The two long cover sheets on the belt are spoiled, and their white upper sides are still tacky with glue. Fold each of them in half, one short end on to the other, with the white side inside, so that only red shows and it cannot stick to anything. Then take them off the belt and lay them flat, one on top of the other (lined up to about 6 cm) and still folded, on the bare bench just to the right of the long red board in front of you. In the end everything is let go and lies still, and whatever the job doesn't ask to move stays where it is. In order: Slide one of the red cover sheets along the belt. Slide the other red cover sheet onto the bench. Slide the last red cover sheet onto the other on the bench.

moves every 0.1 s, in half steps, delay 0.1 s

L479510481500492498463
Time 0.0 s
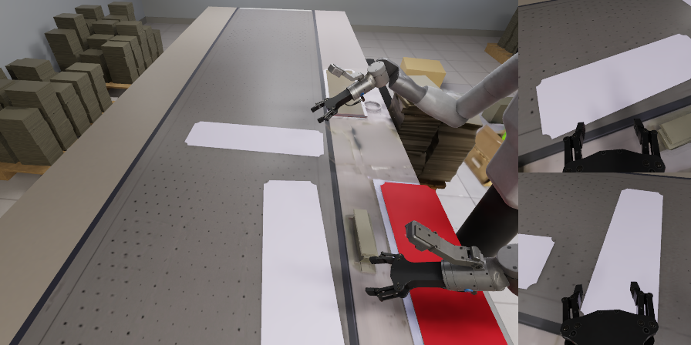C542 R551652495418555484481501598072e679641487 L561657332424557530536499593073e685646313

L458518461499482496463
L447522455499480496475
L464512475502488498493
L464514473502486498500
L454520462499482496500
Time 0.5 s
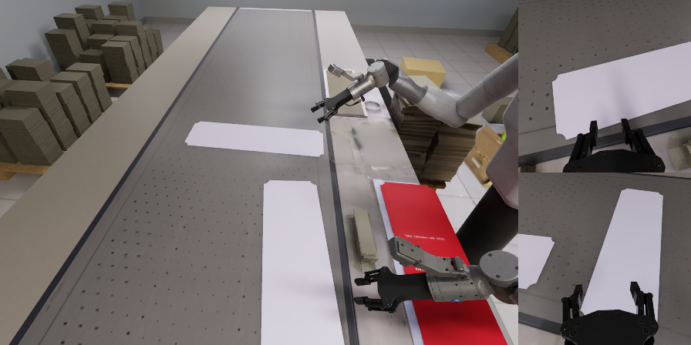C542 R551652495418555484481501598072e679641487 L552661324422559519524499597036e678647316

L447522457499480496500
L466512472500488498500
L466512474502488498500
L454518462499482496500
L446522457499480496500
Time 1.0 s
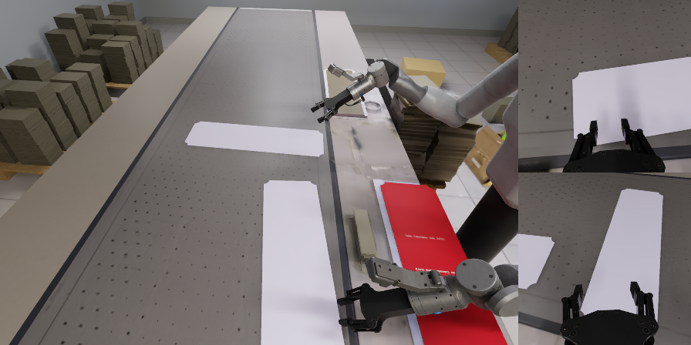C542 R551652495418555484481501598072e679641487 L542666314422562507509500600036e668647320

L464514477502488498500
L466516474502486498500
L457524464499480496500
L453526464501480496500
L467514478502490498500e466488505
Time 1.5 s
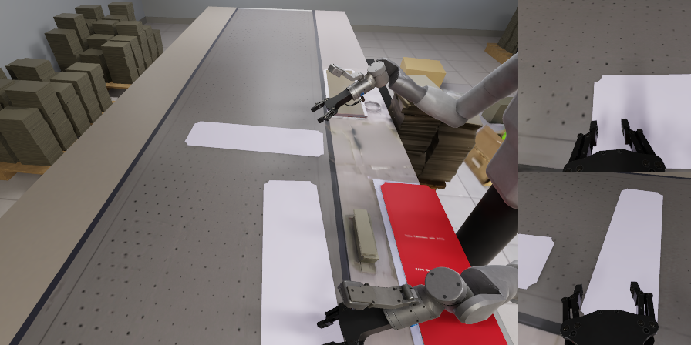C542 R551652495418555484481501598072e679641487 L531671304424565494493501600036e657646324

L478518485e483490492
L481526482
L486528486
L486522488
L488516490
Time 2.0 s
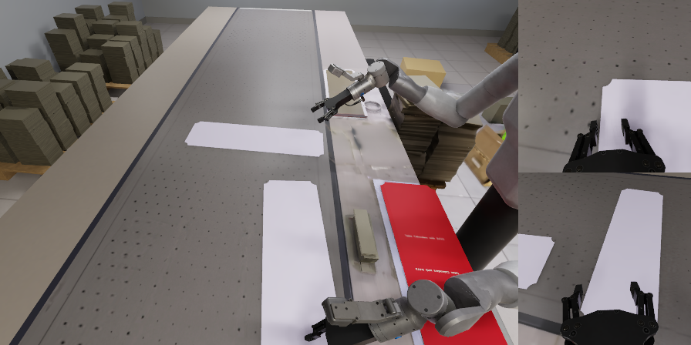C542 R551652495418555484481501598072e679641487 L526677300424565492490500599036e652643324

L491512491
L493510493
L493510495
L493510495
L493508493
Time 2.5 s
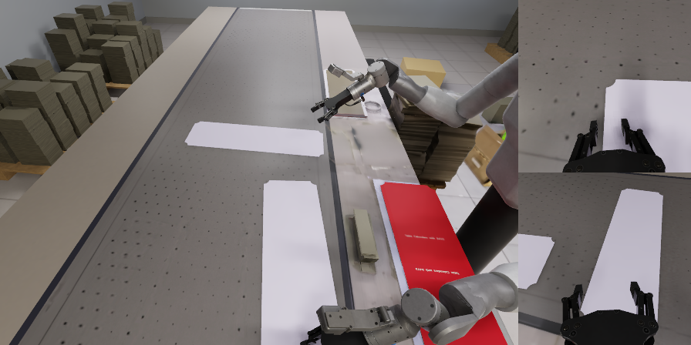C542 R551652495418555484481501598072e679641487 L524681298425565492490500599036e650642324

L493506495
L495502497
hold
hold
hold
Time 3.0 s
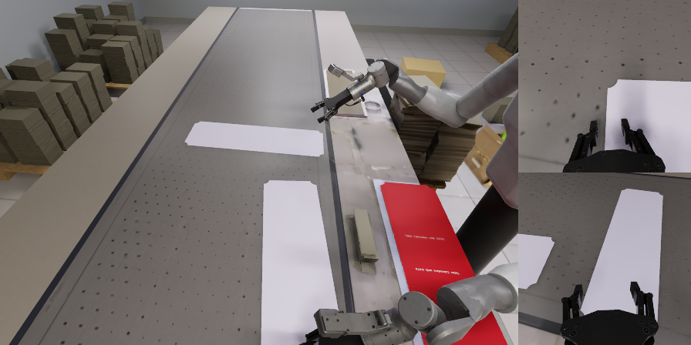C542 R551652495418555484481501598072e679641487 L523682297425565492490500599036e649642323

hold
L500504498
L502510498
L502514498
L502516498
L504516499
L504516499
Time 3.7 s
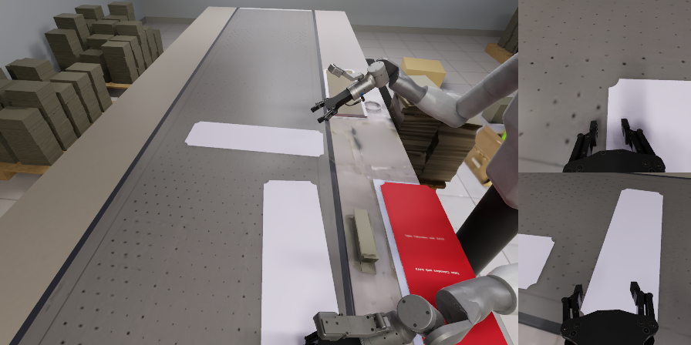C542 R551652495418555484481501598072e679641487 L523684297424565492490500600036e649642323

L502518502
L502520502
L502518502
L503518504
L500500500500500500500
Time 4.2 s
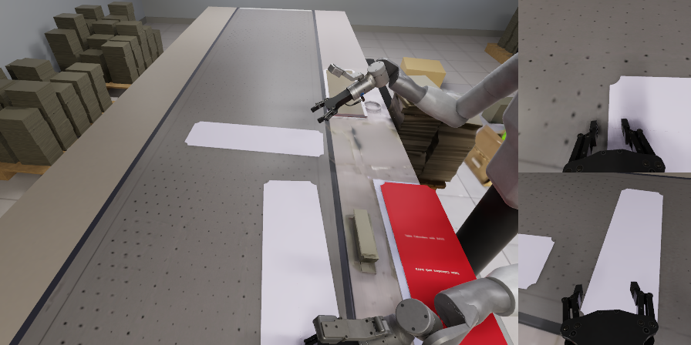C542 R551652495418555484481501598072e679641487 L522686296424564492490500600036e649642323

L500500500
hold
hold
L502502500500500500464
L502502500500500500464
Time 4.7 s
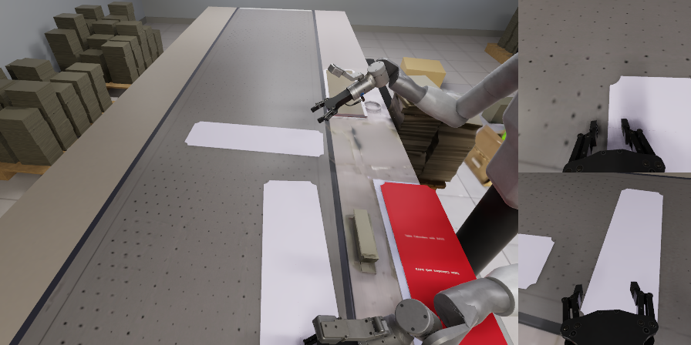C542 R551652495418555484481501598072e679641487 L522686296424564492490500600030e649642323

L502504500500500500477
L502502500500500500492
L500502500500500500492
L500500500500500500492
hold
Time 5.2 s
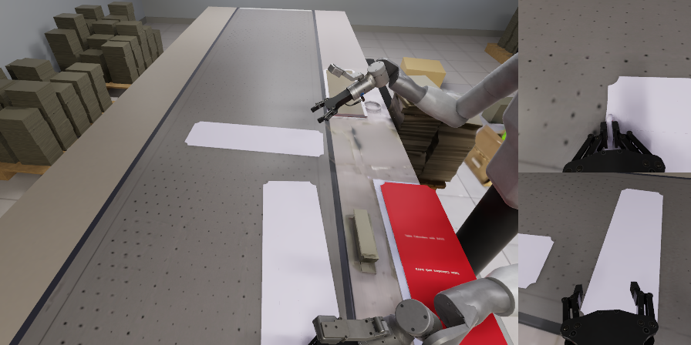C542 R551652495418555484481501598072e679641487 L522686296424564492490500600008e649641323

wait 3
L498454500500506500492
L494408501500510500492
L489378495498512502492
L488376498499512504492
L490378497505510503492
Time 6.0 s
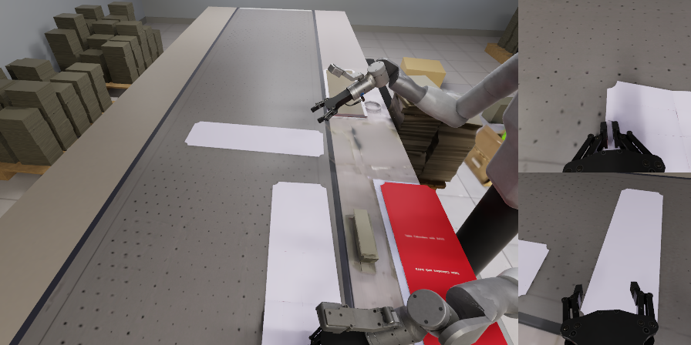C542 R551652495418555484481501598072e679641487 L522670297424565498497500600008e647638318

L492380499508506501492
L494376497512502500492
L494376503516500502492
L498388529518500501492
L505404548518500497492e509418404
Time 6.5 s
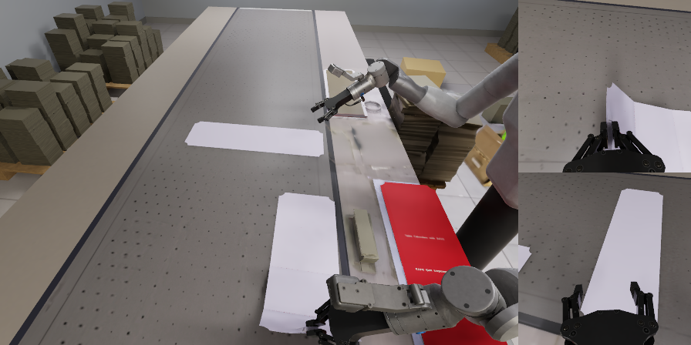C542 R551652495418555484481501598072e679641487 L521641298423564509501488599008e642629308

L512440571515500494492e510438428
L518456584515500492492e505462461
L519472594513500492492e497486490
L513484567507500495492
L506492554504502499492
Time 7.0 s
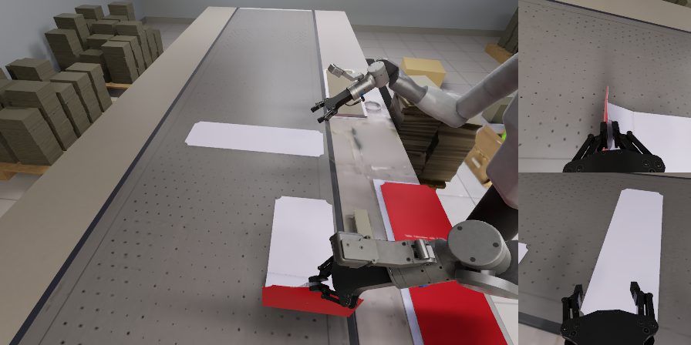C542 R551652495418555484481501598072e679641487 L523630313425565516500476597008e642621299

L505496562506500501492e496512515
L507496580510502501492e496512515
L507500548
L505500550506500499492
L507502564508500499492e497504506
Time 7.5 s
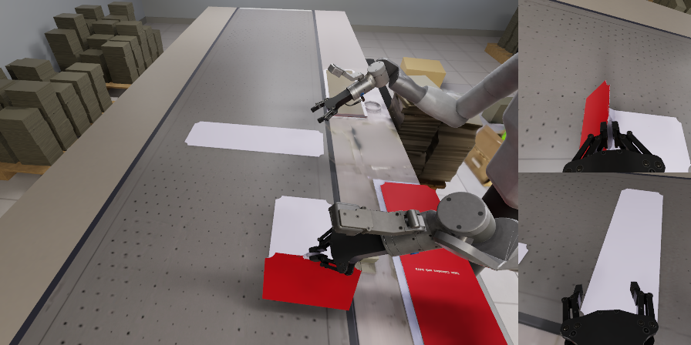C542 R551652495418555484481501598072e679641487 L524629327425564519500471596008e641623303

L507502580510502501492e498498500
L506502542
L506502546504502499492
L507504564508500499492e495500505
L507508580510502499492e493500507
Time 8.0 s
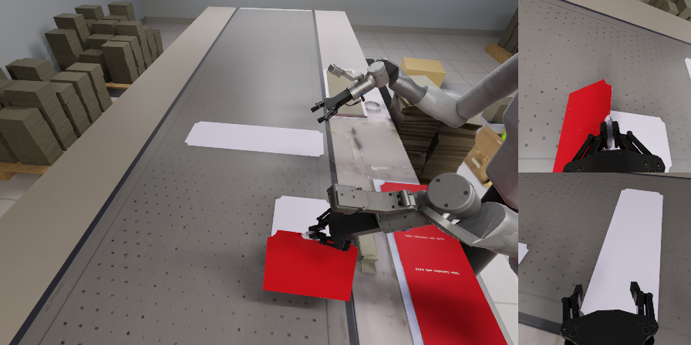C542 R551652495418555484481501598072e679641487 L526630342426563524500465594008e640625305

L504504546
L505506550504500499492
L507508564506500499492
L509512580508502499492e493514525
L505508550e496506513
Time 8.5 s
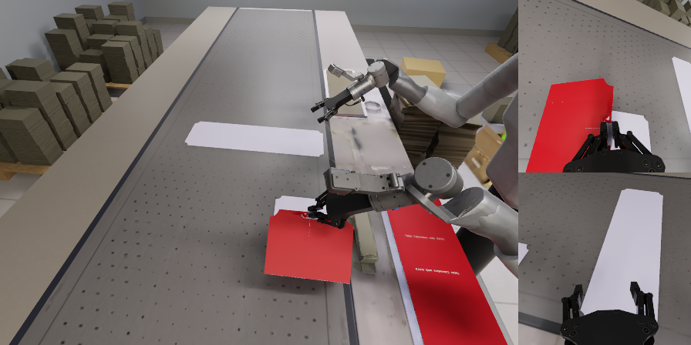C542 R551652495418555484481501598072e679641487 L527632357426562527499460592008e639626309

L507512550506502499492
L507514562508500501492
L511522575508502499492
L507518550
L507518548506500499492
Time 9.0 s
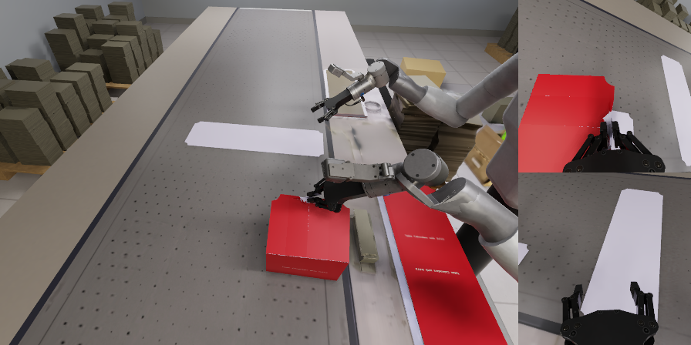C542 R551652495418555484481501598072e679641487 L529635371427561531500455589008e638630315

L506524558508500499492
L511532575510502499492
L506520546
L509526547
L506530556
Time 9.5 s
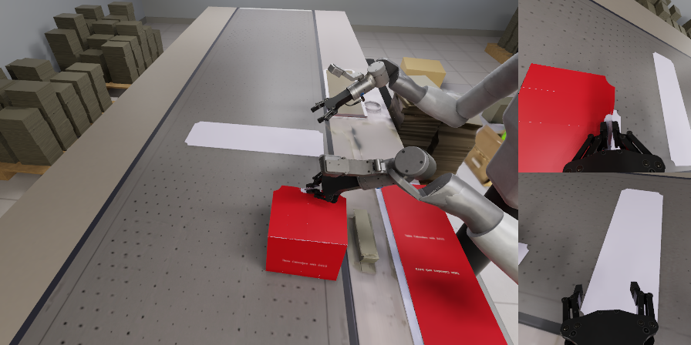C542 R551652495418555484481501598072e679641487 L530640384426559533499450587008e638633321

L512540571
L508526545
L508530543496502499492e501512534
L505542548492500499492e502512542
L513552565494502497492
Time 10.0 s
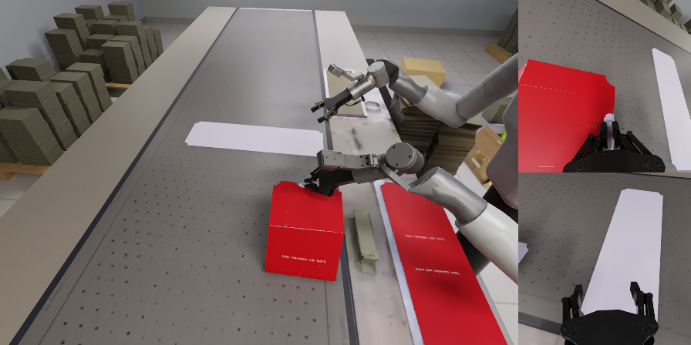C542 R551652495418555484481501598072e679641487 L531647396426559532500452588008e638636328

L508534541
L508534539496502501492
L504546542492500501492
L510558557492502499492
L507536537
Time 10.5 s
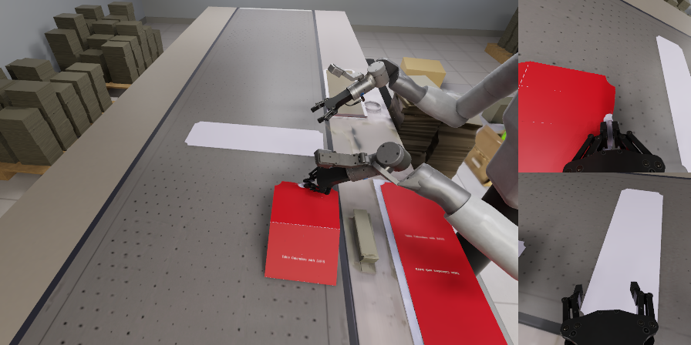C542 R551652495418555484481501598072e679641487 L533659407426561528500458591008e638638336

L504536530492500501492
L500550532488500502492
L508560541488502500492
L504538528492500501492
L503532522494500501492
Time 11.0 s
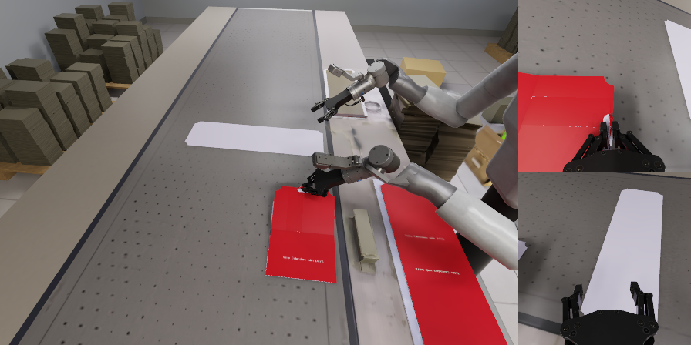C542 R551652495418555484481501598072e679641487 L534671415426563523500466594008e638638342

L500530516494500501492
L502530516494502499492
L500524514494502501492
L500518512
L501514510496500501492e486490500
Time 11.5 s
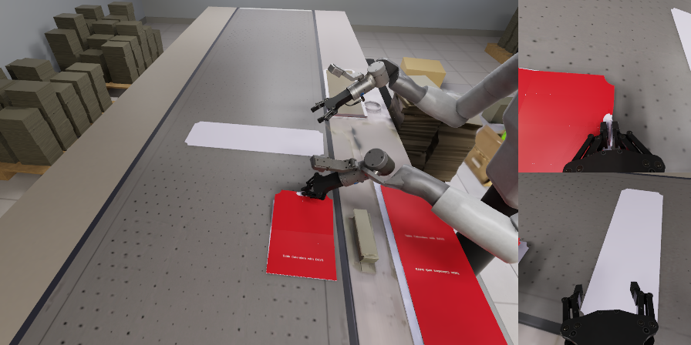C542 R551652495418555484481501598072e679641487 L534678418426564520501471596008e637638346

L499512508e484488498
L496508503
L498510502496500501492
L499512506
L499508508
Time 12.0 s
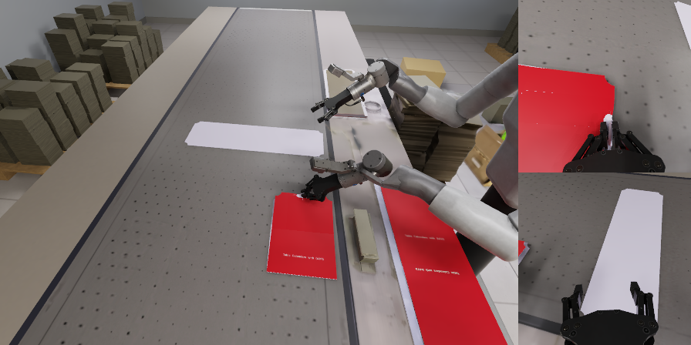C542 R551652495418555484481501598072e679641487 L535682419425564518500473596008e636636347

L499502506
L499498504e492494497
L499496504e491494495
L498496498
L498498498
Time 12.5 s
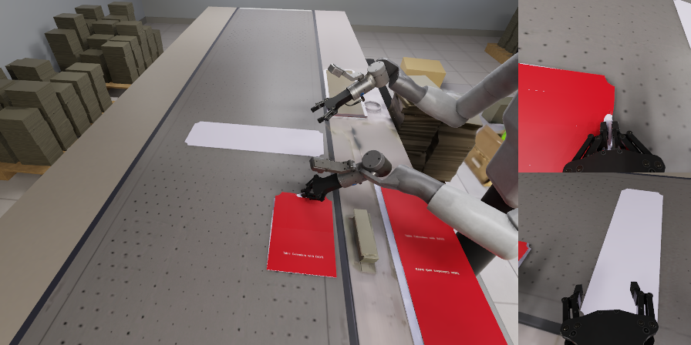C542 R551652495418555484481501598072e679641487 L535683420425564518501473596008e635636347

hold
hold
hold
hold
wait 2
R505512503500516500464 L500500498500500500528
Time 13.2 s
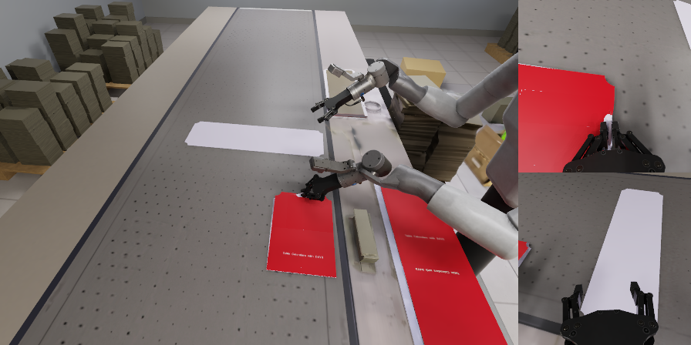C542 R551652495418555484481501598072e679642486 L535683420425564518501473596008e635635347

R509524507500530500464 L500500498500500500528
R512528496498528500476 L500472488500500500522
R510524499498526502494 L499444476500500500506
R508520501500522500500 L496436472
R510520501500522500500 L498448460
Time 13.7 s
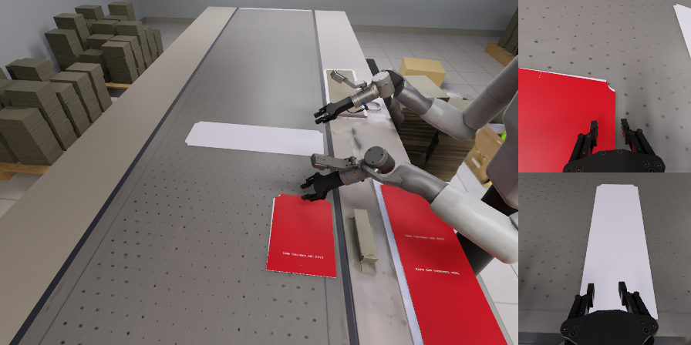C542 R553657497417555504504500600037e681647473 L535676417426565518500474597035e634635343

R508518503500524502500 L504458445
R508520499498522500500 L506470439
R508520501498524500500 L507476438
R508520503500524502500 L509480434
R508520499498522500500e508502469 L509482434
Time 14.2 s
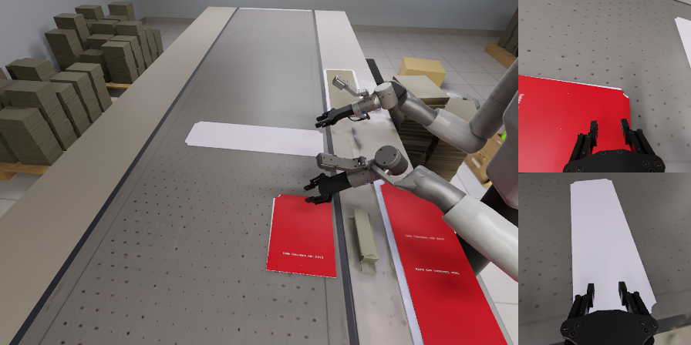C542 R555662498419554522526499597037e681649458 L535667403425564518501474596035e636635332

R510522503498524500500e507500477 L509482436
R510524501502522500500 L509480434
R507524495500520500500 L509482434
R508524497498522500500 L509482434
R508524501498524500500e497498480 L509480432
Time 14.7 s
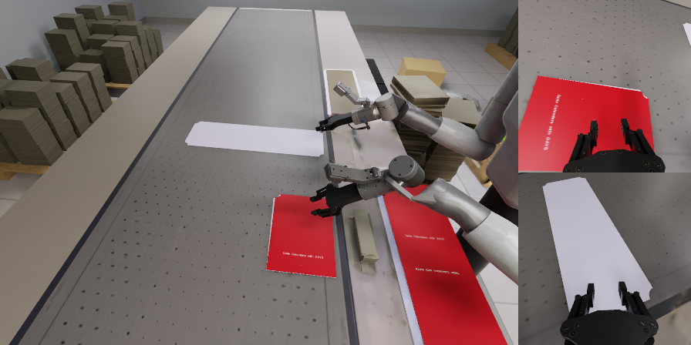C542 R557666499425553539546499589037e681649448 L537662386425564518500474596035e641634318

R506522499498522500500e498500500 L507480434
R506520501502522500500 L509480434e529498462
R506522501502524500500 L511480434e531496461
R503520495498520500500 L509482436
R504518497500520500500 L507482436
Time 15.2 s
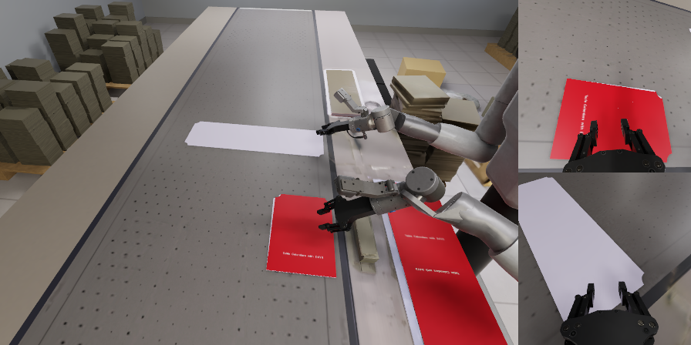C542 R560672501436553555565500576037e680648445 L539656370425564518500473596035e647632307

R504516501500520500500 L508484442
R501516496500514500500 L507486449
R502512498500512500500 L507490461
R500508498500508500500e495502521 L505494475
R502512500500514500500e486500516 L503500492
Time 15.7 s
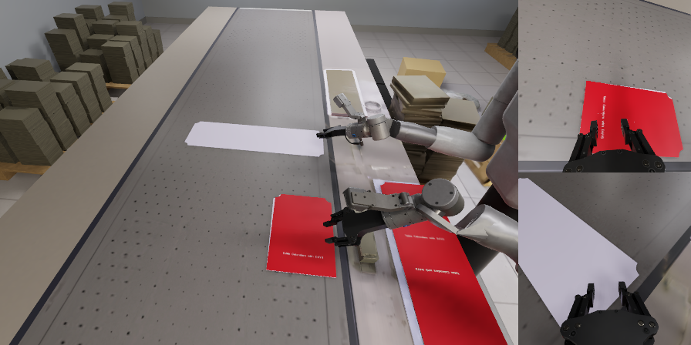C542 R561676501445553564576500566037e677648445 L541653357425564518500474596035e651628299

R507514505502520500500
R504518497500520500500
R500510498500512500500
R500508500500510500500e489500526
R505510503500514502500e486500532
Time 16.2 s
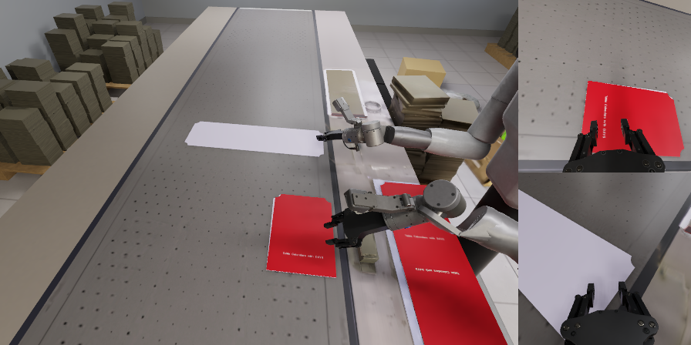C542 R563679502455553571584500554037e673646446 L541653357425564518500474596035e652627298

R501508504502512500500
R502510500500512500500
R502510500500512500500
R502508502500508500500e488498514
Re495500519
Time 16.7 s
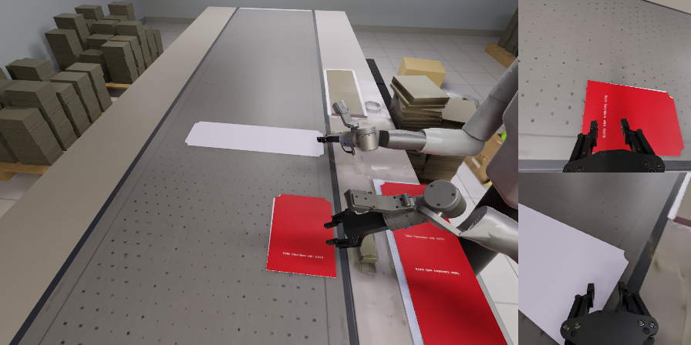C542 R564682502463553576590500544037e670646449 L541653357425564518500474596035e652627298

R496496503
hold
hold
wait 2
R500506500
R500512502
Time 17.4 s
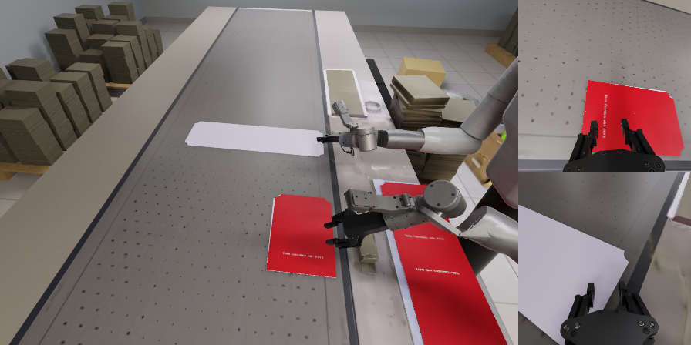C542 R564682502463553577590500543037e669646451 L541653357425564518500474596035e652627298

R500514502502498500500
R498512502e501502522
R500514500e501502524
R500512502
R500512500
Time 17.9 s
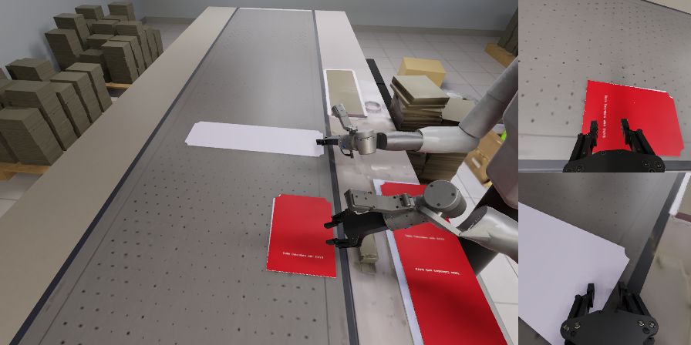C542 R564685503463552577590500544037e669646454 L541653357425564518500474596035e652627298

R498512500
R498514500
R500500500
R500500500
hold
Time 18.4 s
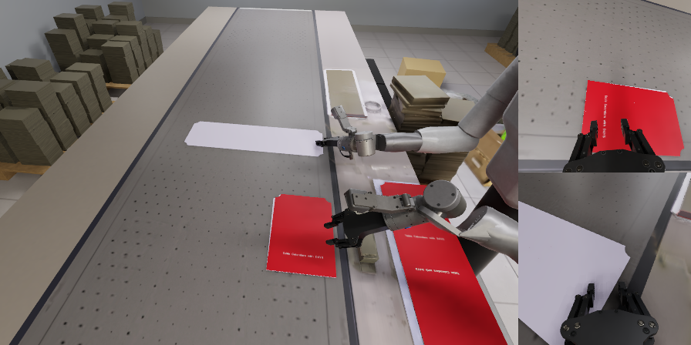C542 R563686503463552577590500544037e669646454 L541653357425564518500474596035e652627298

hold
R500502500500500502464
R500502500500500502464
R502502500500500500477
R502506500500500498490
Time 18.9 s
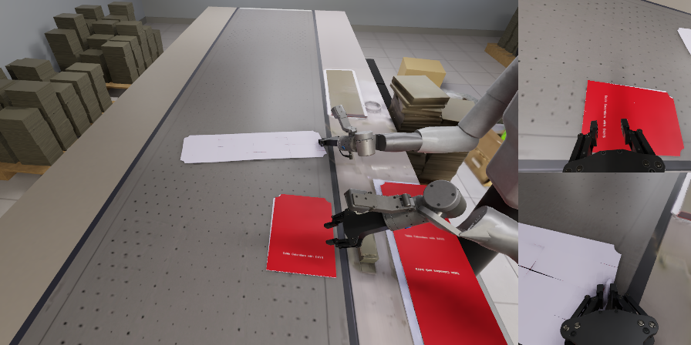C542 R563686503462551577590501544010e669646454 L541653357425564518500474596035e652627298

R502502500500500500492
R502500500500500500492
R500500500500500500492
hold
hold
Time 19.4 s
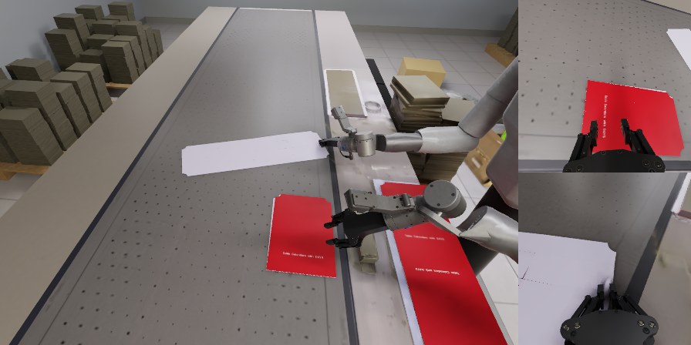C542 R563687503462552577590500544009e669646454 L541653357425564518500474596035e652627298

hold
hold
hold
hold
hold
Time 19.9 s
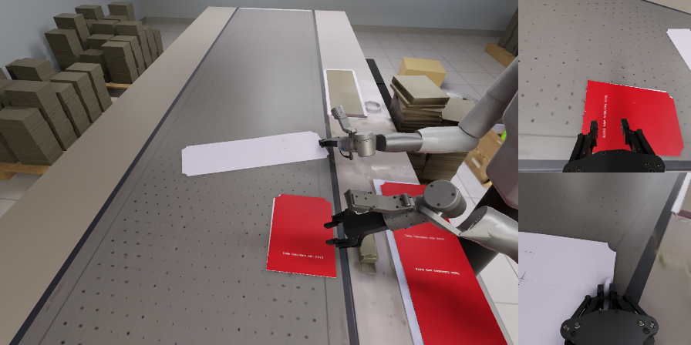C542 R563687503462552577590500544009e669646454 L541653357425564518500474596035e652627298

hold
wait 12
R504490512
R507482523500496500492
R520486544500484500492
R534496558500474500492
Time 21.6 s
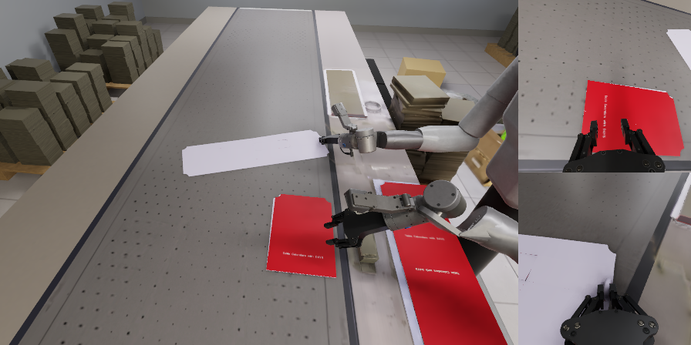C542 R564684506459552575588500547009e671646457 L541653357425564518500474596035e652627298

R536500552500482500492
R535500548500484500492
R530498544500480500492e562498566
R535500550502482498492e560494566
R518498528502488498492
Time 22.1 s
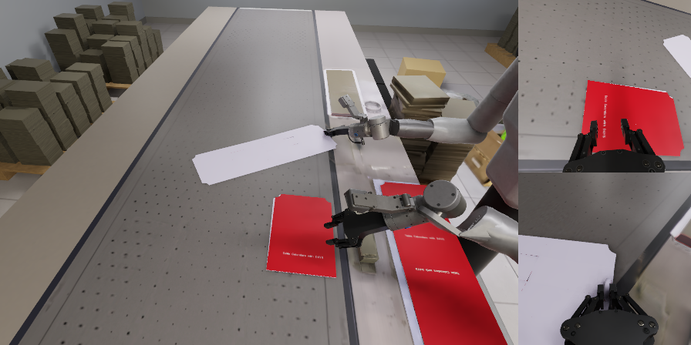C542 R571684518446552566578501563009e687648470 L541653357425564518500474596035e652627298

R515500520502490500492
R513498520500488500492
R520500526500492498492
R515498520500494500492
R510500515500494500492
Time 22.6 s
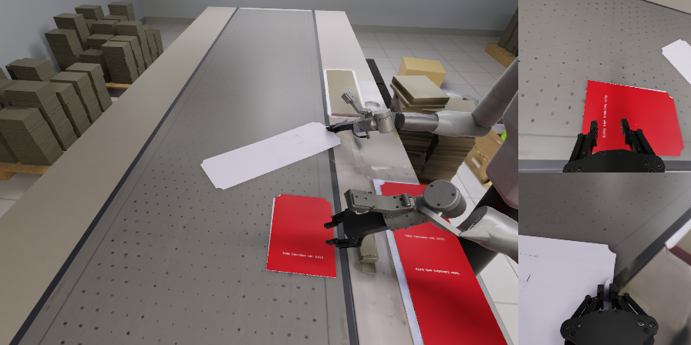C542 R574684524440552561572500570009e695647478 L541653357425564518500474596035e652627298

R510502513500494500492
R510500513500494500492
R510500513500494500492
R508500511500494500492
R507500505
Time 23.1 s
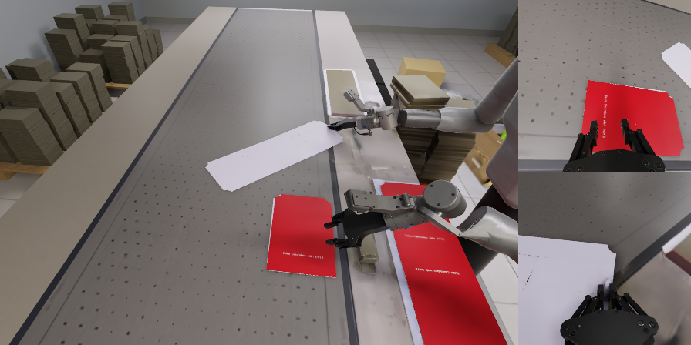C542 R576684527437552557568501574009e698645482 L541653357425564518500474596035e652627298

R504500501
hold
hold
hold
R520462515
R541424533498496502492
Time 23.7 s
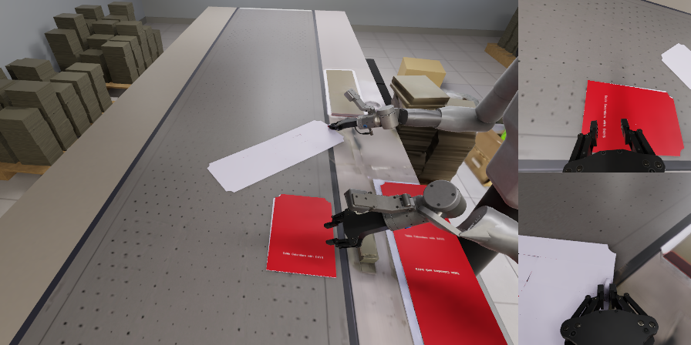C542 R578683528437553557567501574009e701644483 L541653357425564518500474596035e652627298

R551402547499494504492
R555406545499494504492
R555406547
R557412548499498504492
R560414552499500506492
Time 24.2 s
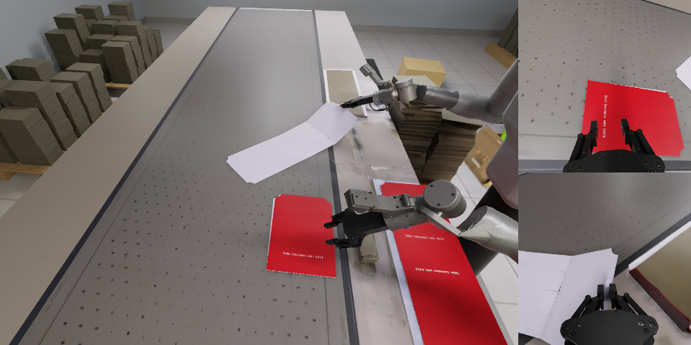C542 R590661538433553552563505577009e713639490 L541653357425564518500474596035e652627298

R567416557499502504492e540484498
R566420555499500504492e536486499
R567420557499502506492
R546416540497502506492
R521410521493502509492
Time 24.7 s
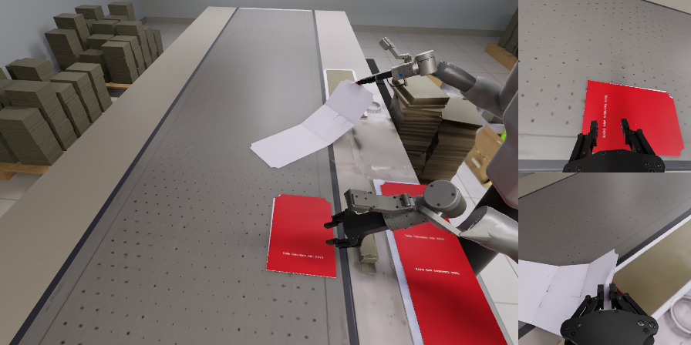C542 R605640550430551550562510577009e722635491 L541653357425564518500474596035e652627298

R481436491495502511492
R453466468497502510492e475496522
R438488448495498507492e478492527
R465496469
R461496467499498504492
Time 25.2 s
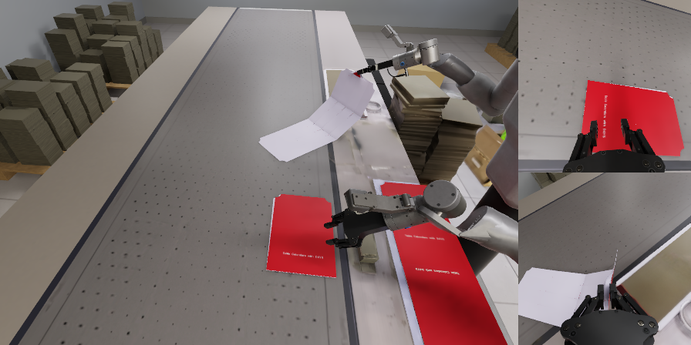C542 R599630546428549548563517576009e716635495 L541653357425564518500474596035e652627298

R450494461497500506492
R440494450495498507492e457506510
R461496467e473500512
R461500469498500502492
R452502462496500503492
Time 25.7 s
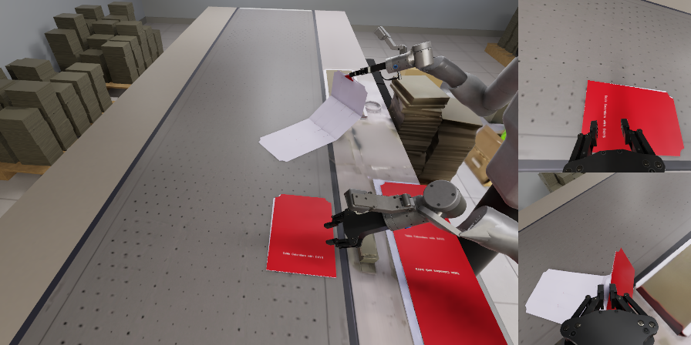C542 R589629537426548547562521576009e708636497 L541653357425564518500474596035e652627298

R440500450495498505492
R461500469
R461502467497500505492
R452506462497500505492
R440508450497498505492
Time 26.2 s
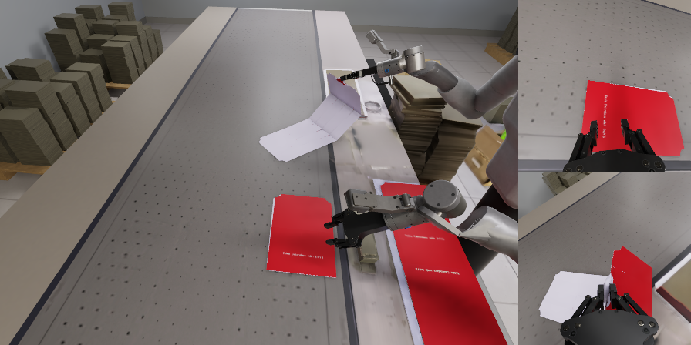C542 R577630528424547546561526575009e698639495 L541653357425564518500474596035e652627298

R461504469e463512479
R463506467497500505492e464514475
R452512460495500505492
R442516450495498505492
R463508469
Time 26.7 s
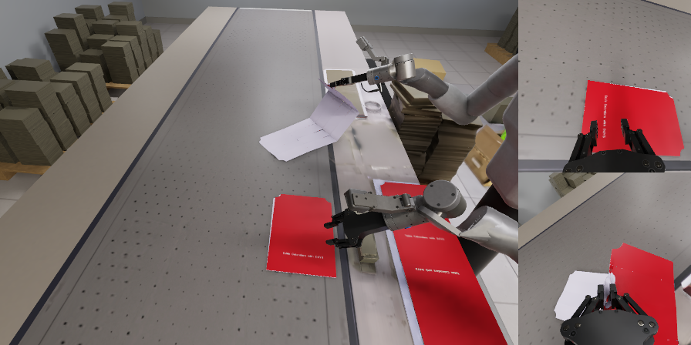C542 R566632518422545544560530574009e688641490 L541653357425564518500474596035e652627298

R463512467
R452518462497502505492
R445522451495500505492e458510461
R465514467e472508470
R463516467496498503492
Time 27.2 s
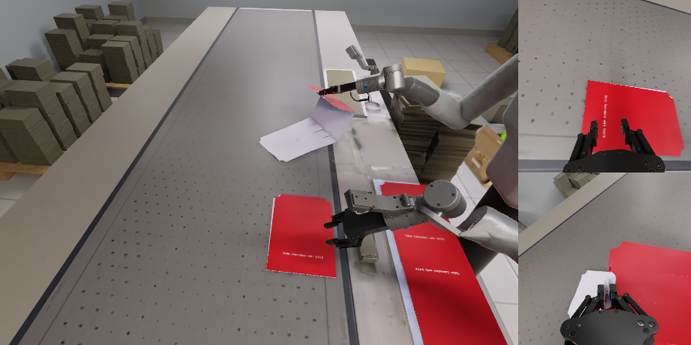C542 R555636509421544543559533574009e680643485 L541653357425564518500474596035e652627298

R455522464497500505492
R447530453497500505492
R465518469
R465522469
R457528466
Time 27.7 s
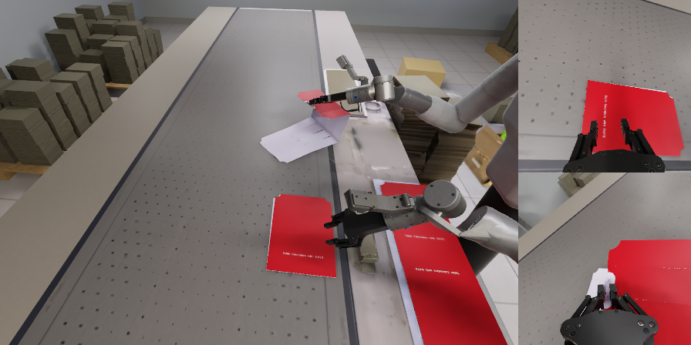C542 R545641501420542543558537573009e673643480 L541653357425564518500474596035e652627298

R449538453
R468522470
R470524472
R461534469
R454546458501498496492
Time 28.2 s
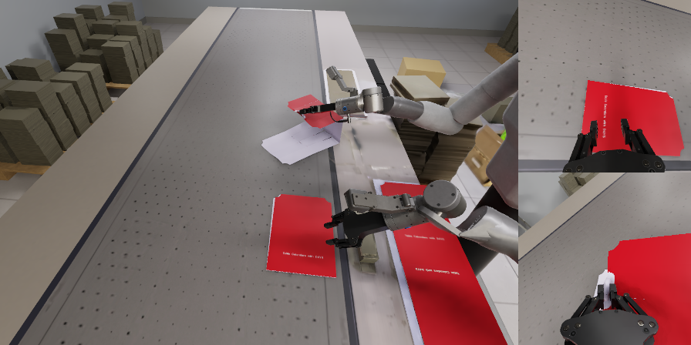C542 R536648494420542543558537573009e666642475 L541653357425564518500474596035e652627298

R470530474
R472530476
R466542472502500500492
R462556463501500496492
R475534477
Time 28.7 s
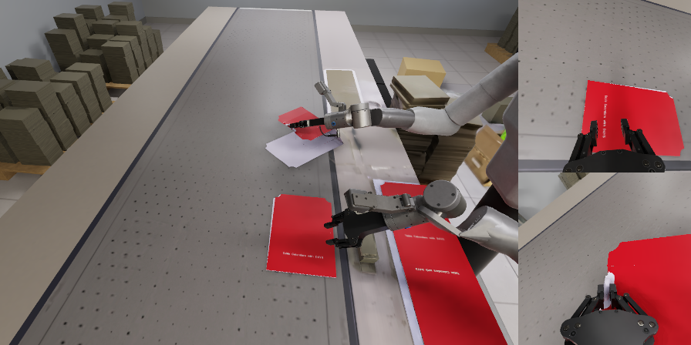C542 R527659486421543543558535573009e659640470 L541653357425564518500474596035e652627298

R477536479504500497492
R473548480506500497492
R474560473505498493492
R482538484e473482496
R486530488502500498492e478484501
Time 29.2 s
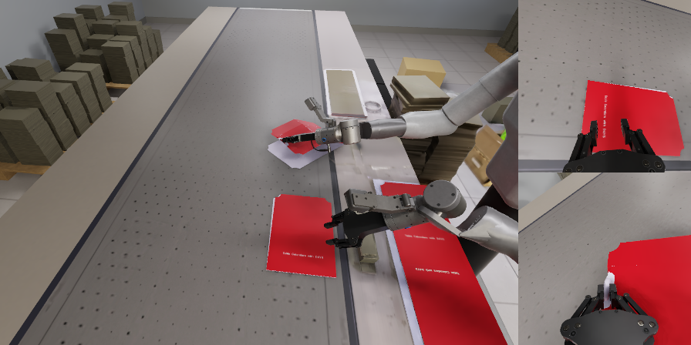C542 R521671481422545544559531574009e653637465 L541653357425564518500474596035e652627298

R489530491504500497492
R491532491
R491524491504500497492
R493518493
R493514493
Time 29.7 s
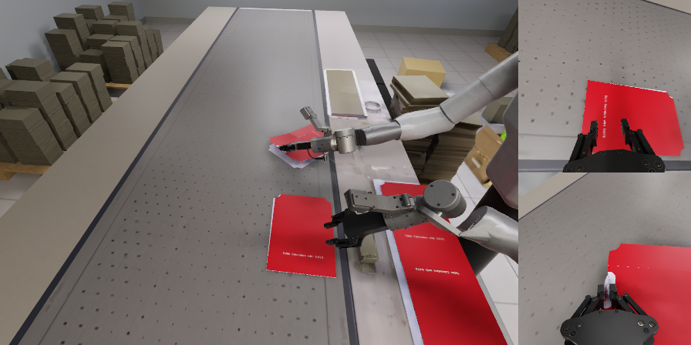C542 R519679480423546545560528575009e648633463 L541653357425564518500474596035e652627298

R493512495502500498492e486488502
R493512495e484486504
R494508497
R495510497
R497506496
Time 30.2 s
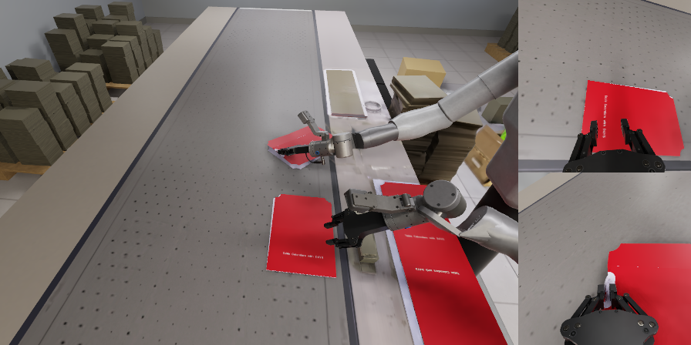C542 R518682479424546545561527575009e645631462 L541653357425564518500474596035e652627298

R497500496
hold
hold
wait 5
R527500488502490500492
R555500476502480500492
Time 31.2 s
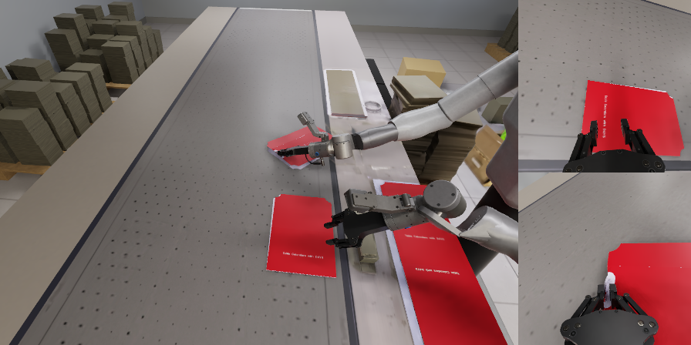C542 R518682477423546544560527576009e646632463 L541653357425564518500474596035e652627298

R569508476500476498492
R571508476500476498492
R569504474500476500492
R569506472500478500492
R569506474500478500492
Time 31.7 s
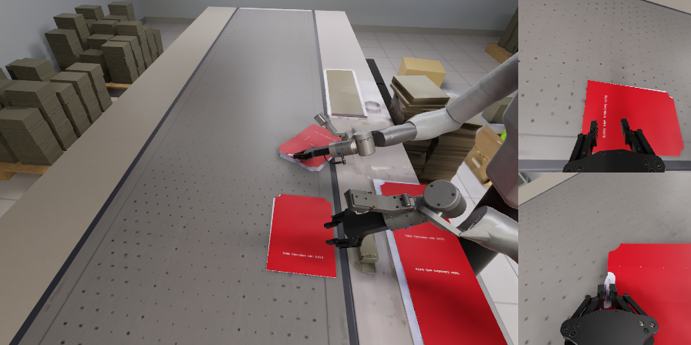C542 R533682471415546528543527586009e666641476 L541653357425564518500474596035e652627298

R571506476500476498492
R570506480502476498492
R570504482502478500492
R574506483500480498492
R570506484500482498492
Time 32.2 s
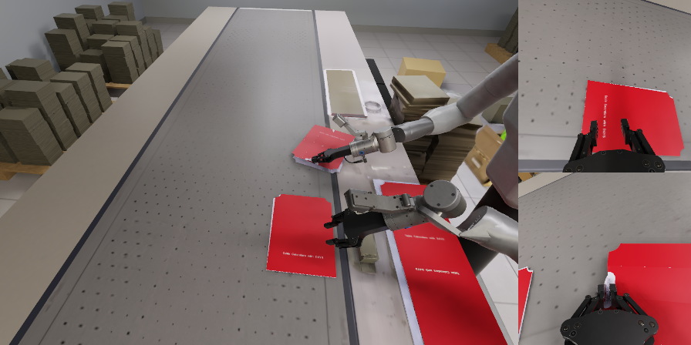C542 R550682465411545510524526593009e683642488 L541653357425564518500474596035e652627298

R571504490500482500492e567488533
R574504494500482500492e569482533
R574506498502484498492
R574504498502484498492
R574502498500484498492
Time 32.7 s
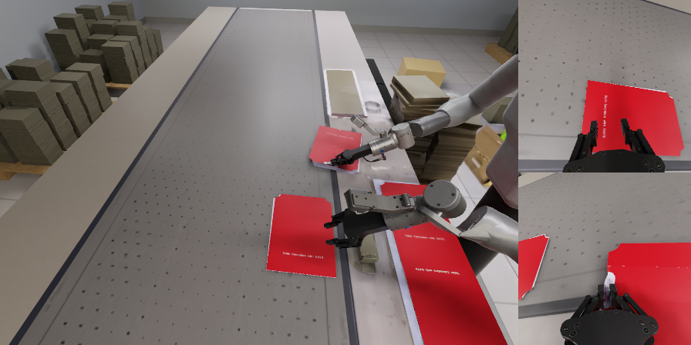C542 R568683461411546495508526596009e699637498 L541653357425564518500474596035e652627298

R572504498500484498492
R573504500502486500492
R577506499502490500492
R574506498500490498492
R574506498500492498492
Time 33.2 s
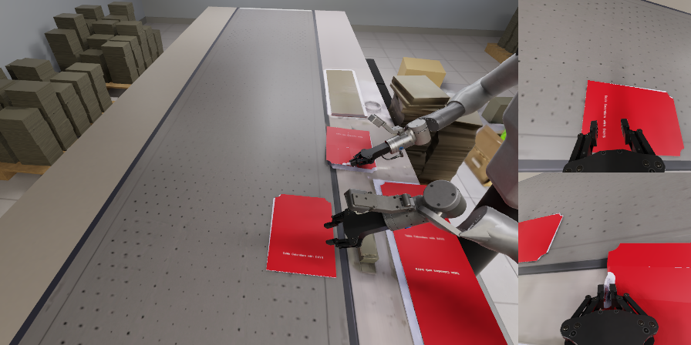C542 R585683461412545484497526596009e711627507 L541653357425564518500474596035e652627298

R573506500e550464511
R570508496e545468506
R546506498
R536504499502498498492
R535500501
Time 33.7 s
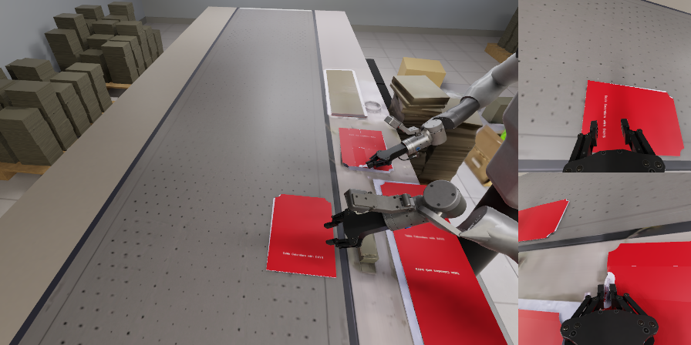C542 R600684460413546482494527596009e720619510 L541653357425564518500474596035e652627298

R535502501
R528502500500498500492
R522500499
R518500499
R518500499
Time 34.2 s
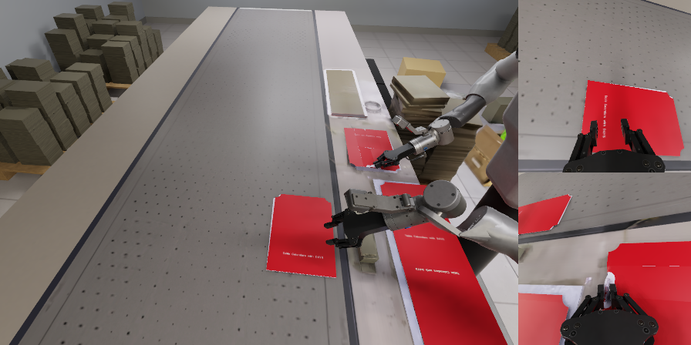C542 R607684460413546481493527596009e723614512 L541653357425564518500474596035e652627298

R516500500
R516500500
R514500500
R508500501
hold
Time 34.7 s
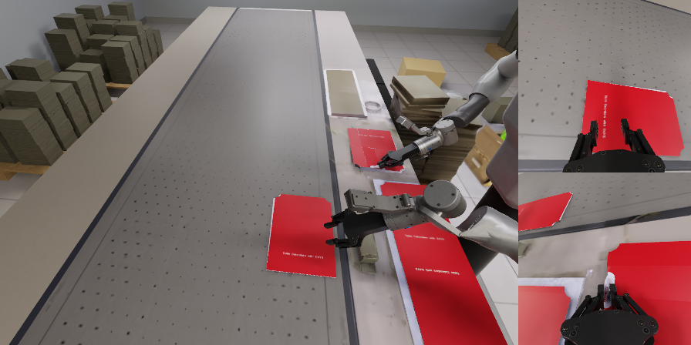C542 R611684460413546481493527596009e724612512 L541653357425564518500474596035e652627298

hold
hold
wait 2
R500500500500498500528
R500500500500498500528
R500500500500500500522
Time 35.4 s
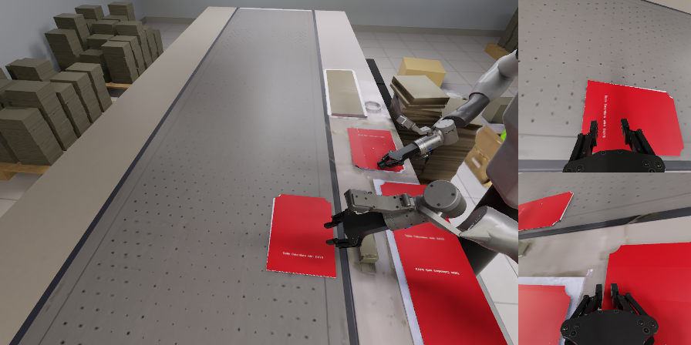C542 R611684460413546481492526596023e724612513 L541653357425564518500474596035e652627298

R500502500500500500505
hold
hold
hold
R487460494
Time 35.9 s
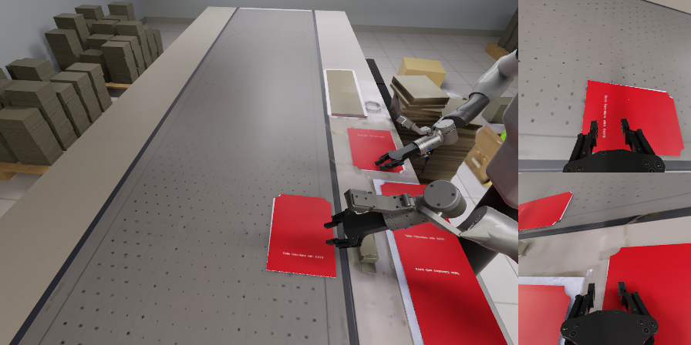C542 R611684460413546481492526596036e724612513 L541653357425564518500474596035e652627298

R476420487
R454432474503500495500
R441470466507502491500
R432478465505504493500
R432480465503504494500
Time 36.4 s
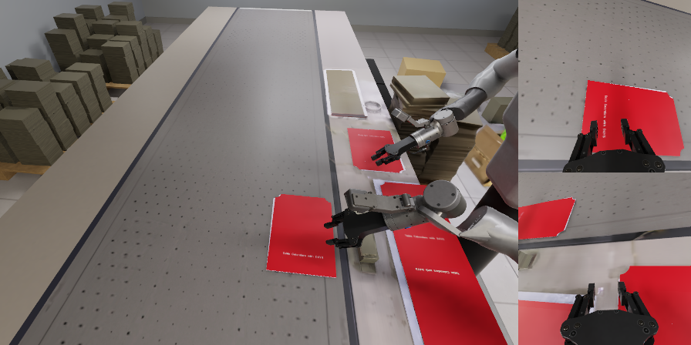C542 R602675455416552484496523597036e719616512 L541653357425564518500474596035e652627298

R431486465505502493500
R431488467505502493500
R431488467505504493500
R431490465505504493500e431566439
R432492463505502493500
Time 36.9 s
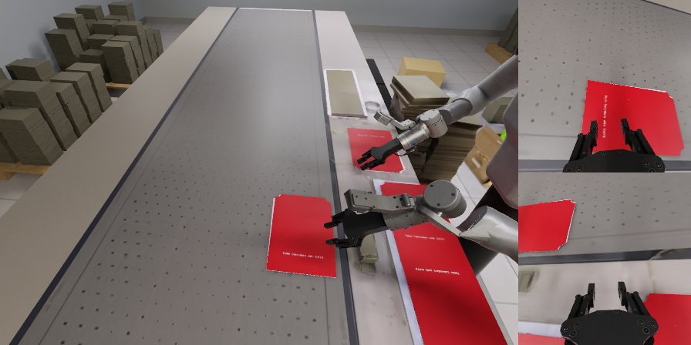C542 R586674447421560490501517598036e705633501 L541653357425564518500474596035e652627298

R432492465505504491500
R431492465505504491500
R432490465505502493500
R433492467507502493500
R432492465507502491500
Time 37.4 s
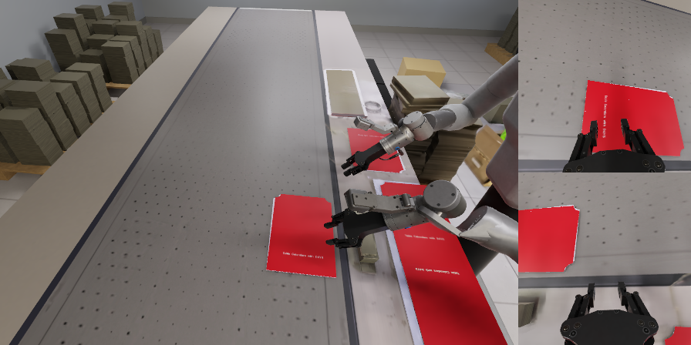C542 R570673439426567496505511599036e685643486 L541653357425564518500474596035e652627298

R435492467505502491500
R435494467505504491500
R433496467507504491500e422490434
R434494465505502491500
R435498469507504491500
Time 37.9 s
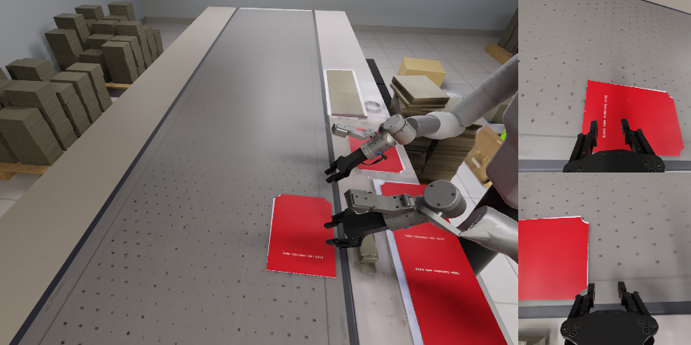C542 R554673431432574502508505600036e666643470 L541653357425564518500474596035e652627298

R435504471507504489500
R443506470507502491500
R463500483505502495500
R474510489e466476505
R479522493e472478514
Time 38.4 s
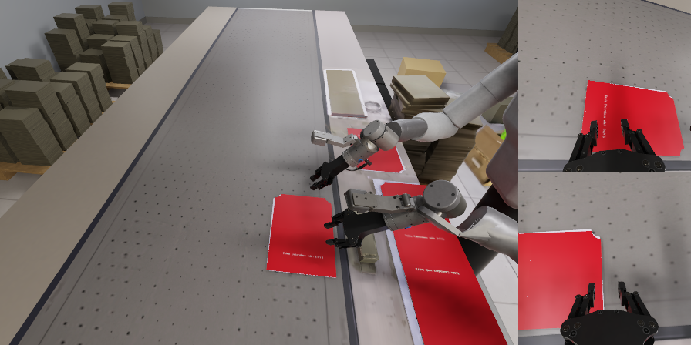C542 R542675424438578506511501599036e651636460 L541653357425564518500474596035e652627298

R480522499
R483518496
R487514496
R489512495
R491510495e485486506
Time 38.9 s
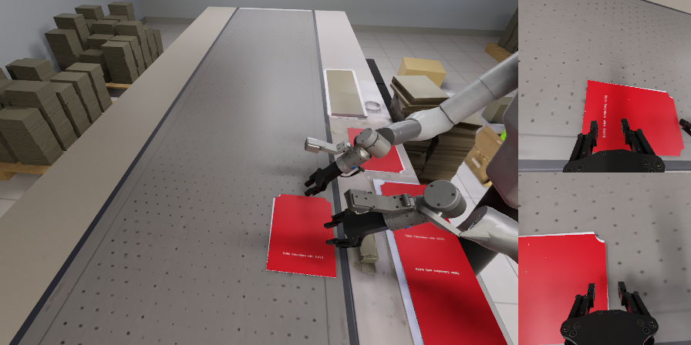C542 R538680423438578507511500599036e647633460 L541653357425564518500474596035e652627298

R491508495e483484510
R488508502
R490508501
R496504501
hold
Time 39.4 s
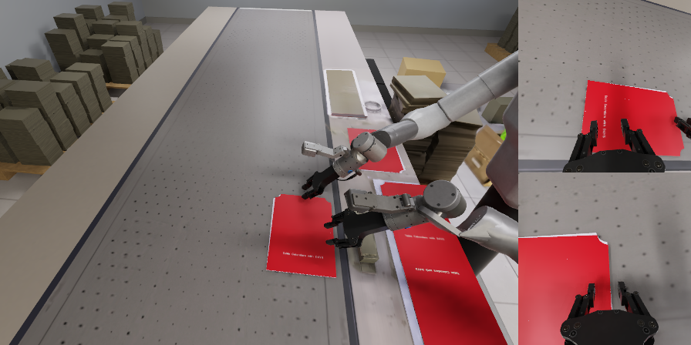C542 R536682422438578507511500599036e644630461 L541653357425564518500474596035e652627298

hold
hold
R496504501
R494510501
R494514503
R496510503
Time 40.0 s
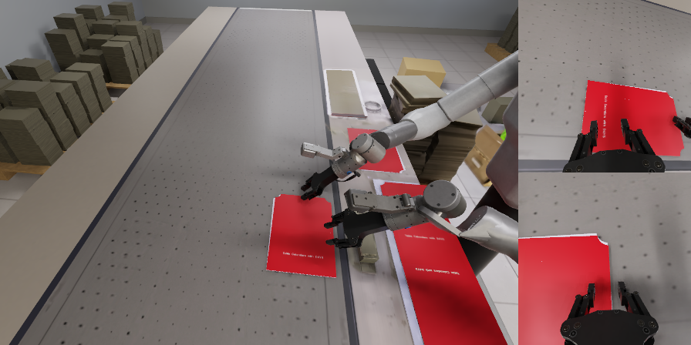C542 R535684422438578507511500599036e644630461 L541653357425564518500474596035e652627298

R498510502
R498512500e491492511
R498514502e492490513
R497512506
R501514504
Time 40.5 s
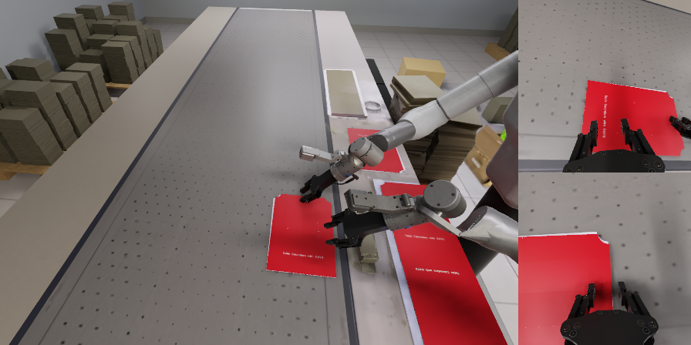C542 R534687422438578507511500599036e643629462 L541653357425564518500474596035e652627298

R503516504
R500500500
R500500500500500500500
hold
hold
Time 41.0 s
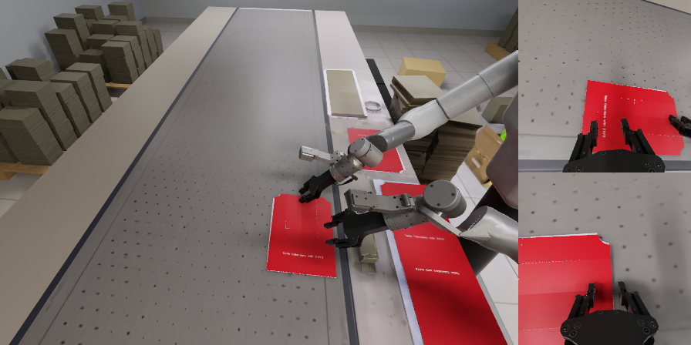C542 R533687421437577507511500599036e642628461 L541653357425564518500474596035e652627298

R502502502500500500465
R502502502500500500465
R500502502500500500478
R500500500500500500493
R500500500500500500493
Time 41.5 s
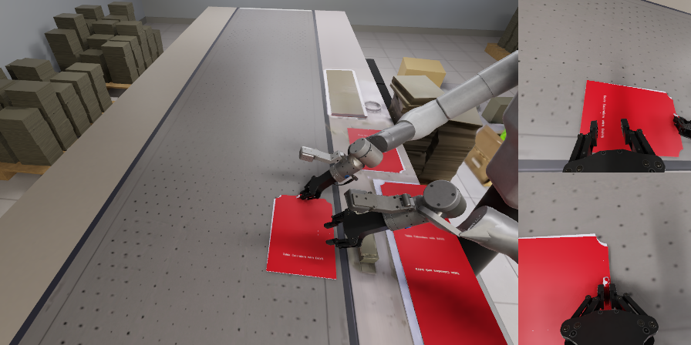C542 R534687421437577507511500599009e643629462 L541653357425564518500474596035e652627298

R500500500500500500493
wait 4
R505470534
R512440569
R510426587
R512426583
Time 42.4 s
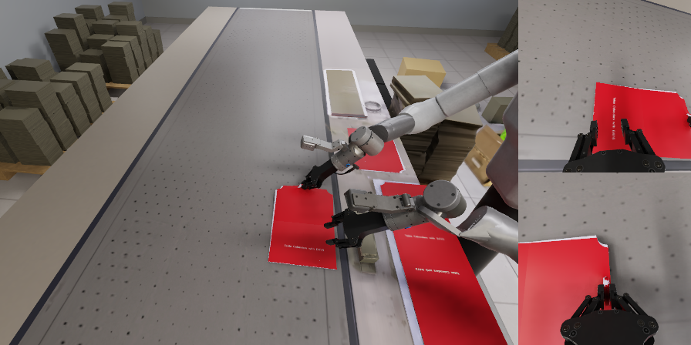C542 R535680430437578507511500599009e645629469 L541653357425564518500474596035e652627298

R514428583
R514428587
R518432588500500498493
R521434590
R523438592500502498493
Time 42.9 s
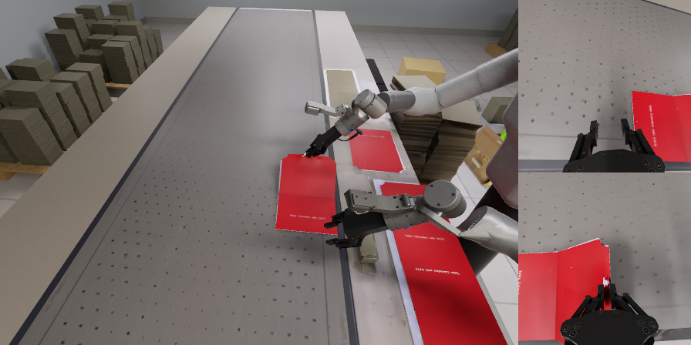C542 R540662452438578507510500599009e650627485 L541653357425564518500474596035e652627298

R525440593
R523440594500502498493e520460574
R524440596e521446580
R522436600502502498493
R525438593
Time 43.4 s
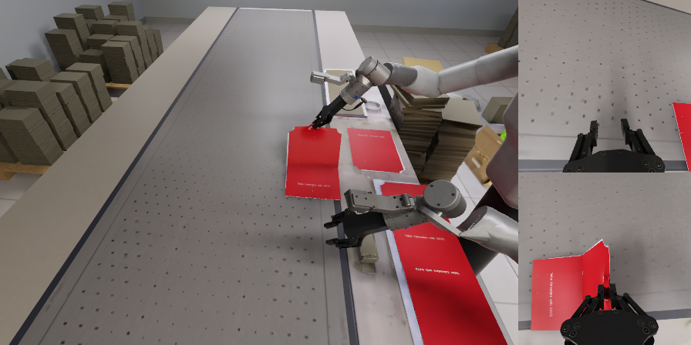C542 R547649475441581506511500599009e656619501 L541653357425564518500474596035e652627298

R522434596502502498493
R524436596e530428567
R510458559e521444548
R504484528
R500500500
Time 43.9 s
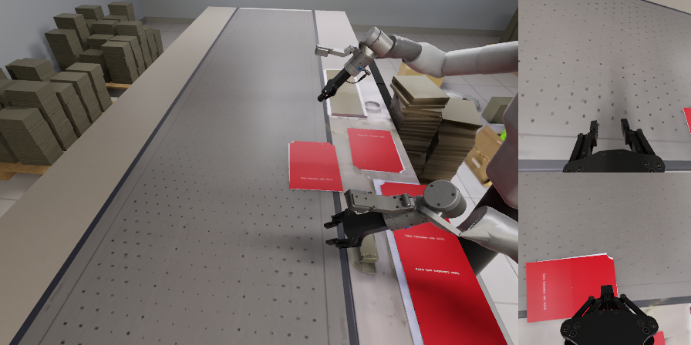C542 R552636495443582508512499599000e662607514 L541653357425564518500474596035e652627298

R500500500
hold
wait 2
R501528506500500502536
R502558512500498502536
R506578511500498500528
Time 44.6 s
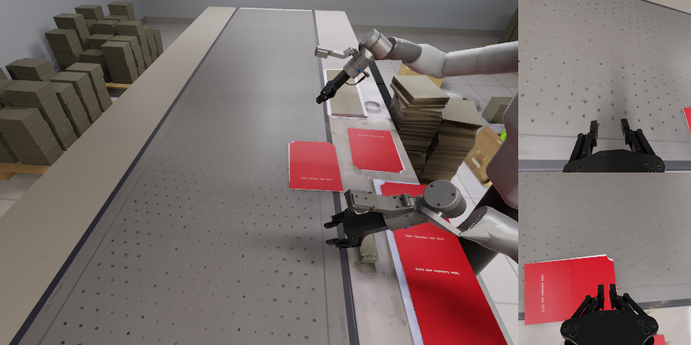C542 R551639496441581508512499599018e663608514 L541653357425564518500474596035e652627298

R505552509500500500508e521484519
R505552509e519474524
R503558518502498502500
R506574515
R508554511
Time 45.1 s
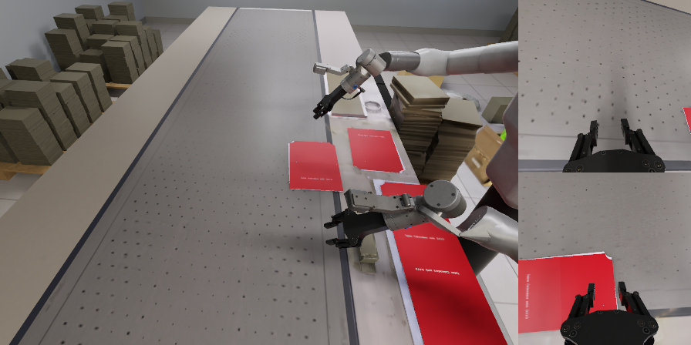C542 R552654498440579507510499599036e668608517 L541653357425564518500474596035e652627298

R506554511500498500500
R502562514
R508576517500498500500
R505554509
R507544509
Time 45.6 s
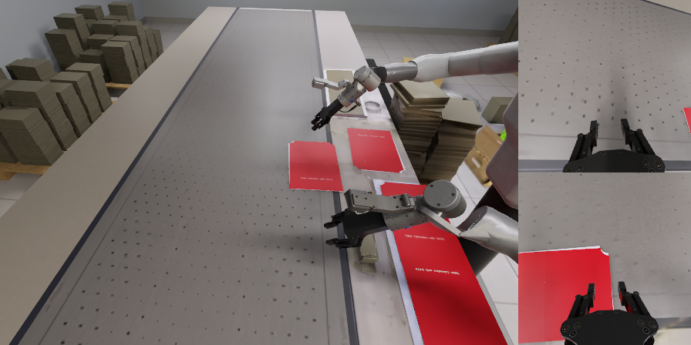C542 R552668501438579506508500600036e671610517 L541653357425564518500474596035e652627298

R503540508
R503540504500498500500
R502532502
R503526504
R502522502
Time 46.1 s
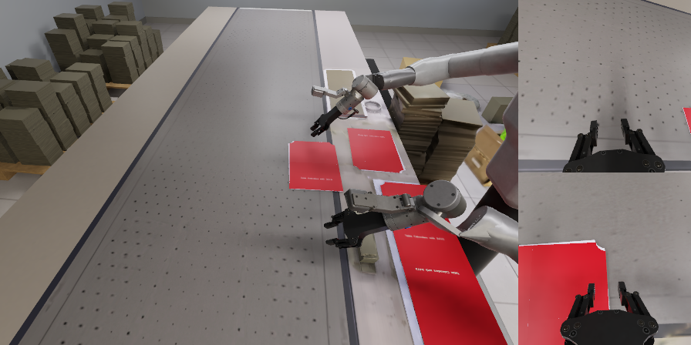C542 R553677503438578505508499600036e672612516 L541653357425564518500474596035e652627298

R502518502
R502518500
R500518500498500502500
R502518500
R504514501
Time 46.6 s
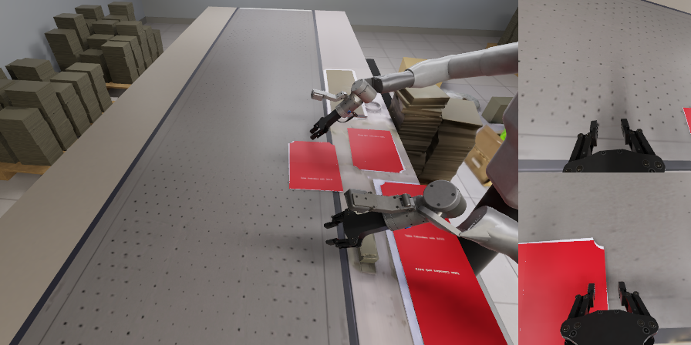C542 R553681504437578505508500600036e672612516 L541653357425564518500474596035e652627298

R502506500
hold
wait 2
R499508496
R499512494
R501516492500498498500
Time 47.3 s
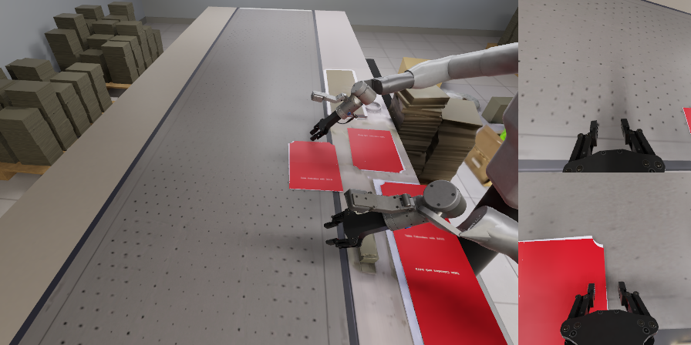C542 R553682504437578505508500600036e672613516 L541653357425564518500474596035e652627298

R501514492
R501512494
R499512496
R500512498
R502512498
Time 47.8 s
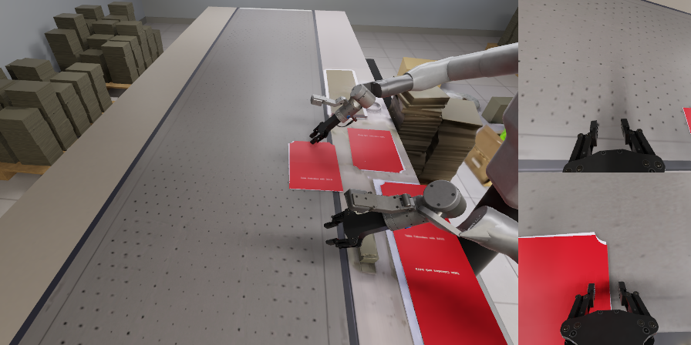C542 R553685503438578504507500600036e671614515 L541653357425564518500474596035e652627298

R500514498
R500516498
R502516498
R500500500
R500500500500500500500
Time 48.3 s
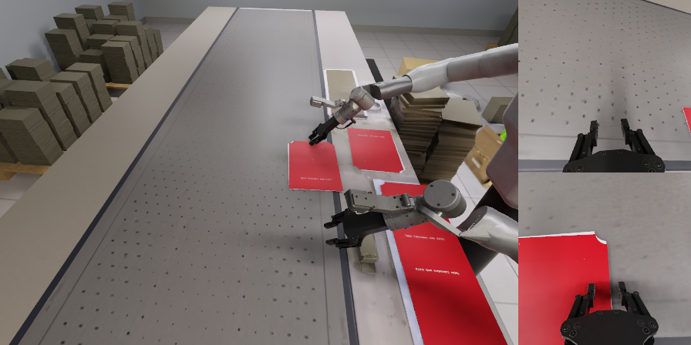C542 R552687503437577504507500600036e671615514 L541653357425564518500474596035e652627298

hold
hold
R502502500500500500464
R502502500500500500464
R502502500500500500478
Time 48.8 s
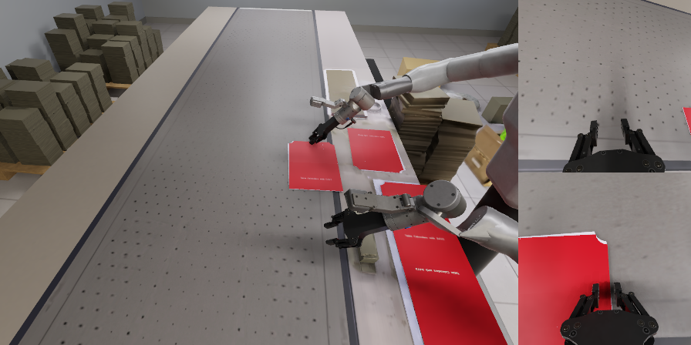C542 R552687503437577504507500600016e671615514 L541653357425564518500474596035e652627298

R500500500500500500493
R500498500500500500493
R498498500500500500493
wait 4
R502468498
R503436495
R499414496
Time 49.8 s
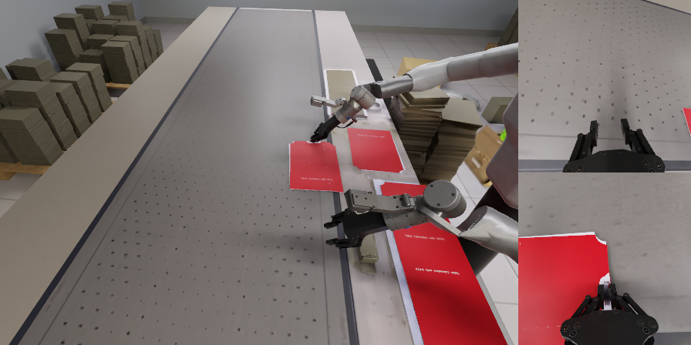C542 R553684502438578504507500600009e671614515 L541653357425564518500474596035e652627298

R499414494
R499414494
R499414494
R501410494500502498493
R501408492499504496493
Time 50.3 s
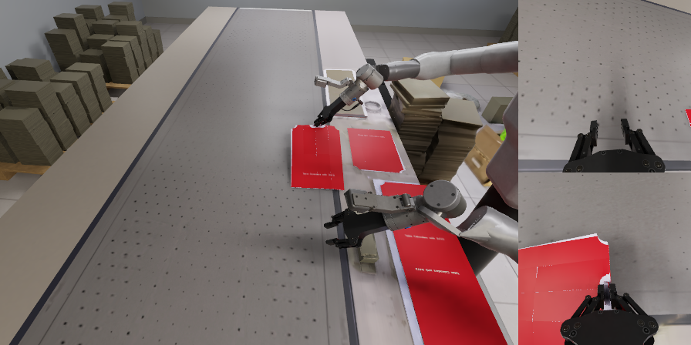C542 R554664501438579504508500600009e673608518 L541653357425564518500474596035e652627298

R499402490500504498493
R499404490500504498493
R499404490500502498493
R499404490500502498493
R497440494e485466506
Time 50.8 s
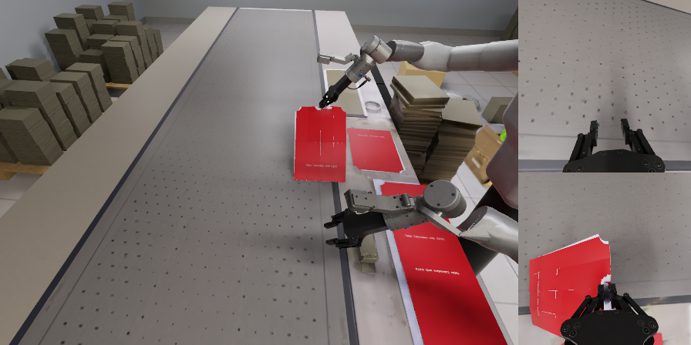C542 R556642499443582506512500599009e668604519 L541653357425564518500474596035e652627298

R494474497e495476507
hold
hold
hold
hold
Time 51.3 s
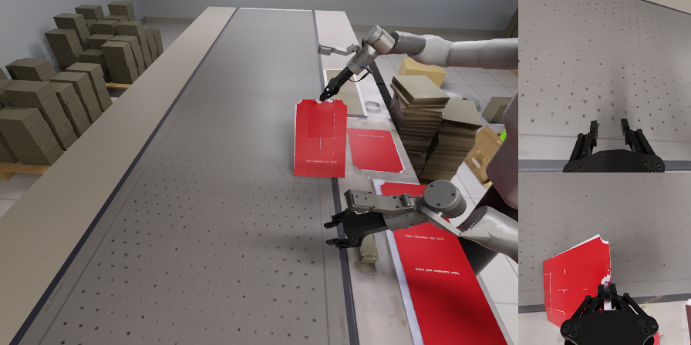C542 R555636499443582507512500599009e667600520 L541653357425564518500474596035e652627298

R530498500500500498493
R561498502499500494493
R557498504
R555498504501500496493e548458526
R567498501e554450527
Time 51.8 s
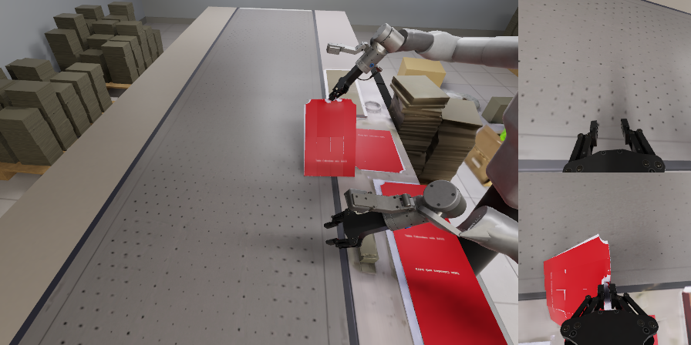C542 R565636499445583506512501599009e674596523 L541653357425564518500474596035e652627298

R557496504501500496493
R558498498
R566498497501500496493
R561500500
R558500498
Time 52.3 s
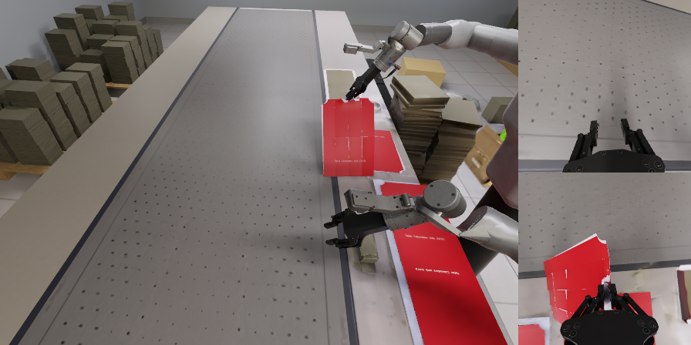C542 R581635498448585506512500599009e688586528 L541653357425564518500474596035e652627298

R568500495
R566502495
R568504495
R574506494
R566504497
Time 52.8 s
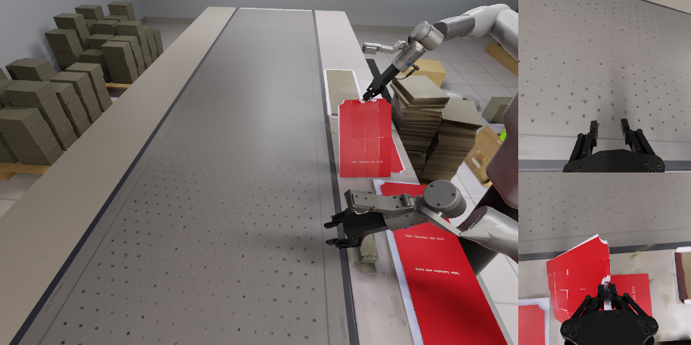C542 R597635497448585506512501599009e703572527 L541653357425564518500474596035e652627298

R564516509
R563526519
R560528522504500499492
R543536532
R530546542504500501493
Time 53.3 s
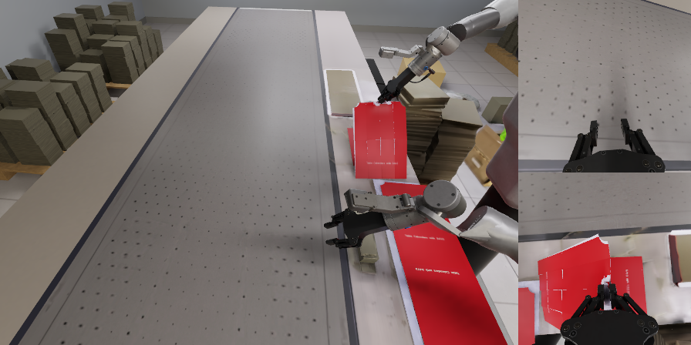C542 R611639500447585507511499599009e718558522 L541653357425564518500474596035e652627298

R525552549506502501493e515496492
R523556549e508502497
R517552548504500501493
R515552550
R520560544504500499493
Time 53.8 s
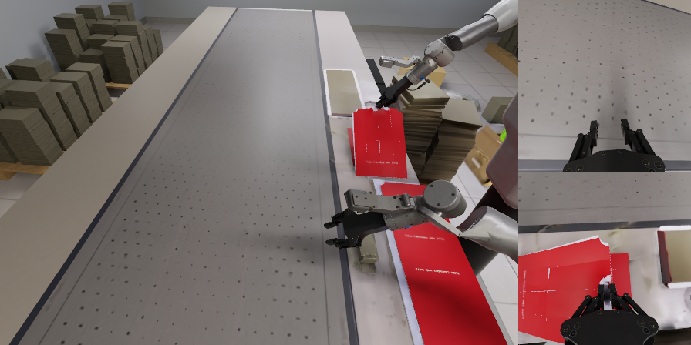C542 R615651512445583511511495599009e720556520 L541653357425564518500474596035e652627298

R518562542506500501493
R519564536504500501493
R517568532504502501493
R518570530506502501493
R517566524504500501493
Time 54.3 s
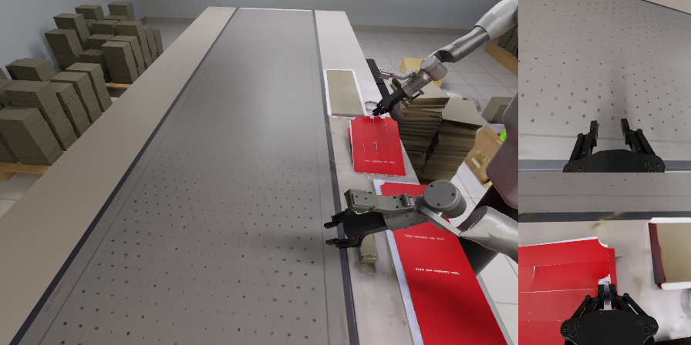C542 R618666522442580515512490599009e716558522 L541653357425564518500474596035e652627298

R514544514
R512536510502500500493
R505534509504498501493
R509536509
R507528507502500500492
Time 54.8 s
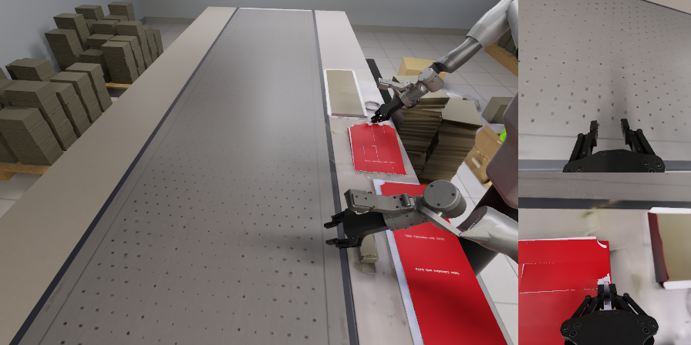C542 R621677526441579517512487599009e712563525 L541653357425564518500474596035e652627298

R505522507
R505518505
R505518505502500502493
R505516503
R506518503
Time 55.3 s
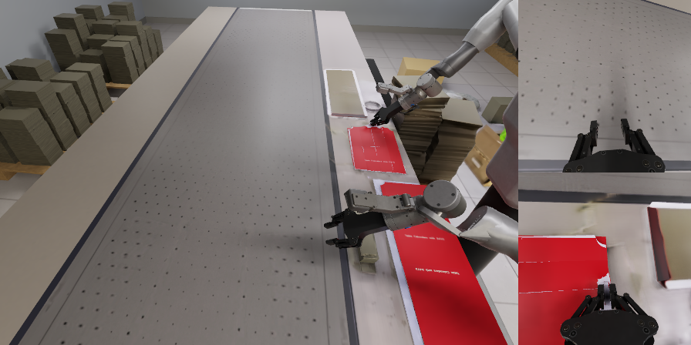C542 R621681528440578518512486598009e710565526 L541653357425564518500474596035e652627298

R505516503
R502510502
R502504500
hold
hold
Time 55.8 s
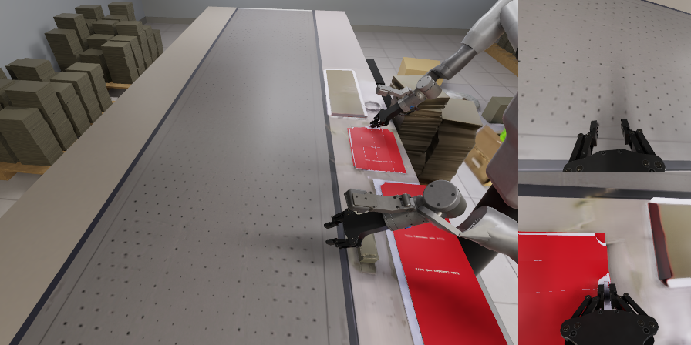C542 R622683528440578519512486598009e709566526 L541653357425564518500474596035e652627298

R500502498502498500529
R500502498502498500529
R502502498500500500522
R500500500500500500505
hold
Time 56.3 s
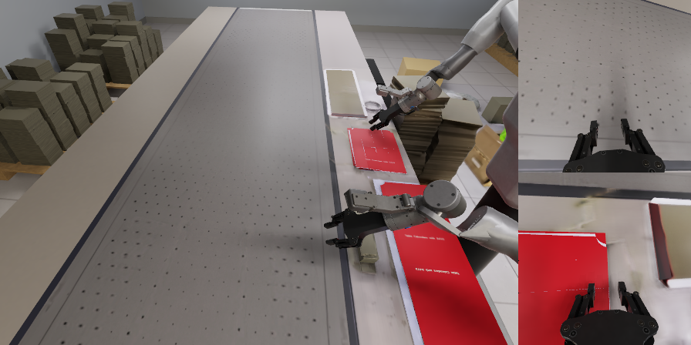C542 R622684528440578519512485598036e709566526 L541653357425564518500474596035e652627298

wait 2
R492460501
R482422503
R456406506
R442414506
R430416506
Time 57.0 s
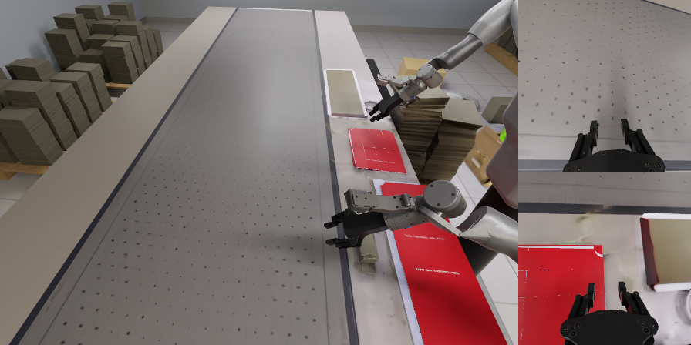C542 R618671529441579519512485598036e713561524 L541653357425564518500474596035e652627298

R426418506
R452448505
R480480503
hold
hold
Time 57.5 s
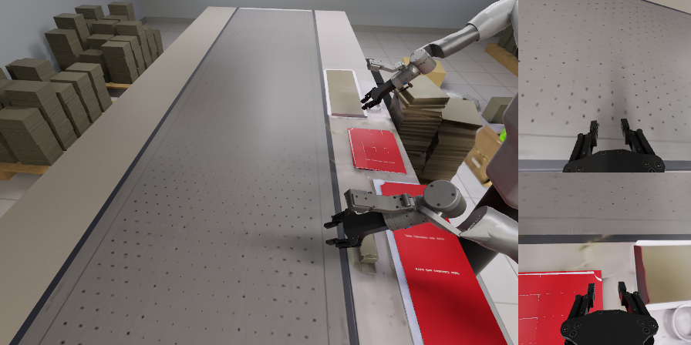C542 R607659530440578519511485598036e714562524 L541653357425564518500474596035e652627298

hold
hold
hold
hold
hold
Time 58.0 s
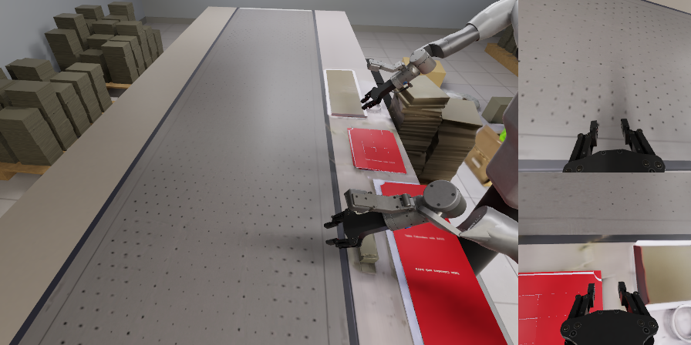C542 R607659530440578519512485598036e714562524 L541653357425564518500474596035e652627298

hold
hold
hold
hold
hold
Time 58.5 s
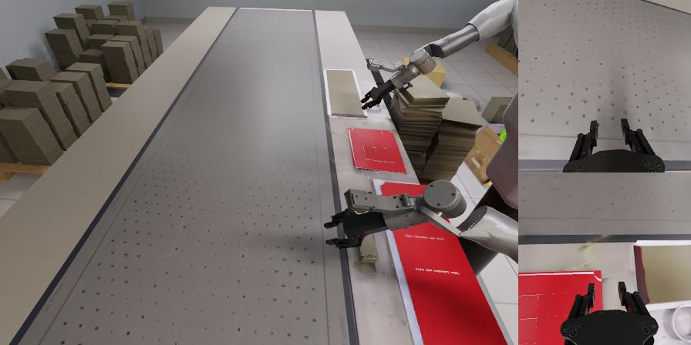C542 R607659530440578519512485598036e714562524 L541653357425564518500474596035e652627298

done
